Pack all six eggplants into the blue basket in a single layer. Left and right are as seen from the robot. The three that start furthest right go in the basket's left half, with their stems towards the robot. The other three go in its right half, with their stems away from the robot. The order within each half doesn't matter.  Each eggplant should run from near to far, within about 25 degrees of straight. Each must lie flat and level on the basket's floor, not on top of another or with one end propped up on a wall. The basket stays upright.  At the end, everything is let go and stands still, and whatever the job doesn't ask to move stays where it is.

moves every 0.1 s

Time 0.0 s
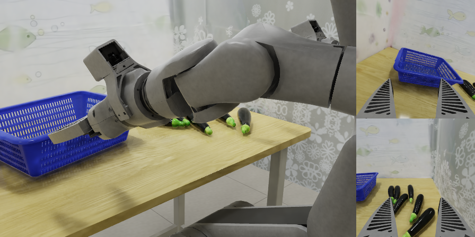C518 R551549504436535568573502568119e646507372 L455551417437538568561471573119e576509309

R498503502499501499495 L499494512503504498500
R497505504499501499495 L499487524505508496495
R495506507499501499489 L499478539508512494489e457551508
R494509508498502498492 L500474547509514493491e441561516
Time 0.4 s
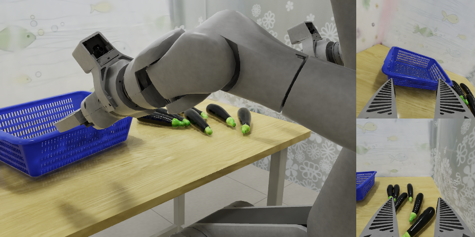C518 R549551506437537569574502567107e644511373 L455547427449537577567460563109e565521313

R492511509498503498488 L502476550506515495491
R492509510498503498492 L504478550504515496494
R492511510497503498488 L505483541502513498493e438540533
R491510511497503498492 L505486533501510499500e444522516
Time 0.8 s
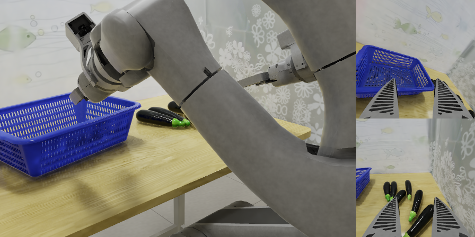C518 R546556509442542569577502564090e640520378 L457540444467536587574453547098e540540324

R491510512498503498488 L507494527497510500493
R491512512498503498492 L509498527495510502495
R491513512497503497488 L509501526493509503493
R490513513497503497492 L512502526493509502500e436494502
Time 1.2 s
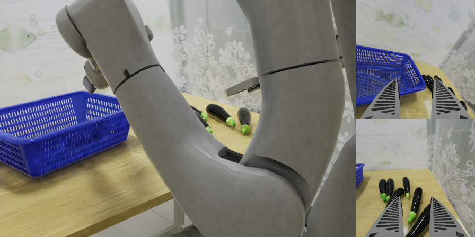C518 R543562513446548570580502560073e632529384 L463539456480542589580455539088e517542325

R490512514497503498489 L508501525492506501494e436490507
R490513513497503498493 L506499527492504500500
R491511512497503497492 L503496531493502499493
R491510511498503497495 L502493535493500497495e422462514
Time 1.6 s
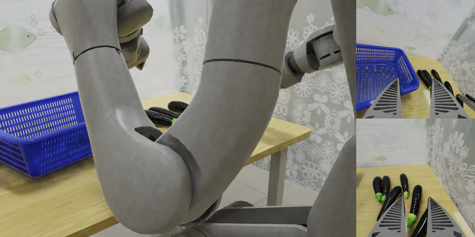C518 R539568517451553569582501557060e624536390 L469540468488552585582457538078e491534330

R491509511498503498494 L500491533493498496494e415438503
R493510509498503499500 L492492527493496497500
R494508509498502499500 L489491527494495497495
R494508507498502498500e487509514 L489488529495494497500
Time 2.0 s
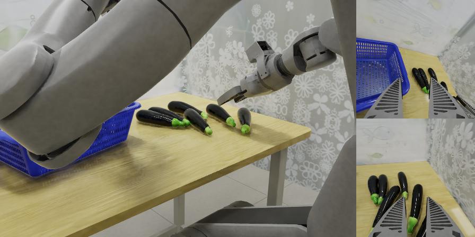C518 R537572521455556570584501554055e617539395 L473540480492562578576453545071e462509335

R495506507498502498500 L486483528496494497495e455425531
R493506505 L482478528498493498500e467434533
R495505505499501499500 L482475528499493498500
R496504504 L486473527500494498500
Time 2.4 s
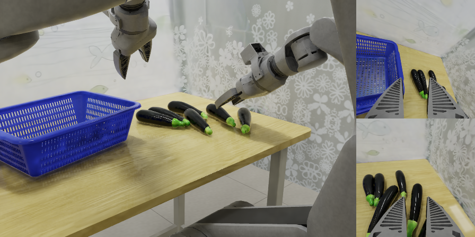C518 R535574523457558569585500553055e613541398 L471539489491568573569452554067e449487347

R497502502 L490479518501497500500
L492483510
L498496502
hold
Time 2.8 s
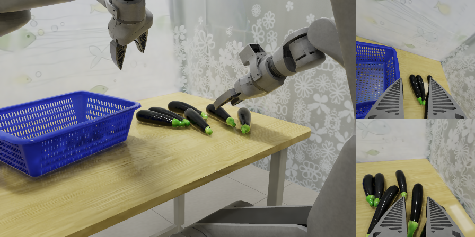C518 R535575523457558569585500553055e612542399 L469534493489567573569452554067e447482351

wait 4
R500501499499501500500
R500504498
R500506497
R501505498
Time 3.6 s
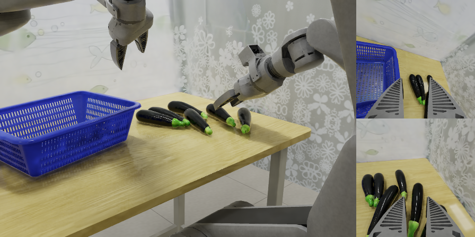C518 R535575523458559569586500552055e612541398 L469534493489567573568452554067e447482351

R501505498498500499495
R501506498498500499495e500502504
R501506498
R501505499
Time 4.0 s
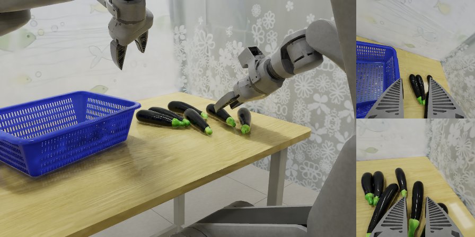C518 R535577522458560568586500552050e612542399 L469534493489567573569452554067e447482351

R501506499
R501507499499500499500
R501508498
R501505498
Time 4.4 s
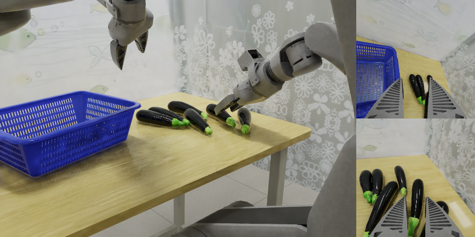C518 R535579522459561568586500551050e612542399 L469534493489567573569452554067e447482351

R500504499499500500500
R500506499e502503505
R500507500e503503506
R501504501499500499500
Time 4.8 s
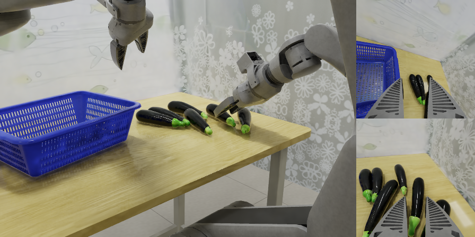C518 R535581522459561568586500551050e613542399 L469534493489567573569452554067e447482351

R500505501
R500505501
R500506501
R500504500
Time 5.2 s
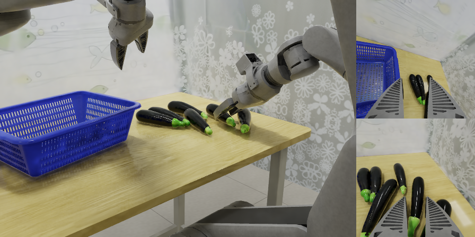C518 R534582523460562568586500551050e612542400 L469534493489567573569452554067e447482351

R500506500
R500507500
R500508500e504503506
R500506499e505503506
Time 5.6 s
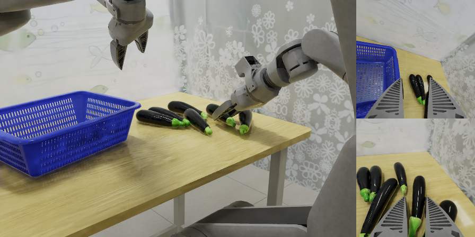C518 R533584523459562567586501551050e613543401 L469534493489567573569452554067e447482351

R503505500
R502505500
R502507499
R502508498
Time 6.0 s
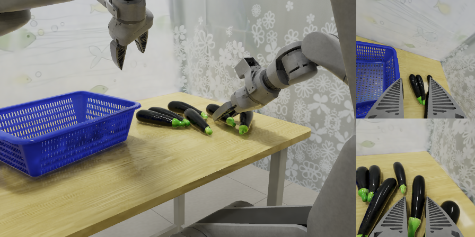C518 R533585524459561568586500551050e614543401 L469534493489567573569452554067e447482351

R500500500500500500500
R500500500
hold
hold
hold
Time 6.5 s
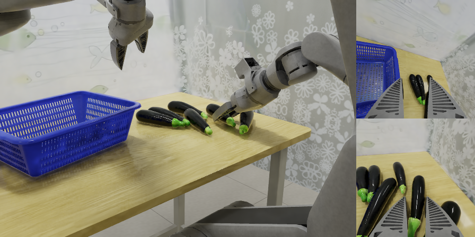C518 R533585524459561568586500551050e614543401 L469534493489567573569452554067e447482351

R502500497499499499486
R503498496498499499486
R502497498499499500471
R500498499500500500478
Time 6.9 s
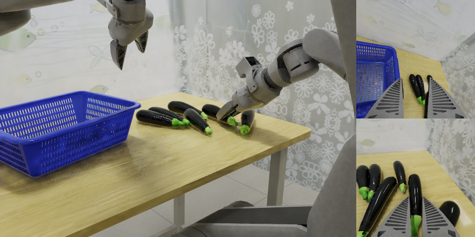C518 R534585523459563567585500552029e614543402 L469534493489567573569452554067e447482351

R500500499500500500484
R500500499500500500484
R500500500500500500485
R500485500503500502490
R500471500506500504490
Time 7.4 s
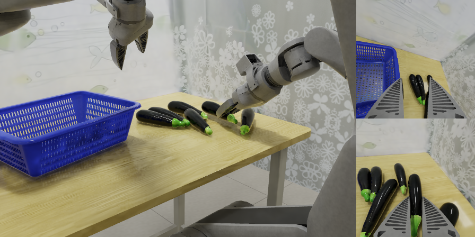C518 R534581523458560568585501552028e615542401 L469534493489567573569452554067e447482351

R493455497508498508490
R487445494508497511490
R468453486502492515490
R452466479495488517490
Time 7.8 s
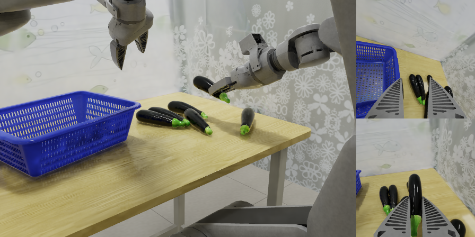C518 R525562518443548567580512559028e618541398 L469534493489567573569452554067e447482351

R446475479492486518490
R442479479490485518490
R442483479489486517490
R441481480489486518490
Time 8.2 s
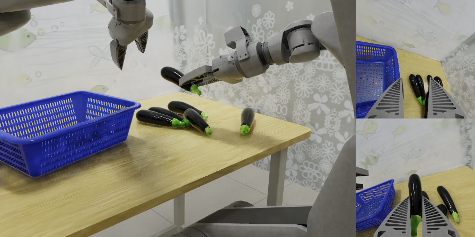C518 R504555510423541549563537569028e609544403 L469534493489567573569452554067e447482351

R443481480489486518490e481509528
R444482480489486517490e485509531
R453485486492488514490
R459486488493490512490
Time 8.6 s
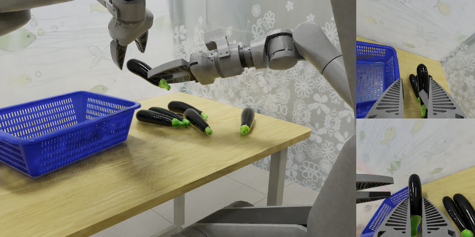C518 R480549499406525524535561571028e602547414 L469534493489567573569452554067e447482351

R469489492495493510490
R476490494496494508490
R486494495498496504490e500502511
R495496499e503502507
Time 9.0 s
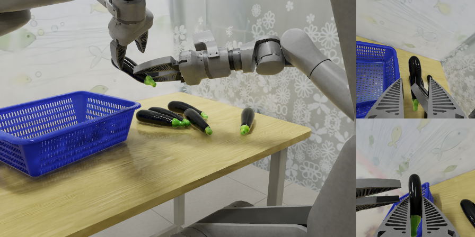C518 R472546497403518516524567570028e598547419 L469534493489567573569452554067e447482351

hold
hold
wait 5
L500508507500498499500
L500516515500496499500
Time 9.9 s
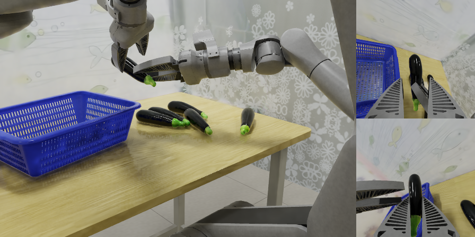C518 R472546497403518516524567570028e599547419 L470538494489568573567451556067e447483353

L498517520500496499493e497499524
L495513522501497500493e498499524
L494505520502498501495
Re507502504 L497505515
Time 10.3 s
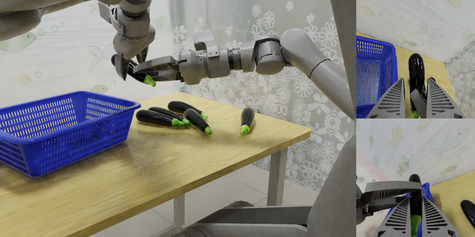C518 R472545497403518516524567570028e599547419 L468544501487568572565451558058e446483360

Re507502504 L498502508501499500460
R501502501 L499500503500499500460e499495503
L499500501500500500475e499494502
L498498500500500500478
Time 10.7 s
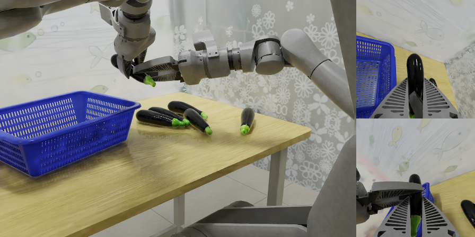C518 R472546497403518516524567570028e600548420 L469545502487568572565451558035e446483362

L498498500500500500478
L499499500500500500479
R500500501500500500522
R500500501500501500522
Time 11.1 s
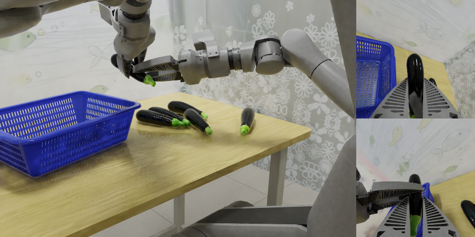C518 R472545497403518517524567570039e600548420 L468544502487568572565451558035e446483362

R500500500500500500517
hold
hold
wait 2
R513495501 L493501495499500500490
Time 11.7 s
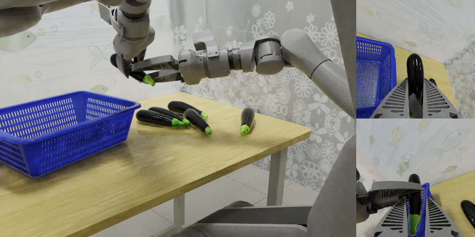C518 R472545497403518516524567570048e601548420 L468544502487568572565451558035e446483362

R526490502500501499500 L486503490499499501490
R543499501503505494508 L472502480495499502490
R554508500505509489508 L465503472491499502490e498474483
R561519499506512485513 L453500466489498504490e499470483
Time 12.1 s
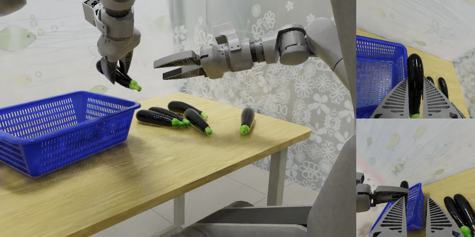C518 R490544498407526526536560571056e609546413 L457547493485574565565458563035e446476356

R563525499507515483510e547487460 L446497463488497505490
R565529500507516482514e553481458 L445500460487497504490
R565528498508515481510 L447502460486497504490
R564528498508514481512 L446503460485497504490e501455502
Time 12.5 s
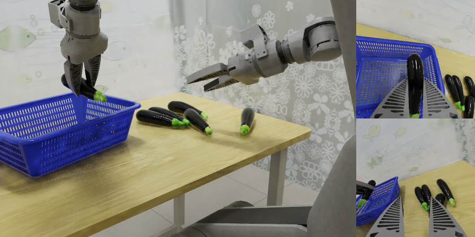C518 R513554500422541546562542567071e626540399 L441551477481585549564472572035e446466352

R564526498507514482508 L441490466486497506490
R563525498507514483508 L442485472487497506490
R561524498507514483505 L448490473487498505490
R553522498506512485500 L455492477488499504490
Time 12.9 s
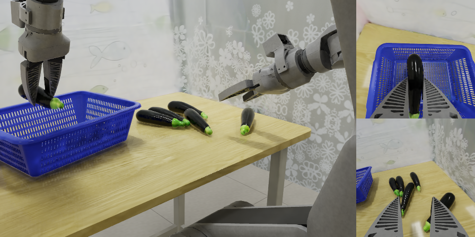C518 R540564501447552567583515554081e643525386 L418553459475593526561494579035e447449358

R544518498505510487500 L463497479488499503490e506473526
R534514498504508490500 L473498485491499503490e505479524
R526510499503506493500 L480494493494499503490
R515506500502503496500 L491497497497500501490
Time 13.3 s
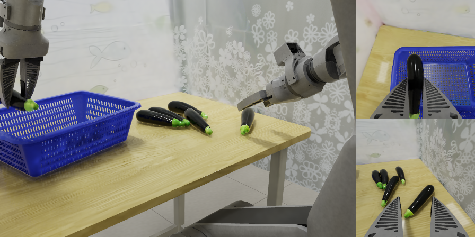C518 R552569501461554575589502545081e649518382 L408553453472595514559505580035e448443366

R505502499 L497500498
hold
hold
R502499501
R502499501
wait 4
R498506507498502499500 L500515499499501500490
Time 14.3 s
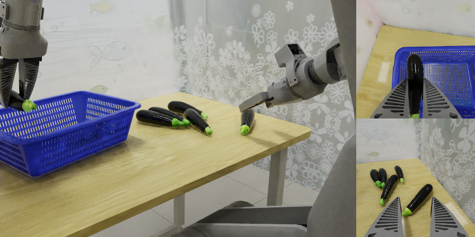C518 R553570500462554575589500545081e650517382 L408553452472595514560506580035e448443366

R496513513496504498500 L501529498498502499490
R492520519495505498500 L503547495498502498490
R492523523495505498500 L503556495498502498490
R492523519496504499500 L503554495e499515518
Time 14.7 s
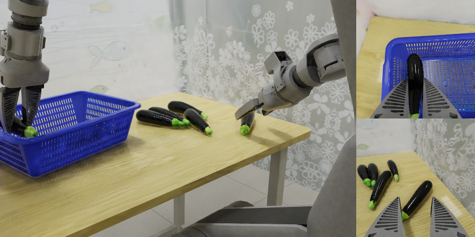C518 R552578507469560574592499539081e635529385 L408572451474596512563507578035e447449370

R493521513497502500500 L502547498e500512518
R495517508 L498528503
R495513504 L499522499
R496507502499500500460 L499513497500500500514
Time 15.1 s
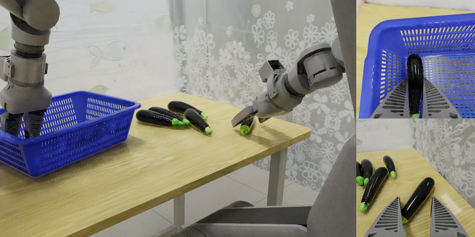C518 R550585510471562573593499538072e630532387 L407583451474596512563507578035e447453375

R498502501499500500460 L500506498500500500510
R499500501499500501460 L500501500500499500508
R499500500499500501475
R498501499500500500482
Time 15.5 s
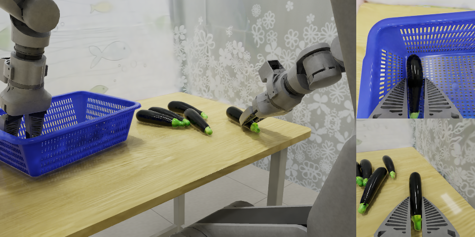C518 R550585511471562572593500537027e630533388 L407584451474596512563507578043e447453375

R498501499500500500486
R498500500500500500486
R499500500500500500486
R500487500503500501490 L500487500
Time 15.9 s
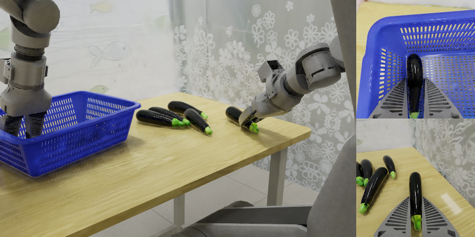C518 R550584511470562573593500538027e630532388 L407584450474596512562507578043e447452374

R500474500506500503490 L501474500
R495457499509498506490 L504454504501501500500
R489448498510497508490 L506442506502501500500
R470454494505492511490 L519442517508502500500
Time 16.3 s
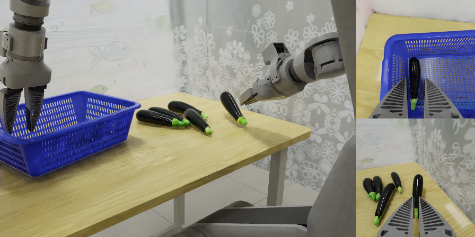C518 R545567510462550578591505541010e636529387 L410567452475596514562505578043e448446369

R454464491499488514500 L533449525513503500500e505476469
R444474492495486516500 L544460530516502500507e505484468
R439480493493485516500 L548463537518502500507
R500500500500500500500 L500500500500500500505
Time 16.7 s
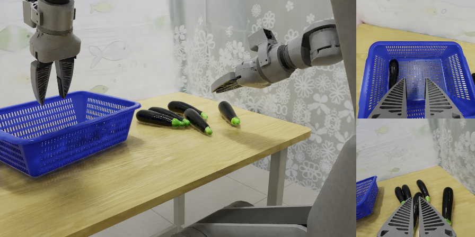C518 R527559507441546567580523555011e632534391 L425554462476592531564491576049e449441358

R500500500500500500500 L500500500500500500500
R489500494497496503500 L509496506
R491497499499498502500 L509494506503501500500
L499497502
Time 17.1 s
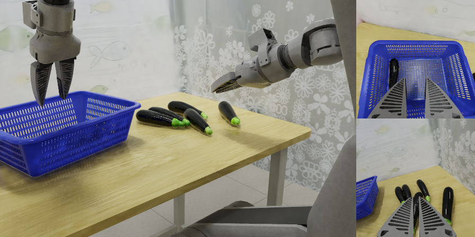C518 R525559506440546565579525556011e631534391 L426554462476592531564491576049e449441359

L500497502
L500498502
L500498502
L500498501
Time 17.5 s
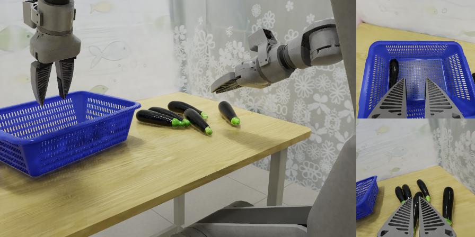C518 R525559506440546565579525556011e631534391 L426553462476592532564491576049e449441358

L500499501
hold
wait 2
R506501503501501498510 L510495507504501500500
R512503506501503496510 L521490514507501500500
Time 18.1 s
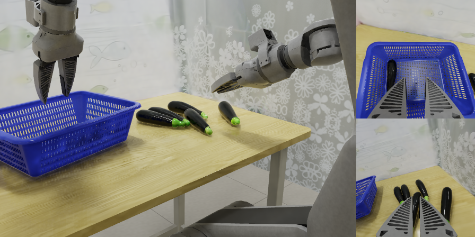C518 R526559506441546566580524555015e632534391 L427553463476591534565489575049e449441357

R517505507501504494520 L535485522512501499505
R518506508501504493516 L543481528515502499505
R520508510502505492522 L549479531516503498507
R522509510502506492516 L550480531517503498505
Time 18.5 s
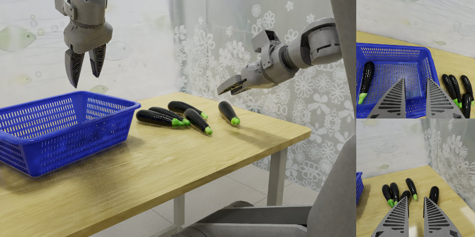C518 R535562511452550572586513549043e630535392 L445543477478581555568472568056e449443353

R521512509501505492516 L549481530516502497506
R519514508501504493510 L549482528515502497505
R515513507501504494508 L542485524513502498505
R513513505501503495500 L537489520511502497500
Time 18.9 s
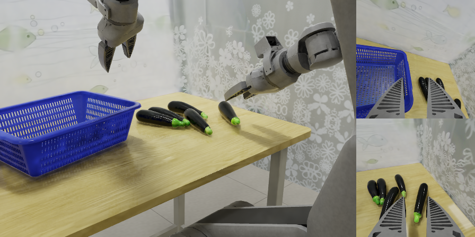C518 R542567514461553575590504544057e630535392 L462535489481567571569457559061e448447354

R510511504501502496500 L528493515508501498500
R508509503500502497500 L522496511506501498500
R504506500 L513499505503501499500
R501503500 L505501501
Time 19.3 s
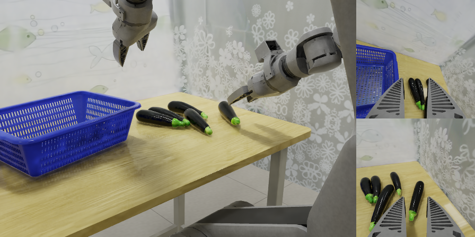C518 R545569516465554576591501542058e630536392 L469532493483562577569451554062e447448357

L501502499
L501502499
L501502499
L501502499
L501502499
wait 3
R496510510501499500500
R492519520
R490526523
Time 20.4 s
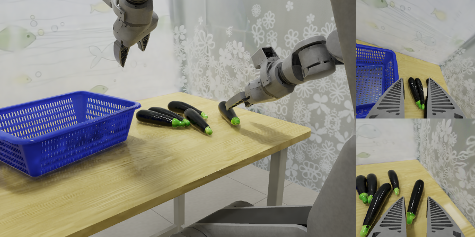C518 R543576520465554576591499542058e629537395 L470533493484562577569451554062e447449358

R488529522
R491524515
R494517509
R498508505500500500460
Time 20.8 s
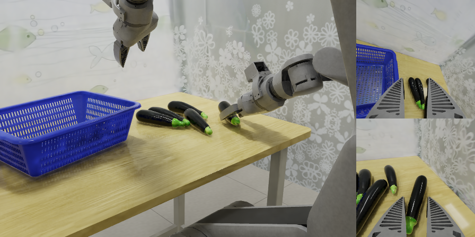C518 R540585525464554576591500542049e627540399 L470533493484562577569451554062e447449358

R500502503500500500460
R500499501500500500473
R499500500500500500483
R499500500500500501484
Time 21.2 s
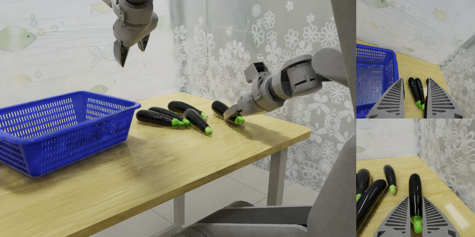C518 R540585526465554576591500542029e627540399 L470533493483562577569451554062e447449358

R499499500500499501484
R500486500503499502490
R501474500506500503490
R495459497508499506490
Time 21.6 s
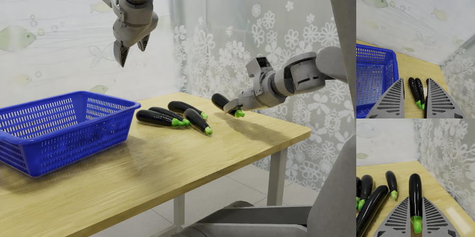C518 R540578526462548579590501543029e629539398 L470533493483562577569451554062e447449358

R490449495509497508490
R473454488505493512490
R458463482500489515490
R448474478495486516490
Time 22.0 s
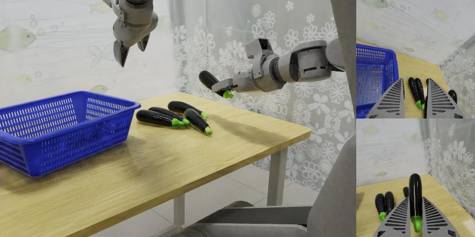C518 R527561520446538575583515553029e633538398 L470533493483562577569451554062e447449358

R447480479493485516490
R445482480492485516490
R446484480491485515490e475512513
R445483480491485515490e472512515
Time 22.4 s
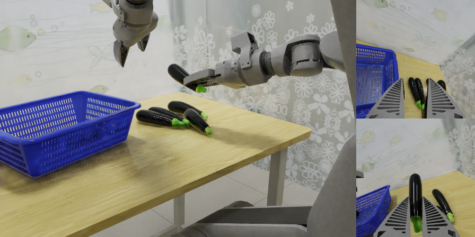C518 R505555510423532556564539566029e626542403 L470533493483562577569451554062e447449358

R444483480492485516490
R446483481492485516490
R449483483492486515490
R456485486494488513490
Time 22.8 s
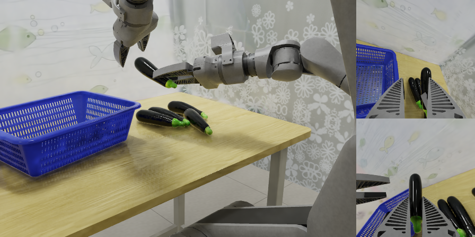C518 R484549501408519535539559571029e616546410 L470533493483562577569451554062e447449358

R462488488495490511490
R471489491495493509490
R477490492496494507490
R487493495498497504490
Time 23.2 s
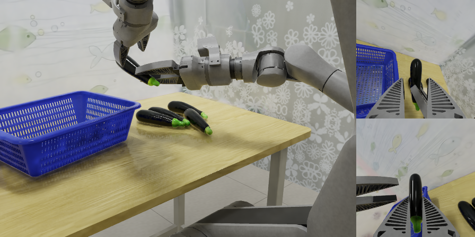C518 R473546497404511525526567570029e610547415 L470533493483562577569451554062e447449358

R495496498
R498497499
R499498500
R499498500
R499498500
R499498500
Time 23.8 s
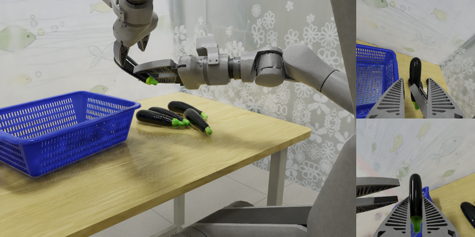C518 R473545497404511524525567570029e610547416 L470533493483562577569451554062e447449358

hold
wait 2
L499509508
L499519516
L498523520500499500496
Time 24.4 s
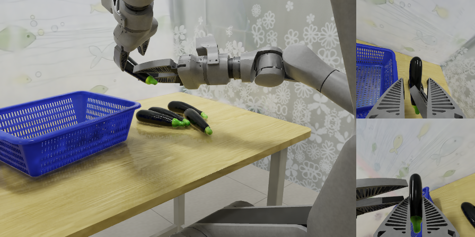C518 R472545497404510524525567570029e609548416 L469537496483562577568452554061e447450363

L499524521
L499518519
L499512515
L499505508500500499460
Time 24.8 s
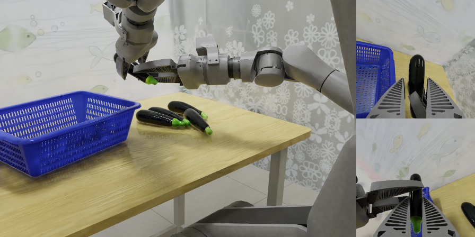C518 R472545497404510524525567570029e609548416 L468544503483562576568452555048e446453372

L500501503500500499460
L499500501500500500475
L499500501500500500478
L499500501500500500478
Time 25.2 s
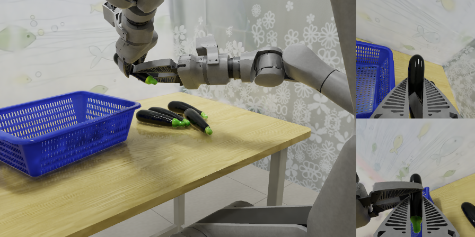C518 R472545497404510524525567570029e609548416 L468544503483562576568451555035e447453372

L499500501500500500478
R500500500501500500523
R500500500501500500523
R500501500500500500517
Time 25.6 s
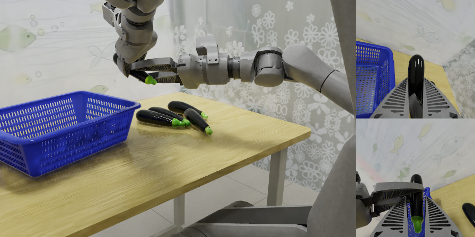C518 R472545497403510524524567570048e610547416 L468544503483562576568451555035e447453372

R501502500
hold
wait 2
R513497501 L493501495499500500490
R525492502 L485503490498500500490
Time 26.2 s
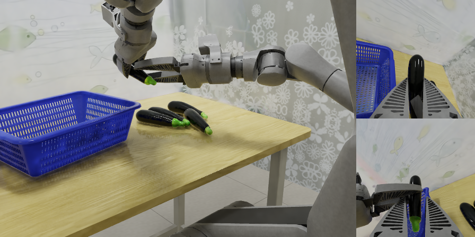C518 R476544498404510525525567570049e612547415 L467545502483563576568452555035e447452370

R537500510505502494500 L469502479493499501490
R543510519510505489500 L459502470489498502490
R544523526513507485500 L449499465488498504490
R542530530515508484500 L445500461486498504490
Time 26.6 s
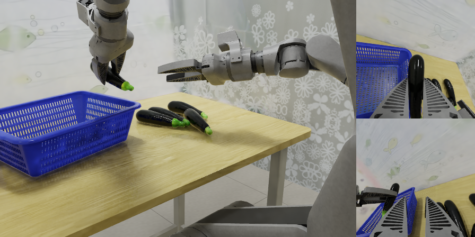C518 R492549507408521534540551576049e622546416 L452547489481574565568463563035e447447361

R541530532515508484500 L443502460485497504490
R542529533515508483500 L443503461484498504490e503493487
R540527532515508484500 L446506461483498504490e502494498
R538526530515508485500 L449512459481498503490
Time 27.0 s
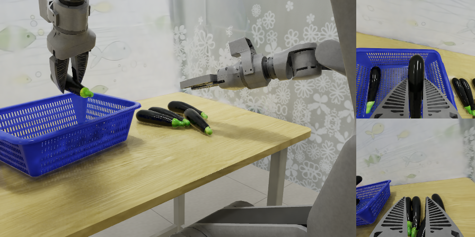C518 R508561521419531550558522579049e632544416 L430550473476586545567482572035e449444357

R532524524512507486500 L457510467483498503490
R527521520509505488500 L462507474486499503490
R520515516507504492500 L472506479489499502490
R515512512506503494500 L478504483491499501490
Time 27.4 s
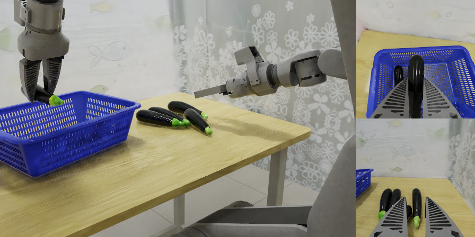C518 R518568529428535560565503576049e637543417 L417553462474592527566497575035e449440363

R507507505503501497500 L488502491495500501490
R502503501 L495500497e503493505
L498500499e502494502
L498495503
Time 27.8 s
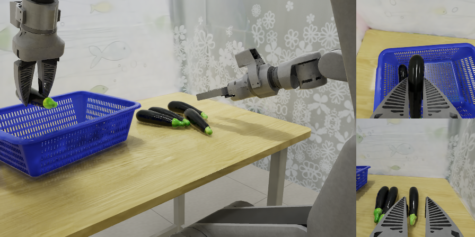C518 R520570530429535561566501575049e638542417 L415554461473593524567500575035e450439366

L498497502
L498498501
hold
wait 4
R496505503499501499500 L499511499
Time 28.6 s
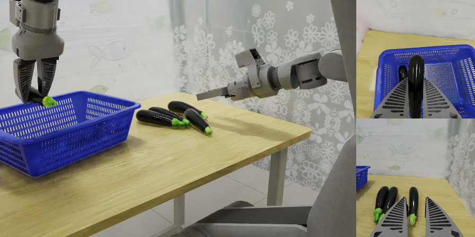C518 R520569530429535561566500575049e638542417 L415553461473593525566500575035e450439366

R492509506498501498500 L499522499500498500490
R488513512498501496500 L500537497
R486516514497501496500 L500546497499499499490
R487517514497502497500 L502549497e497516517
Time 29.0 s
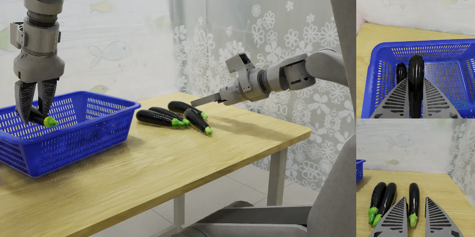C518 R515577533432542561567500575049e632545422 L414568460473593524564499576035e448444369

R488517512498502497500 L501547498e498517518
R491516509 L499536499
R495519505498500498500 L498531496
R498520500497500498500 L496521494
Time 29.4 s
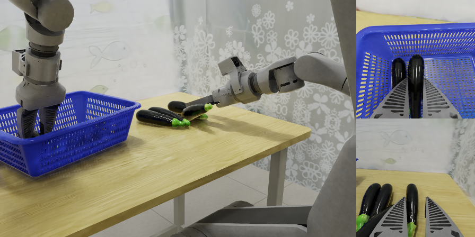C518 R512579538434542562568500573049e627547426 L413581459473593524564499577035e447449373

R498521497497499498500 L495514492
R499518495497499498463 L496507495500500500514
R500517493497499497463 L498504497500499500510
R500510493498499498482 L499502499500500500508
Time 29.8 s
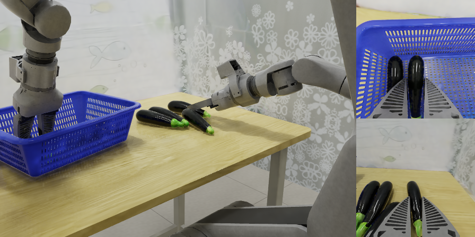C518 R511582538434543562568500573028e627547426 L412584458473593524564499577043e447451373

R501509494498499498485
R501509495498499498485
R501509495498500499485 L501501499
R501498495500500501490 L501491499
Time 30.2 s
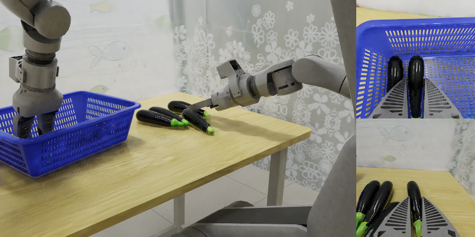C518 R511582538434543561568500574028e627547426 L412583458473593524564499577043e447450372

R501487495502500503490 L501480500
R499470495504499506490 L504461504
R496456497506499509490 L506448507
R489454490502498512490 L516444514505501500500
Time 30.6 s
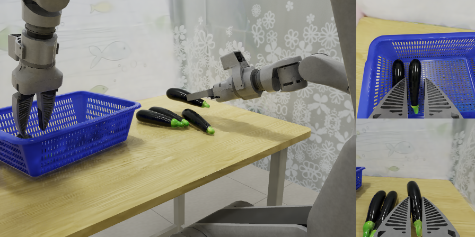C518 R510570535429533562566503575028e629546423 L414569459473593524564499577043e448444368

R481456481498497515490 L526445519509501500500
R473465473493495516490 L538455525513501499507
R468476469490494516490 L544463529515502498507
R466480468488493515490 L548469528516502498508
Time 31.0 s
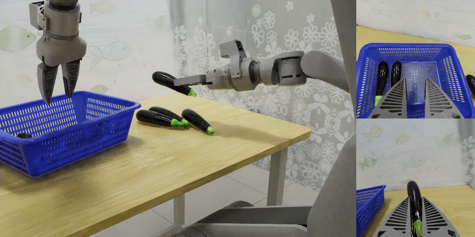C518 R499558524418523553558525578028e626546418 L430553469475588540566485573049e449441358

R464481467487493515490 L549471530517502498505
R464482467487493515490e476501487 L551473530517502498507
R464482467487493515490e475500486 L551474529516502498505
R466483470488494514490 L551477528515502497507
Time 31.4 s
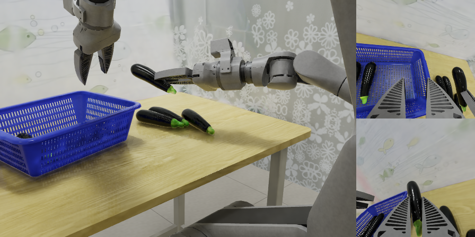C518 R484551509410514541542549576028e619546413 L450542481479577560568467566057e449444353

R469484472489494513490 L549479527515502497505
R474485477491495511490 L543484523513502497506
R478487481492496510490 L538487519511502497500
R482489486494497508490 L529490515508501498500
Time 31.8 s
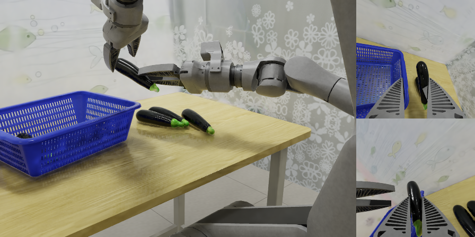C518 R475547499406506533529564571028e613546410 L465535490482566573568454558062e448447356

R486491489496498506490 L523492511506501498500
R492493495498499504490 L513496506503501499500
R497495499 L505499502
R499496501 L502498501
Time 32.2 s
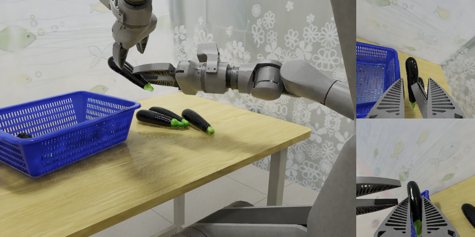C518 R472546497405503531525567570028e611546409 L469534492483563576568451555062e447447358

R499496501 L502498501
R499496501 L502498501
R499496501 L501498501
R499497501
R500498500
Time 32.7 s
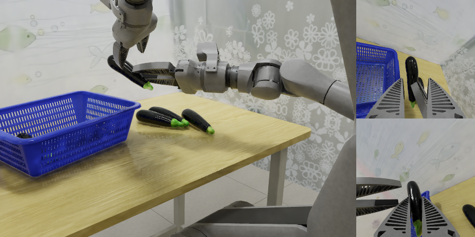C518 R472545497405503531525567570028e611546409 L469534492483563576568451555062e447447358

hold
hold
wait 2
L496508507501496501500
L492517513502493503500
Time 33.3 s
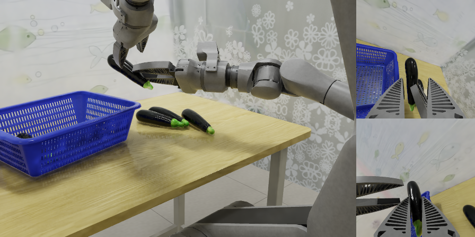C518 R472544497405502531525567570028e611546409 L468534494480561577567451556062e447448362

L491525516501493502500
L492527517500495501500
L494521515500497501496
L496515511
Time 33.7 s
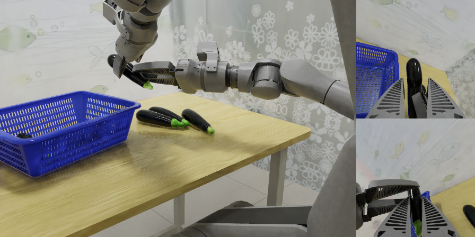C518 R472545497405502531525567570028e611546409 L465542501474560576564452560060e447453374

L497509505500500500460
L498504502500500500460e501496504
L499502500499500500474e502495503
L499501500499500500478
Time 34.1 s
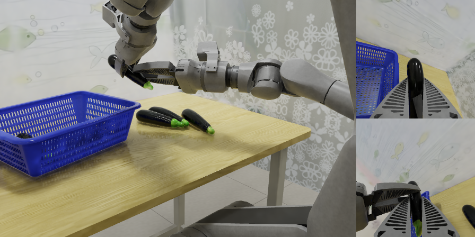C518 R472545497405502532525567570028e611546409 L465544502474560576564452560035e447453376

L499501500500500500478
L499501500500500500478
R499500500500499500522
R499500500500499500522
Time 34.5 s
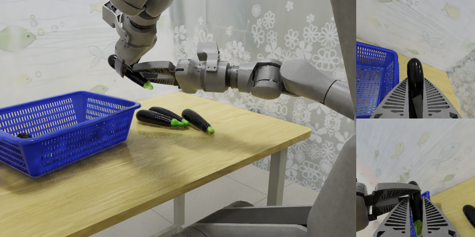C518 R472544497405502531524567570038e611546409 L465544502474560576564452559035e447453376

R499501500500500499517
R501501502
hold
hold
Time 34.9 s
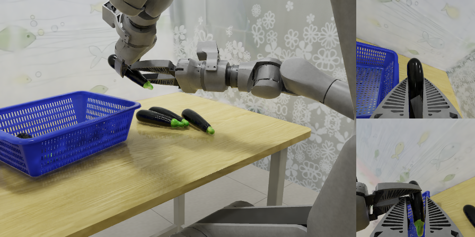C518 R472544497405503531525567570048e612546409 L465544502474560576564452559035e447453376

hold
R513495500 L495502497
R527489500 L491503494498500500490
R541500500504504492505 L479504486494500500490
R546515497507507484505 L470502482491501501490
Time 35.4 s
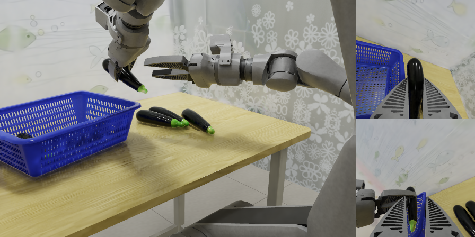C518 R483543498407508535532562571050e619544406 L460546498475564573565455562035e447450371

R547527498508510479506 L458500476488501502490
R545531499508511478500 L452499471485501502490
R542531496508510478505 L449499469483502502490
R542532497509510478500 L447501469481502503490
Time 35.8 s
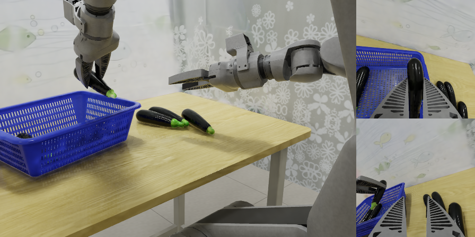C518 R501555499420529552559538571056e630538398 L441549485476579556567472568035e449442363

R541531497509510479500 L451504471481502503490
R541530498508510479500 L456506473481503503490
R535526498507508481500 L464507477483503502490
R530522498506507484500 L471507481486502502490
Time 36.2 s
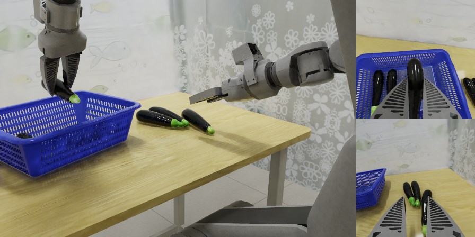C518 R516565499438542566576511565056e637534394 L425552474475590536570491571035e451436369

R523516499505505488500 L479506486489502501490
R518513499503504491500 L485505489491501501490
R509508499501502495500 L494503495495501500490
R503504498 L500501499
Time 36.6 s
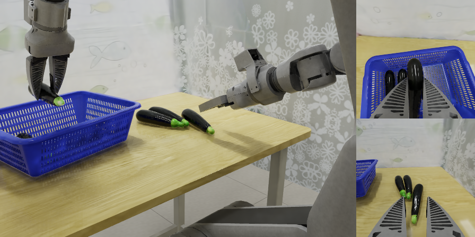C518 R522569499445545570579501561056e639533393 L419553470474593527571499570035e452435375

L502501500
L503500501
L502500501
hold
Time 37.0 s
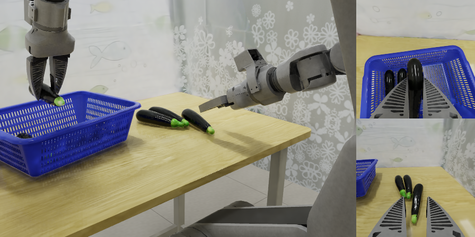C518 R522570499445546570579500561056e637534393 L419553471475593527571499570035e452435375

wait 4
R496507506497500498500 L500511499
R493513512494500496500 L500521499
R488516519492500494500 L499535497499501501490
R485520521491500493500 L499544496499502500490
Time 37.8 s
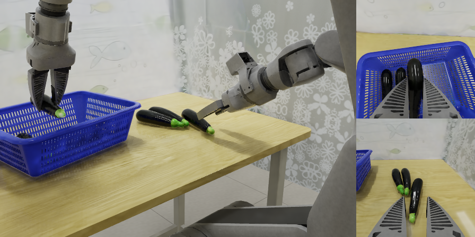C518 R520577503450557566579499561056e627539397 L419563470475593527572499569035e451439377

R485519519493500496500 L500546497
R487517514495500499500 L498544498
R491515508 L498537497
R494511505 L497531495
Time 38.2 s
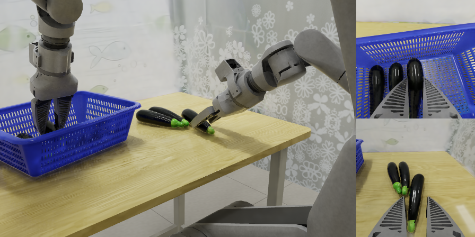C518 R517585508452562562579500561056e616543402 L419579469476593527573499569035e449447381

R500505506500500500480 L495521495
R506501508500500500480 L493514493
R504499506500500500467 L494506496500500501514e497507495
R500498502500500501478 L496502498500500501509e498505496
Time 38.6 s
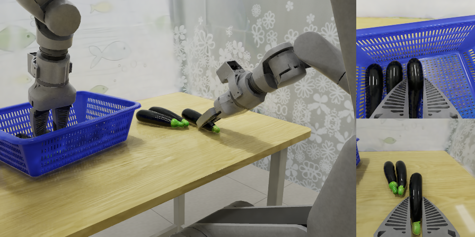C518 R518586510453562562579499561028e616543403 L418583468476593527573499568039e449450381

R498499500500500501485 L498502497500500501508
R498499500500500501485 L497501497
R499499500499500500485 L497501498
L497500499
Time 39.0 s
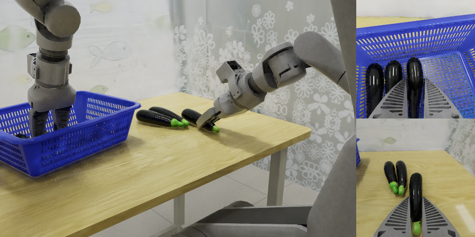C518 R518586509453563562579500561028e616543403 L418583468476593527573499568043e448450380

R499492501501500502490 L498487500
R500486502503500503490 L500473501
R500481500504500503490 L503453503500502500500
R499477499505499503490 L504440505500503500500
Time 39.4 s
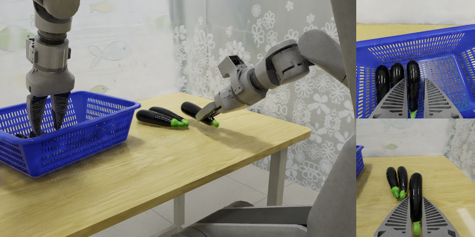C518 R518580510450558564579501561028e619543402 L418572468476593526574500568043e450444378

R499471500506499505490 L510441509497515501500
R497467499506499506490 L516448512495527502500
R491467496504496508490 L519459512493533503505e509483511
R486468495502494509490 L520467510492534503505e509489515
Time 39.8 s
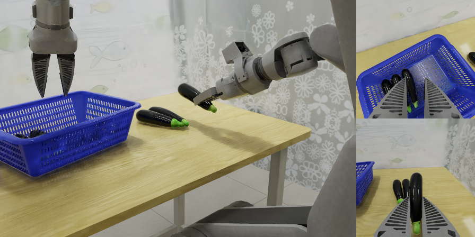C518 R515567509442548566577504564028e624542402 L424552474483594528593507535045e453435379

R482475494500493510490 L521480504491531501504
R479481493498492510490 L521481504491528501500
R478487493496491510490 L520481505493526501500
R477489494496491510490 L519481506494525501500
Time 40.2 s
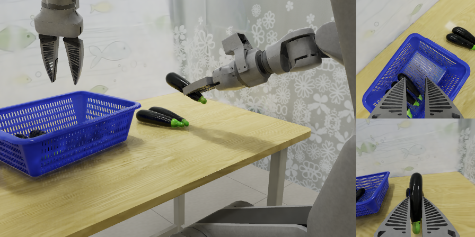C518 R507560506430542557568516571028e626542403 L430545476490597524599510499047e457431385

R476489494496491509490 L519479507494525501505e521476516
R476489494496490509490 L520477509494527502505e525474518
R476489494496490509490 L521469516495532503505
R476490494496491509490 L523471516495534503500
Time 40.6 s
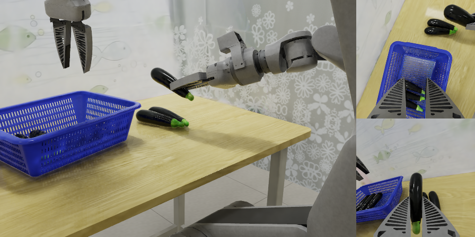C518 R498556503418536544555529578028e624544408 L438538478497599516591510459052e465423391

R475489495496491509490 L523476515496535505500
R475489495496491510490 L523481515497536506500
R476489495496491510490 L524488513499536507505
R477489495496491509490 L524493511501536507505e501494493
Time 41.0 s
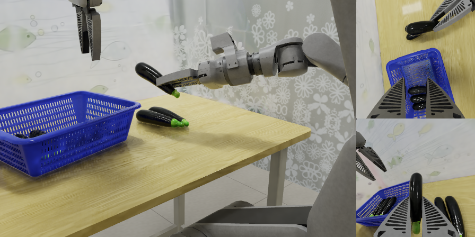C518 R487552498408525529537542583028e620547415 L447530484494599514553515417055e471418394

R476489496496491509490 L525495510501536507505
R476488496496491509490 L524496510501535507500
R479489497497492509490 L524496510501535508500
R480490497497492508490 L523497509501535508500
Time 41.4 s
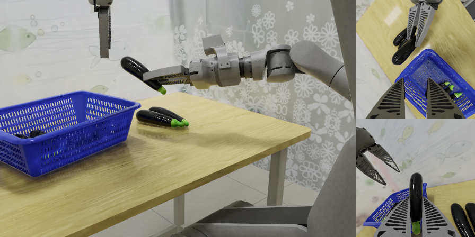C518 R478549496402515515521551584028e616548422 L456529489491598519504520402058e471416392

R482492497497493507490 L523497510501535507505
R484491497497494506490 L522497509501534507505
R486492496498495505490 L520497508501529506500
R487492496498495505490 L518498507501525505500
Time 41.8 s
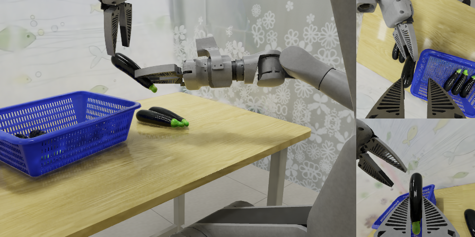C518 R473547494401508507510555583028e612549427 L463528493491597525460519410062e471416392

R489493497498496504490 L514498506501519504500
R490494498499496503490 L511499504500515503500
R493495498500498502490 L506499502500508501500
R497497499 L502500501
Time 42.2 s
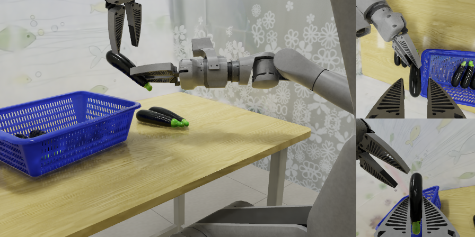C518 R470545494400504503505557582028e610549430 L467528494492596526445518419062e471416393

R499498499
R499499499
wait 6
L501512502
L502524505499500499500
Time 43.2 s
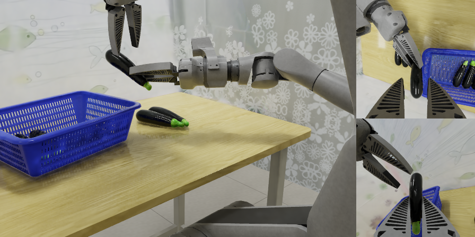C518 R470545493400504503505557582028e610549429 L467530495493596527444518419062e471417394

L501533505498499499496
L500535506
L500528505
L499521503e494515508
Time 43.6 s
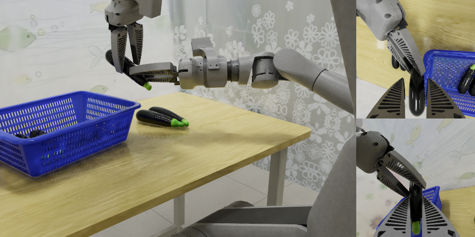C518 R470545493400504503505557582028e610549429 L467541498493596526445518419058e470422399

L498511502499500499460e495510504
L499506499499499499460
L500501499500499500474
L501501499500499500477
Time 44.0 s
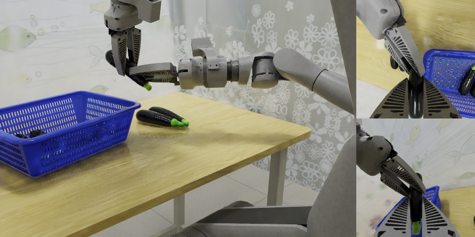C518 R470545494400504503505557582028e610549430 L467544498494597525445518418037e469425400

L501500500500500500477
L501500500500500500477
R500499499500499501522
R500499499500499501522
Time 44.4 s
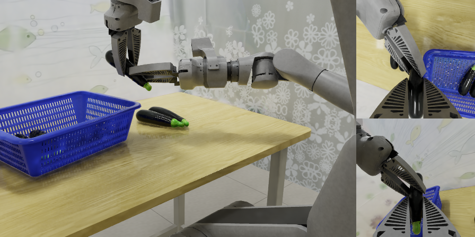C518 R469545493400504503504557582039e610549430 L467544498494597525445518418037e469425400

R500499500500500500517
hold
hold
hold
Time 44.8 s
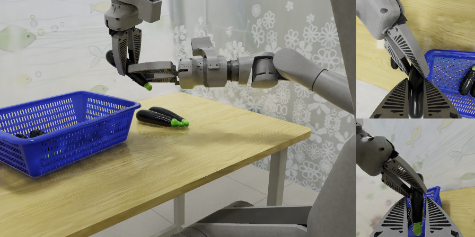C518 R469545493400504503504557582048e610549430 L467544498494597525445518418037e469424400

hold
R505500501 L495501497500497499490
R511498502 L490502494499493498490
R518497504 L487502494499483497490
R521497503500501499500 L488502495499475496490
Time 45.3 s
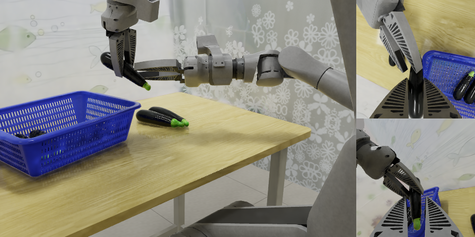C518 R474543494400504503505557582048e613549429 L464544496494597523460519410037e469425399

R524502505503503497500 L488502495498470495490
R525507508505504495500 L487502496498467494490
R523513510506506492500 L487503497498465494490e498508505
R519517511507507491500 L486503496498465494490e498509507
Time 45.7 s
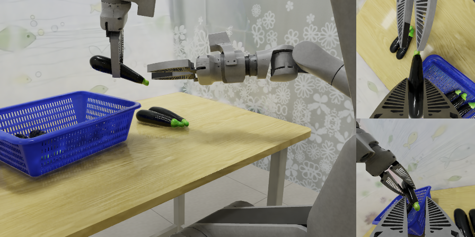C518 R482545498401511510514550585048e619548427 L460545495493598518508518402037e469426401

R517518510507508492500 L486506494497465493490
R517518511507508492500 L487504495497465494490
R516516508507507492500 L488504495498465494490
R516516509508507492500 L488504495498466494490
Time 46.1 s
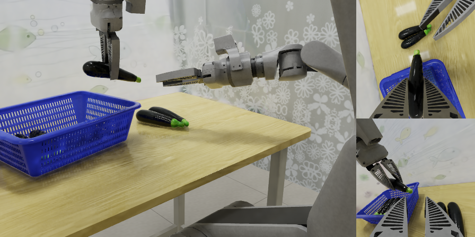C518 R489552502405520522529539588048e624547422 L455546492496599511556512418037e470429405

R516516509508507492500 L487505496499465494490
R517516509507507492500 L488505497500465494490
R516515509507507492500 L488507495501465495490
R516516510508508492500 L489507495503465496490
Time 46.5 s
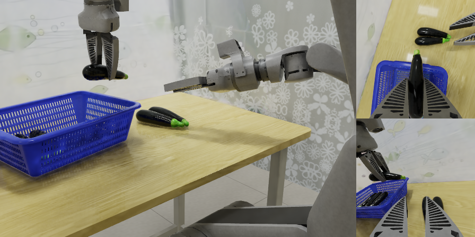C518 R495559507410528534541526587048e629545418 L452546492499599513589507455037e469434407

R516515509507507492500 L489508493503469497490
R515514508506507493500 L489510491503474498490
R514513508506506493500 L492511491502478498490
R513511507506505494500 L491510491502481498490
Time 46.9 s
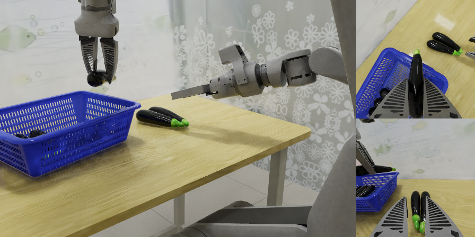C518 R501565510417533545551513585048e632544414 L450549490497599517599505489037e463439404

R511509507506505495500 L490503498503483500490
R510509506505505495500 L491503498503484500490e496499494
R509508505504504495500 L491505498503483499490e498494493
R508507504503503496500 L489499503505481500490
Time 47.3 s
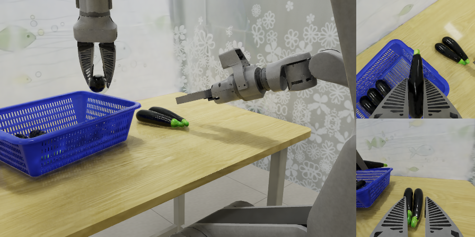C518 R504568513422535552557504582048e633543412 L448551488494598519599503514037e461439401

R507506503503502497500 L488498503506475500490
R506506503502502497500 L488501502507470499490
R504503502 L486501502508468500490
R502501501 L487502500508467499490
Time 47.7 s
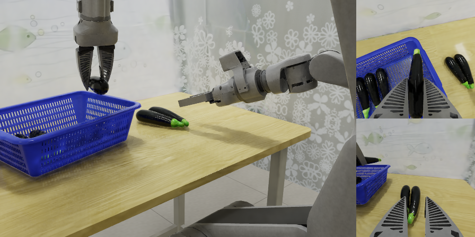C518 R506570513424536554559501581048e634543412 L445552488487596523585499553037e458438395

L490502499506471499490
L491502499505475499490e499494492
L493502500504481499490e502492497
L493497503504485500490
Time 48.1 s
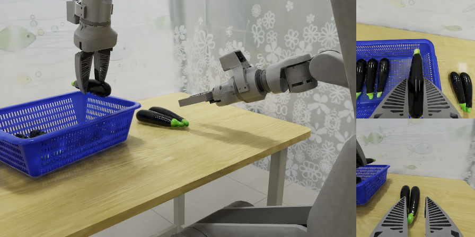C518 R506569514424536555559501581048e634543412 L443554487481595524564493577037e456437391

L496498502503492500490
L497500500
L497500501
L497499502
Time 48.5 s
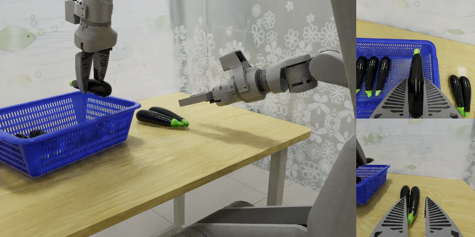C518 R506569514424536555559501581048e634543412 L443554487480595524560492579037e456437390

L497499501
L497499501
L498499501
hold
hold
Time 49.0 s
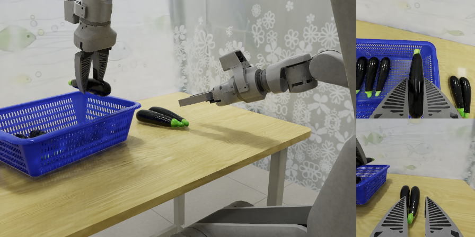C518 R506569514424536555559501581048e634543412 L442553487480595525560492580037e456437390

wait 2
R494507504499500499500 L500511500499499500490
R488514508498500497500 L501521501
R483519514498500496500 L502535500499498499490
R481521516498499496500 L502543499498497499490
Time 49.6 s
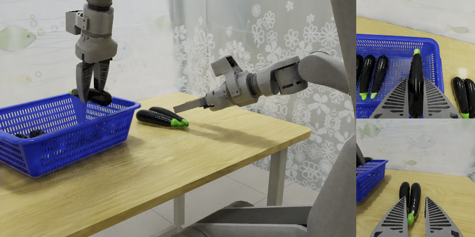C518 R501576516426541553559500581048e628545416 L442562488480595524558492581037e456441393

R484521514498500497500 L502546498498498499490
R487519510498500498500 L503544499
R492516506 L503538499
R495513504 L502532499
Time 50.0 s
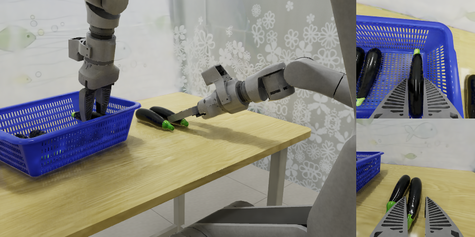C518 R497584520427545552559500581048e623547421 L442578488480595523558493581037e456449398

R499505506500500500488 L502523500
R504500509500499500488 L503517501
R504498508500500500470 L502510501500499500514
R501499504500500500478 L501505499500499500509
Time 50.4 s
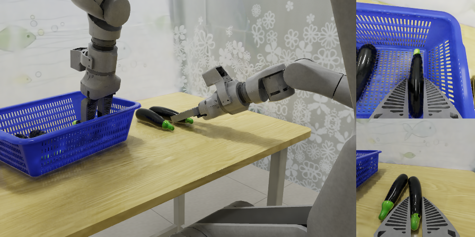C518 R498585522428545552558500581028e623547422 L443583488480595523557493582041e456452400

R499499502500500500485 L501502499500500500508
R499499501500500501485 L501502499
R499499501500500501485
L501501499
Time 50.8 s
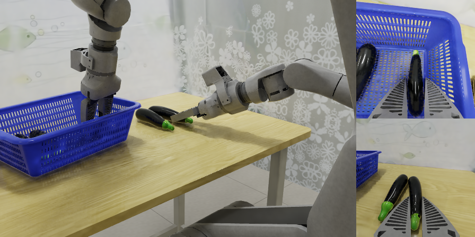C518 R498585522427545552558500581028e623547422 L443583488480595523557493582045e456451400

R500495500 L501487499
R500490501501500502490 L500473499
R500485501502500503490 L500452500499502500500
R501483500503500504490 L500439500499504500500
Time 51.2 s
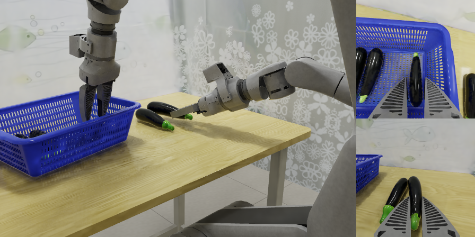C518 R498581522426542553558500581028e624547421 L443571487480596522558494581045e456446397

R500480500503500505490 L503442503498516501500e503473488
R500478500503500505490 L507452503495528502500e508476498
R499474498503499506490 L507464501493533502500
R498472497503498507490 L509469503493535502500
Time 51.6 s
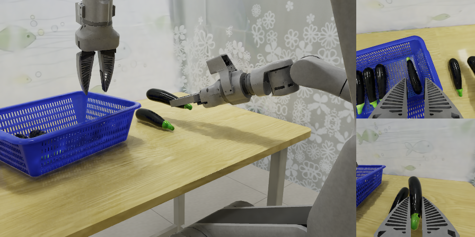C518 R497571522423534554558502582028e626547419 L446554489487597522585500553045e460437397

R495472494501498509490 L510474501493534502505
R492473492500497509490 L511476500493533502505
R490478490498496509490 L510481499494527501505
R489481489497495510490 L510489495494521500500
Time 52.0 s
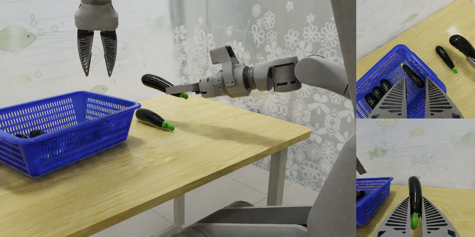C518 R493561518416524549553510584028e627546418 L448544491492598519599506512049e465435403

R488486488496495509490 L508492496494517500500e516489511
R488491488495495508490 L509491497495515500500e519483510
R487491488494495508490 L507483503497516501500
R487489490495495509490 L508483505498517501500
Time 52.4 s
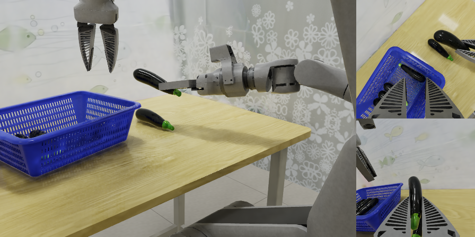C518 R489558513411519542545521587028e626546418 L450541490495599514600506492050e470431407

R487489490495495509490 L510485503497519501500
R487490490495495508490 L510483503497521501500e525478506
R487489490495495508490 L511479505497528502505e526477504
R487488490495495509490e488502498 L510473510497534504505
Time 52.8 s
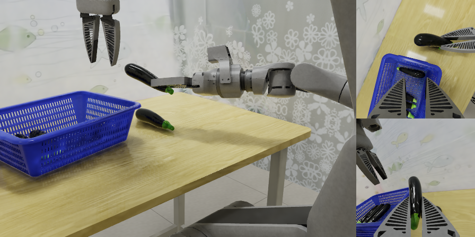C518 R483554507406510533534534588028e623547418 L453535490497600509590506456052e478423408

R487489490495495509490e488502498 L514479508498536505505
R487489490495496509490 L513485506500536506500
R487489490495496508490 L512491504501536506500
R486489488495495508490 L512494504502536506500
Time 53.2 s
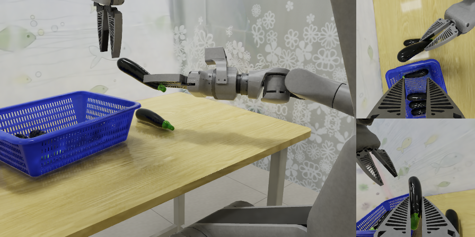C518 R478551502403502526524544587028e619547418 L457530492493599510555513417055e480418404

R487489489496495508490 L513495503502536506500
R488490490496495507490 L512495503502536506500
R489491491496496506490 L511495503502536506506e489496483
R490492491496497506490 L512496503502536506506e488498484
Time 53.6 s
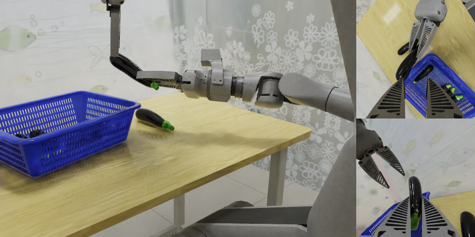C518 R474548498402495520514551585028e615548419 L461529493489598517505518402059e477415398

R491492492497497506490 L513497502502535506505
R492493493497497505490 L513497503502535506500
R493493495498497505490 L511497502502530505500
R493493495498497504490 L510497501502525503500
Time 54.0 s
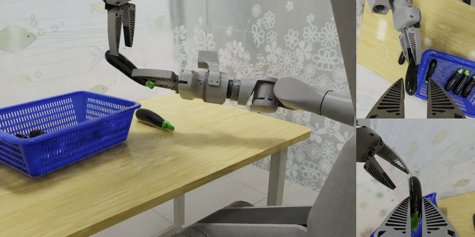C518 R471546495402489516508555583027e613548419 L465528494490597524459518410061e474415394

R494494496498498503490 L507497501501519503500
R495495495498498503490 L506498501501515502500
R497498496 L504498502501508501500
R498498499 L502498502
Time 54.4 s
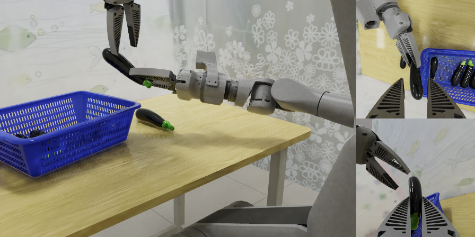C518 R469545494402487514505557582027e611548419 L466528494492596526444517419061e473415393

R499497499 L501499502
R499497499 L501499502
R499497499 L501499502
R500497499 L502499502
R500498500 L501499501
hold
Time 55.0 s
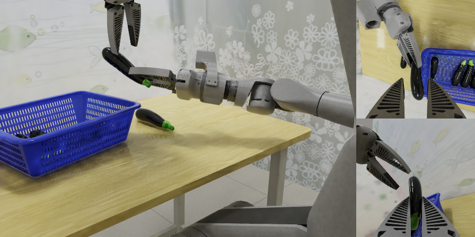C518 R469545494402487514504557582027e611548419 L466528494492596526444518419061e473415393

hold
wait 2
L500512503500497500500
L500524506500493500500
L499532506499493500500
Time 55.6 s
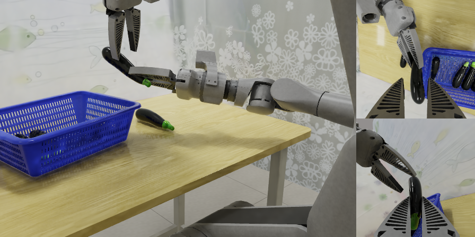C518 R469544494402487514504557582027e611548419 L466533496490596527448518416061e473417396

L500534506499495499500
L499528505500497499495
L498520503500499500495
L498510501500500500460
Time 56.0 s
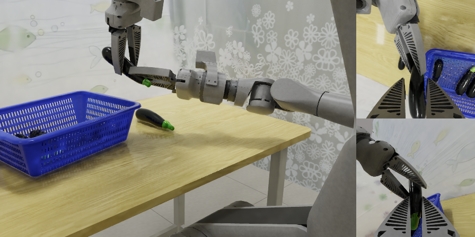C518 R469544494402487514504557582027e611548419 L466542498490596526451518415047e472421400

L499505500499499500460e496506501
L499501500500499500476
L499502500500499500479
L499501500500500500479
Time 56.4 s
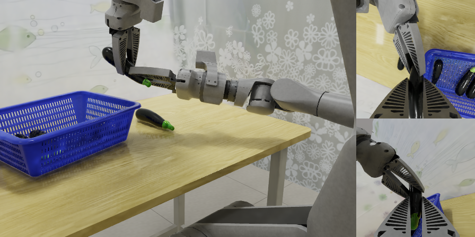C518 R469545494402487514504557582027e611548419 L466543498490596526451518415035e471422400

L499501500500500500479
R500500499500500500522
R500500499500500500522
R500500500500500500516
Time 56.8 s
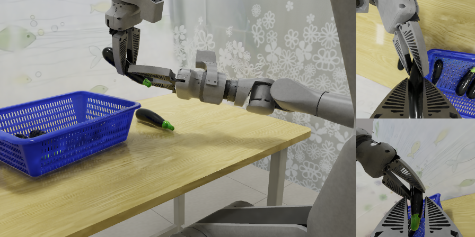C518 R469544494402486514504557582046e611548419 L466543498490596526451518415035e471422400

hold
hold
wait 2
R506499501 L495501497500496499490
R512496501 L489503495500492499490
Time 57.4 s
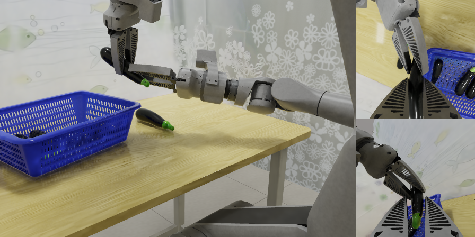C518 R470543494402486514504557582047e612548419 L464543498490596526454519413035e471422400

R520496503501501499500 L489504492499483496490
R524497503501501498500 L490503491499476494490
R524505505503503494500 L488503490499470494490
R522512506505504490500 L487502490499467493490
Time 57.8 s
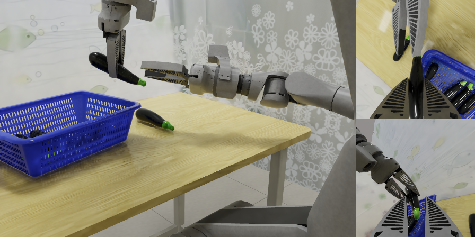C518 R479543496402490517509554584047e619547418 L459544494489597521490520403035e470423399

R519517507506505488500 L486503490499466493490e494508501
R516519507507505488500 L485503490499465493490e493510502
R514520507507505488500 L485505488498464492490
R514520508507505488500 L485505489498465492490
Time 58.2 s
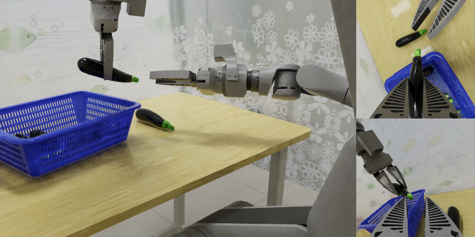C518 R484550499403504523523543587047e625546416 L453545490491598515540517410035e468426400

R514519507507505488505 L486504490499465493490
R514519506507505488505 L486504490499465493490
R513519505507505488500 L487505490501465494490
R513519505507505489500 L487506491502465494490e488517499
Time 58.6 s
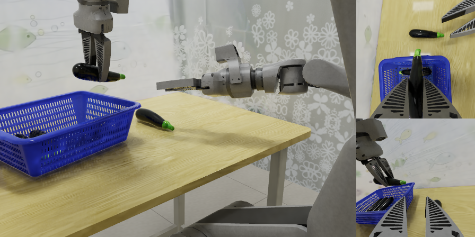C518 R490557502407517532536528589050e630545415 L447546488494599513580513441035e466430401

R513518505507505489500 L487507489503466495490e484519494
R513518505506505489500 L489510488504467496490
R512516505506505489500 L491509488503472498490
R511515505505504490500 L492511487502477498490
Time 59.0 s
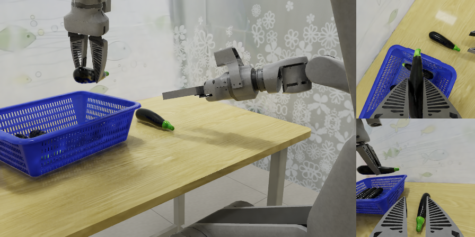C518 R494563504413527540545514588050e633544414 L444548485492598517597511480035e460437398

R510513504505504492500 L494511490502480498490
R509512504505504492500 L491504496503482499490
R508511503504503493500 L492503496504482499490
R507509503503502494500 L493503496504481499490e499492492
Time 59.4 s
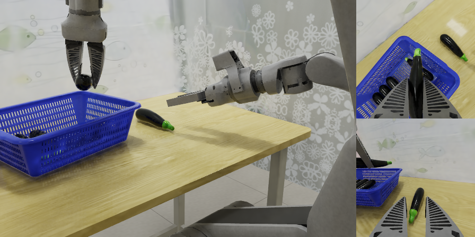C518 R497568506418533546550504586050e634543414 L442551482490598517599509508035e457440395

R506507503502502495500 L490503497505476499490e500487490
R504505503502502496500 L489494504508473501490
R502502502 L488498501508470500490
L490501499508469499490
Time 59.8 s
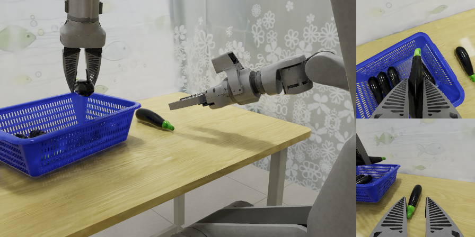C518 R499570506420536548552500586050e634543414 L438553480483596520588506546035e456437390

L490501498507472499490
L493501498506475499490e500491491
L495501498505481499490e504488496
L495494503505486501490
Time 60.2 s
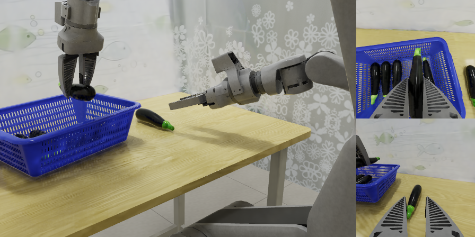C518 R499570507420536548552500585050e634543414 L435555478478595520571501571035e455436386

L499495503503493500490
L501498501
L502499501
L502499501
L502499501
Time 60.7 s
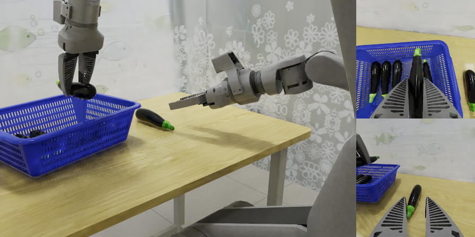C518 R499570507420536549552500585050e633543414 L434554479476595521566500575035e455435386

hold
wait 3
R494504503499501498500 L500511499499499500490
R487508505497503496500 L500522498499498499490
R479511510495505494500 L500537497
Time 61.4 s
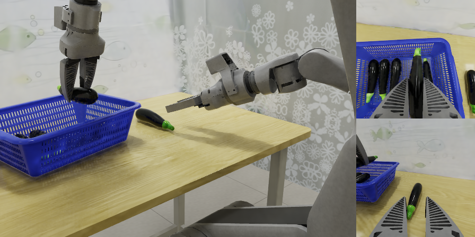C518 R496573507423541549554500584050e628545416 L435559479477595521565499576035e455437388

R475513512494506492500 L499545497499498499490e499518515
R476514513495505493500 L501548497e500520517
R477515512495505495500 L500544500
R484516509496503496500 L503537502
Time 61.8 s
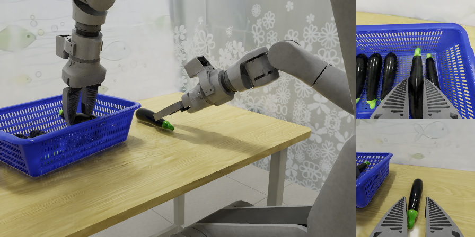C518 R487580511431552551560500580050e611548420 L435576478477595520564499577035e455445393

R488515505498501498500 L505531504
R494513504 L506520507
R495510503 L507512508
R497505502499500500462 L504505506500500500514
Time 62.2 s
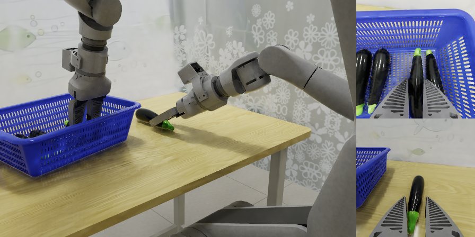C518 R485585513433553551560500580042e608549421 L437583481477595519564500577036e455449397

R498501500499500500462 L502502502500500500509
R499500500500500500480 L501501500500500500508
R499500500500500500483
R499499500500500500483
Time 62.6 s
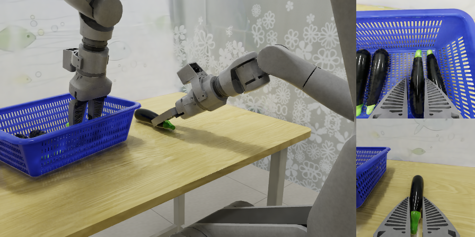C518 R485585513433554551560500580030e607549421 L437583481477595519564500577043e456449398

R500499500500500500483
R500495500500500501490 L500488499
R500490500501500502490 L499474498
R500485500502500503490 L497452498500502500500
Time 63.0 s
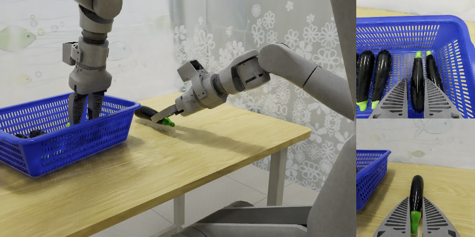C518 R484582513432552551560500580030e608549421 L438576480478596519564500577043e456445396

R501483500503500504490 L496439497499504500500
R501478500504500505490 L500441501498517502500
R500476498503500505490 L505451504496529502500
R498473496503499507490 L509461505494535502500
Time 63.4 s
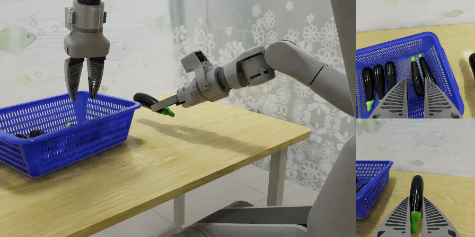C518 R484572513428544554560501580030e611548419 L439556481482596521583503555043e458435392

R497471496502498509490 L510468505494536502500
R497473494500496510490 L511474503493534502506
R496475493499496510490 L511477501493531502506
R495482491497495510490 L510484499494525501505
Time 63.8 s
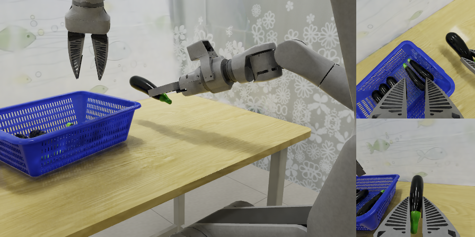C518 R482562511421535551557507582030e614548418 L443545485488597521599509514047e462431396

R494487490495494509490 L509489496494520501500
R494490490494494508490 L507490497495518501500e511489506
R493492490494494508490 L508490499496517500500e515483506
R493492491494494509490 L508482505497519501500
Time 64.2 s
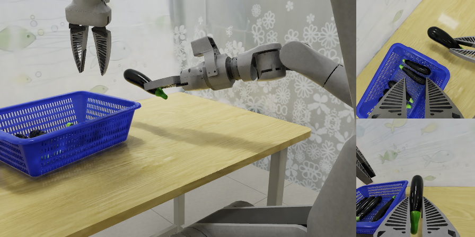C518 R479557506412527540546522586030e616548418 L446540484493598517598509483049e466427399

R493492491494494509490 L508481506497520501500
R494493491494494509490 L510480506497525502505
R494492491494494508490 L511478507497530503505
R494492491494494508490 L513479508497534504505
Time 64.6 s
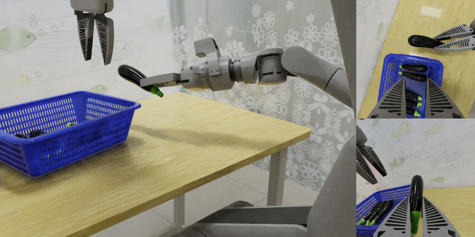C518 R476554502407520530535534587029e616548419 L450534486496599513584510447053e472421400

R493490492495494509490 L514482509498536504500
R493490493495495509490 L514488508500537505500
R493490493494495509490 L513492507501537506500
R493490494495495508490 L513495506501536506505
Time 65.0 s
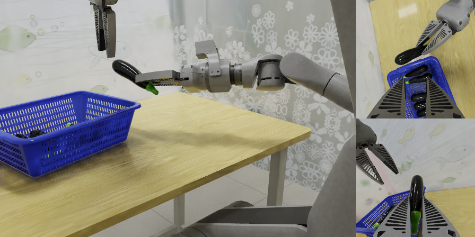C518 R473550498403510521523545586029e614548420 L455530490495599515545515412055e474417398

R494491495495495508490 L513496505502536506505
R495491495496495507490 L513497505502537506505
R495491496496496506490 L513497505501537506500
R496491497496496506490 L512497504501535506500
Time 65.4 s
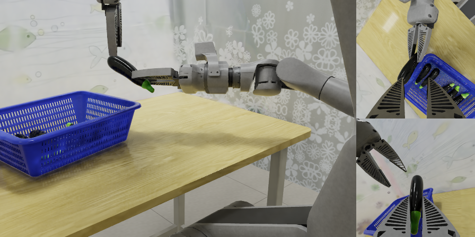C518 R471547495401503513513552584029e612549422 L461528493495598519493519402060e472417395

R496492497497497506490 L511498504501534505500
R497494498498498505490 L510498505501530504500
R497494497497498504490 L509499504501526504500
R497494497498498504490 L506499503501520504505
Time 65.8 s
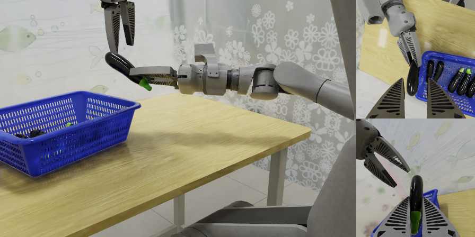C518 R470545494401497510507556583029e611549423 L465528494497597522453518413061e471418395

R498495498498498503490 L505499503501515503505
R499496500 L502500502500508501500
R500498501
hold
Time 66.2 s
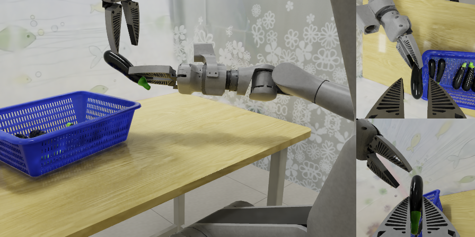C518 R469545493400496509505557582029e610549423 L466528495498597523444518419064e471419396

hold
R501498501
hold
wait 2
L499512503499500499500
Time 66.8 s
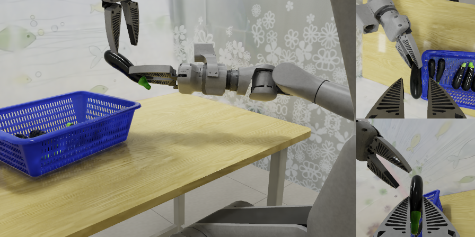C518 R469545494400495509505557582029e610549423 L466528495498597523445518419064e471419396

L499525506498500497500
L500533507498500496496
L501535506498500497500
L501529504499500498495
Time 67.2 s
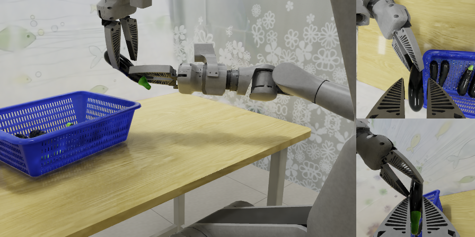C518 R469544494400495509505557582029e610549423 L466539497502598520445518418059e470426403

L502521503
L501511502500500500460
L500504501500500500460
L499501501500500500475
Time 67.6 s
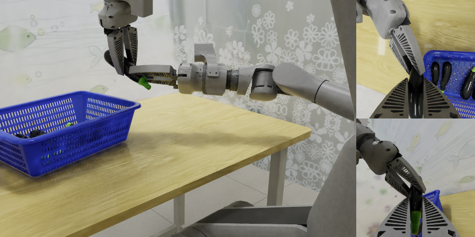C518 R469544494400495509505557582029e610549423 L466543498502598520445518419036e470429404

L499501500500500500477
L499501500500499500477
L499501500500499500477
R499500499500500501522
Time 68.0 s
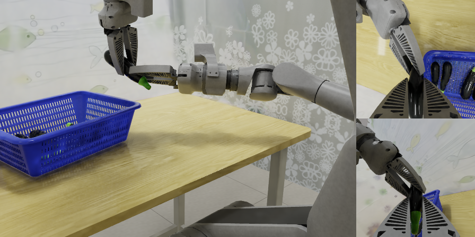C518 R469545494400495509505557582029e610549423 L466543498503598520445518419036e470429405

R499500499500500501522
R500500500500500500517
hold
hold
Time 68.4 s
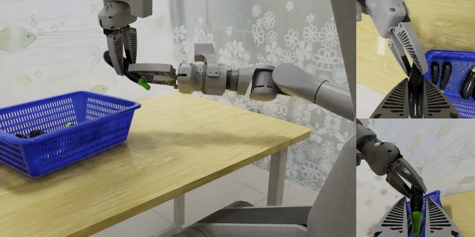C518 R469544494401495509504557582049e610549423 L466544498502598520445518418036e470429405

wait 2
R514497502 L495500496500497499490
R529493505501501499500 L489501493500493499490
R538500503502507492506 L485501491499483497490
R539507498503511487506 L486500491499475495490
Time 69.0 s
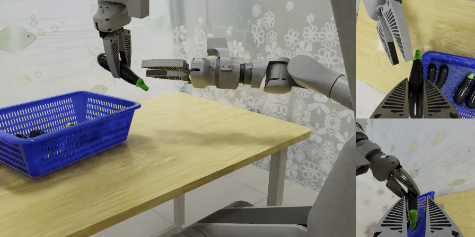C518 R480542496401501515513554583052e617548419 L462545495503598519461519410036e468428402

R536512495504514485509 L482500489498469495490
R532515496504515484507 L480500488497465494490
R528514493503514484509 L479500487497464494490e492499488
R527513495504513485506 L479501487497464495490e492501489
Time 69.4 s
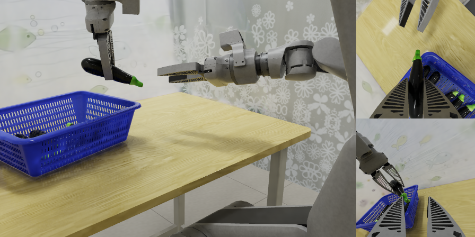C518 R492547495409520536541542580062e626543405 L455545491503598517510517402036e466427398

R523511496503511488507 L481503486497464494490
R520510497502510490505 L482503485497465494490
R516508498502508492505 L482502487498465494490
R513506498501506493500 L482502488499465494490
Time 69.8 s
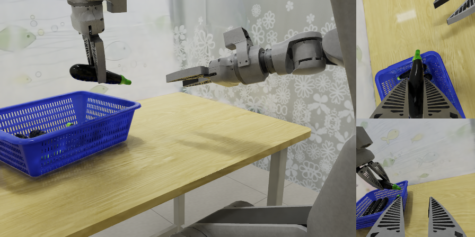C518 R499551495418530548557533576068e629539398 L449546485504599516558510419036e464428395

R508504499501503496500 L481503489500464494490
R503501500 L481504489501464495490
L482505489503464496490
L485507488504465496490e479518478
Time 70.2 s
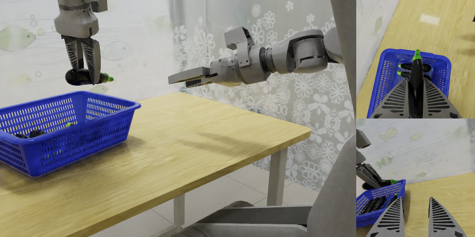C518 R500551495419532550559531575069e630538397 L443546483502597522591507459037e460430390

L486508487504469497490e479521477
L487512484503472497490
L489510487503474497490
L488509488503475497490
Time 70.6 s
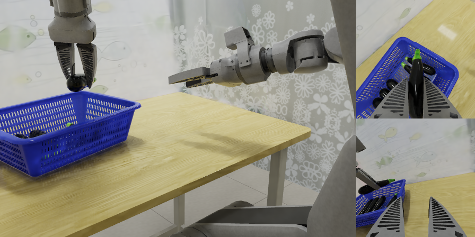C518 R501551495419532550559531575069e630538396 L439549478497596528600504498037e453437382

L487508491504473498490
L485505494505472498490e494502482
L485505494506469498490e495502479
L483499498508467499490
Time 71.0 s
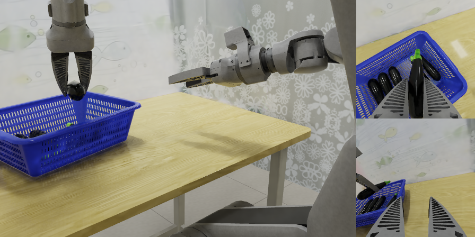C518 R501551495420532550559531575069e630538396 L435553474488595530592499539037e450440375

L486500496507470498490
L488501496506474498490
L490500498505480499490
L493502498503485499490
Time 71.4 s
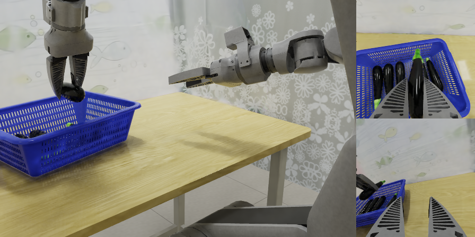C518 R501551495420532550559531575069e630538396 L431553472480593532574493567037e449442369

L496501499502492499490e502494500
L498501500e503492501
L498492506
L499495504
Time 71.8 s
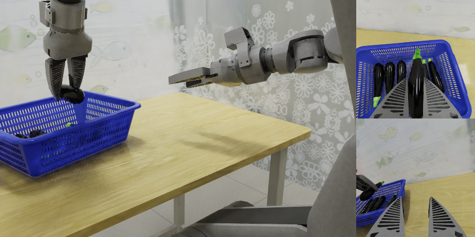C518 R501551495420532550559531575069e630538396 L431554472479593531571493570037e449441368

L500498502
L500499502
hold
hold
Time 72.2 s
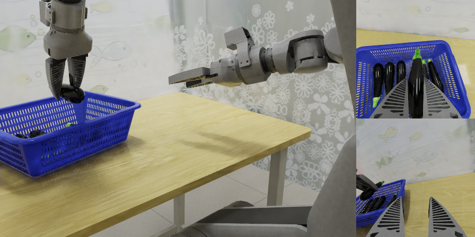C518 R501551495420532550559531575069e630538396 L431554472479592532571492570037e449441369

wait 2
L499514499499499500490
L499528499499498500490
L498545498
L499555497499498500490
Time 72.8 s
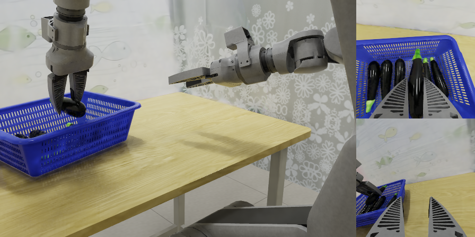C518 R501551495420532550559531575069e630538396 L430565472478592531569492572037e448446372

L500553497
L501546498
L502532501
L504523503
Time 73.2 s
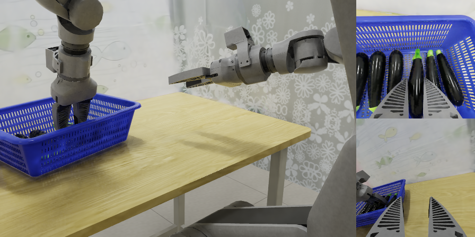C518 R501551495419532550559531575069e630538396 L431581473478593530569493572037e447453377

L502512503500500501514e502501510
L500505500500500501509e502498505
L499497503501500501508
L500498502
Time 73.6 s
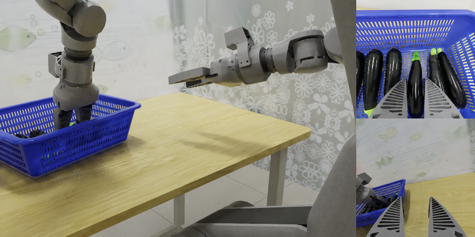C518 R501551495419532550559531575069e630538396 L432583473477593530569493573044e448453379

hold
hold
L499487500
L499474500
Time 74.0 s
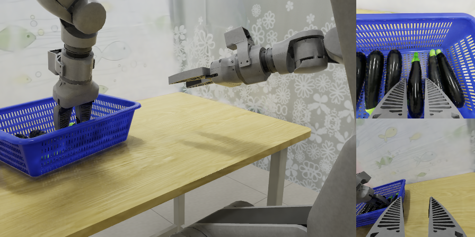C518 R501551495419532550559531575069e630538396 L432580473477593530568493573044e448451378

L500456497500500500506
L501444495500500501506
L508442491502500502527
L515447486504500503524
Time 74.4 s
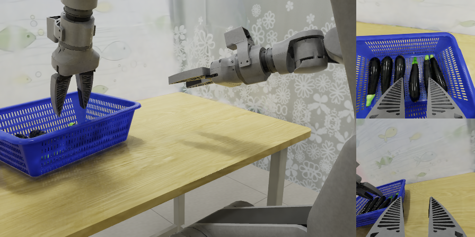C518 R501551495419532550559531575069e630538396 L434560470476592531569493572065e449443369

L518457484504500504536
L518465484504499504526e507481471
L516475487504499503528e507481479
L510475493504500503517
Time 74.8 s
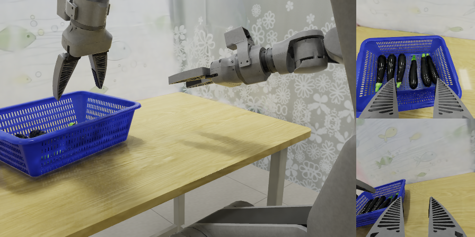C518 R501551495419532550559531575069e630538396 L442548464472589535569493572105e451437358

L504485496502500502509
L500495498
hold
hold
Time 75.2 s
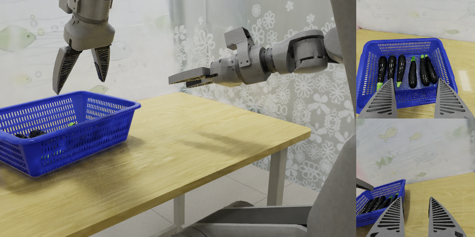C518 R501551495419532550559531575069e630538396 L443546463471588537569493572110e451436356

hold
hold
hold
hold
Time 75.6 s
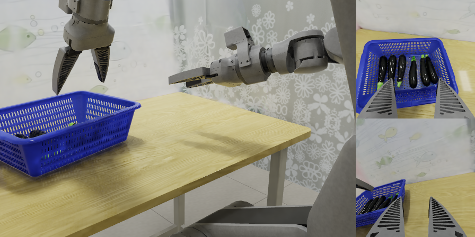C518 R501551495419532550559531575069e630538396 L443546463471588536569493572110e451436356

hold
hold
hold
hold
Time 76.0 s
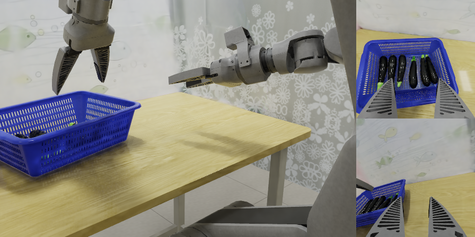C518 R501551495419532550559531575069e630538396 L442546463471588536569493572110e451436356

hold
hold
hold
hold
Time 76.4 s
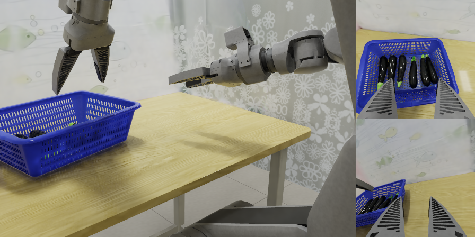C518 R501551495419532550559531575069e630538396 L442546463471588536569493572110e451436356

done
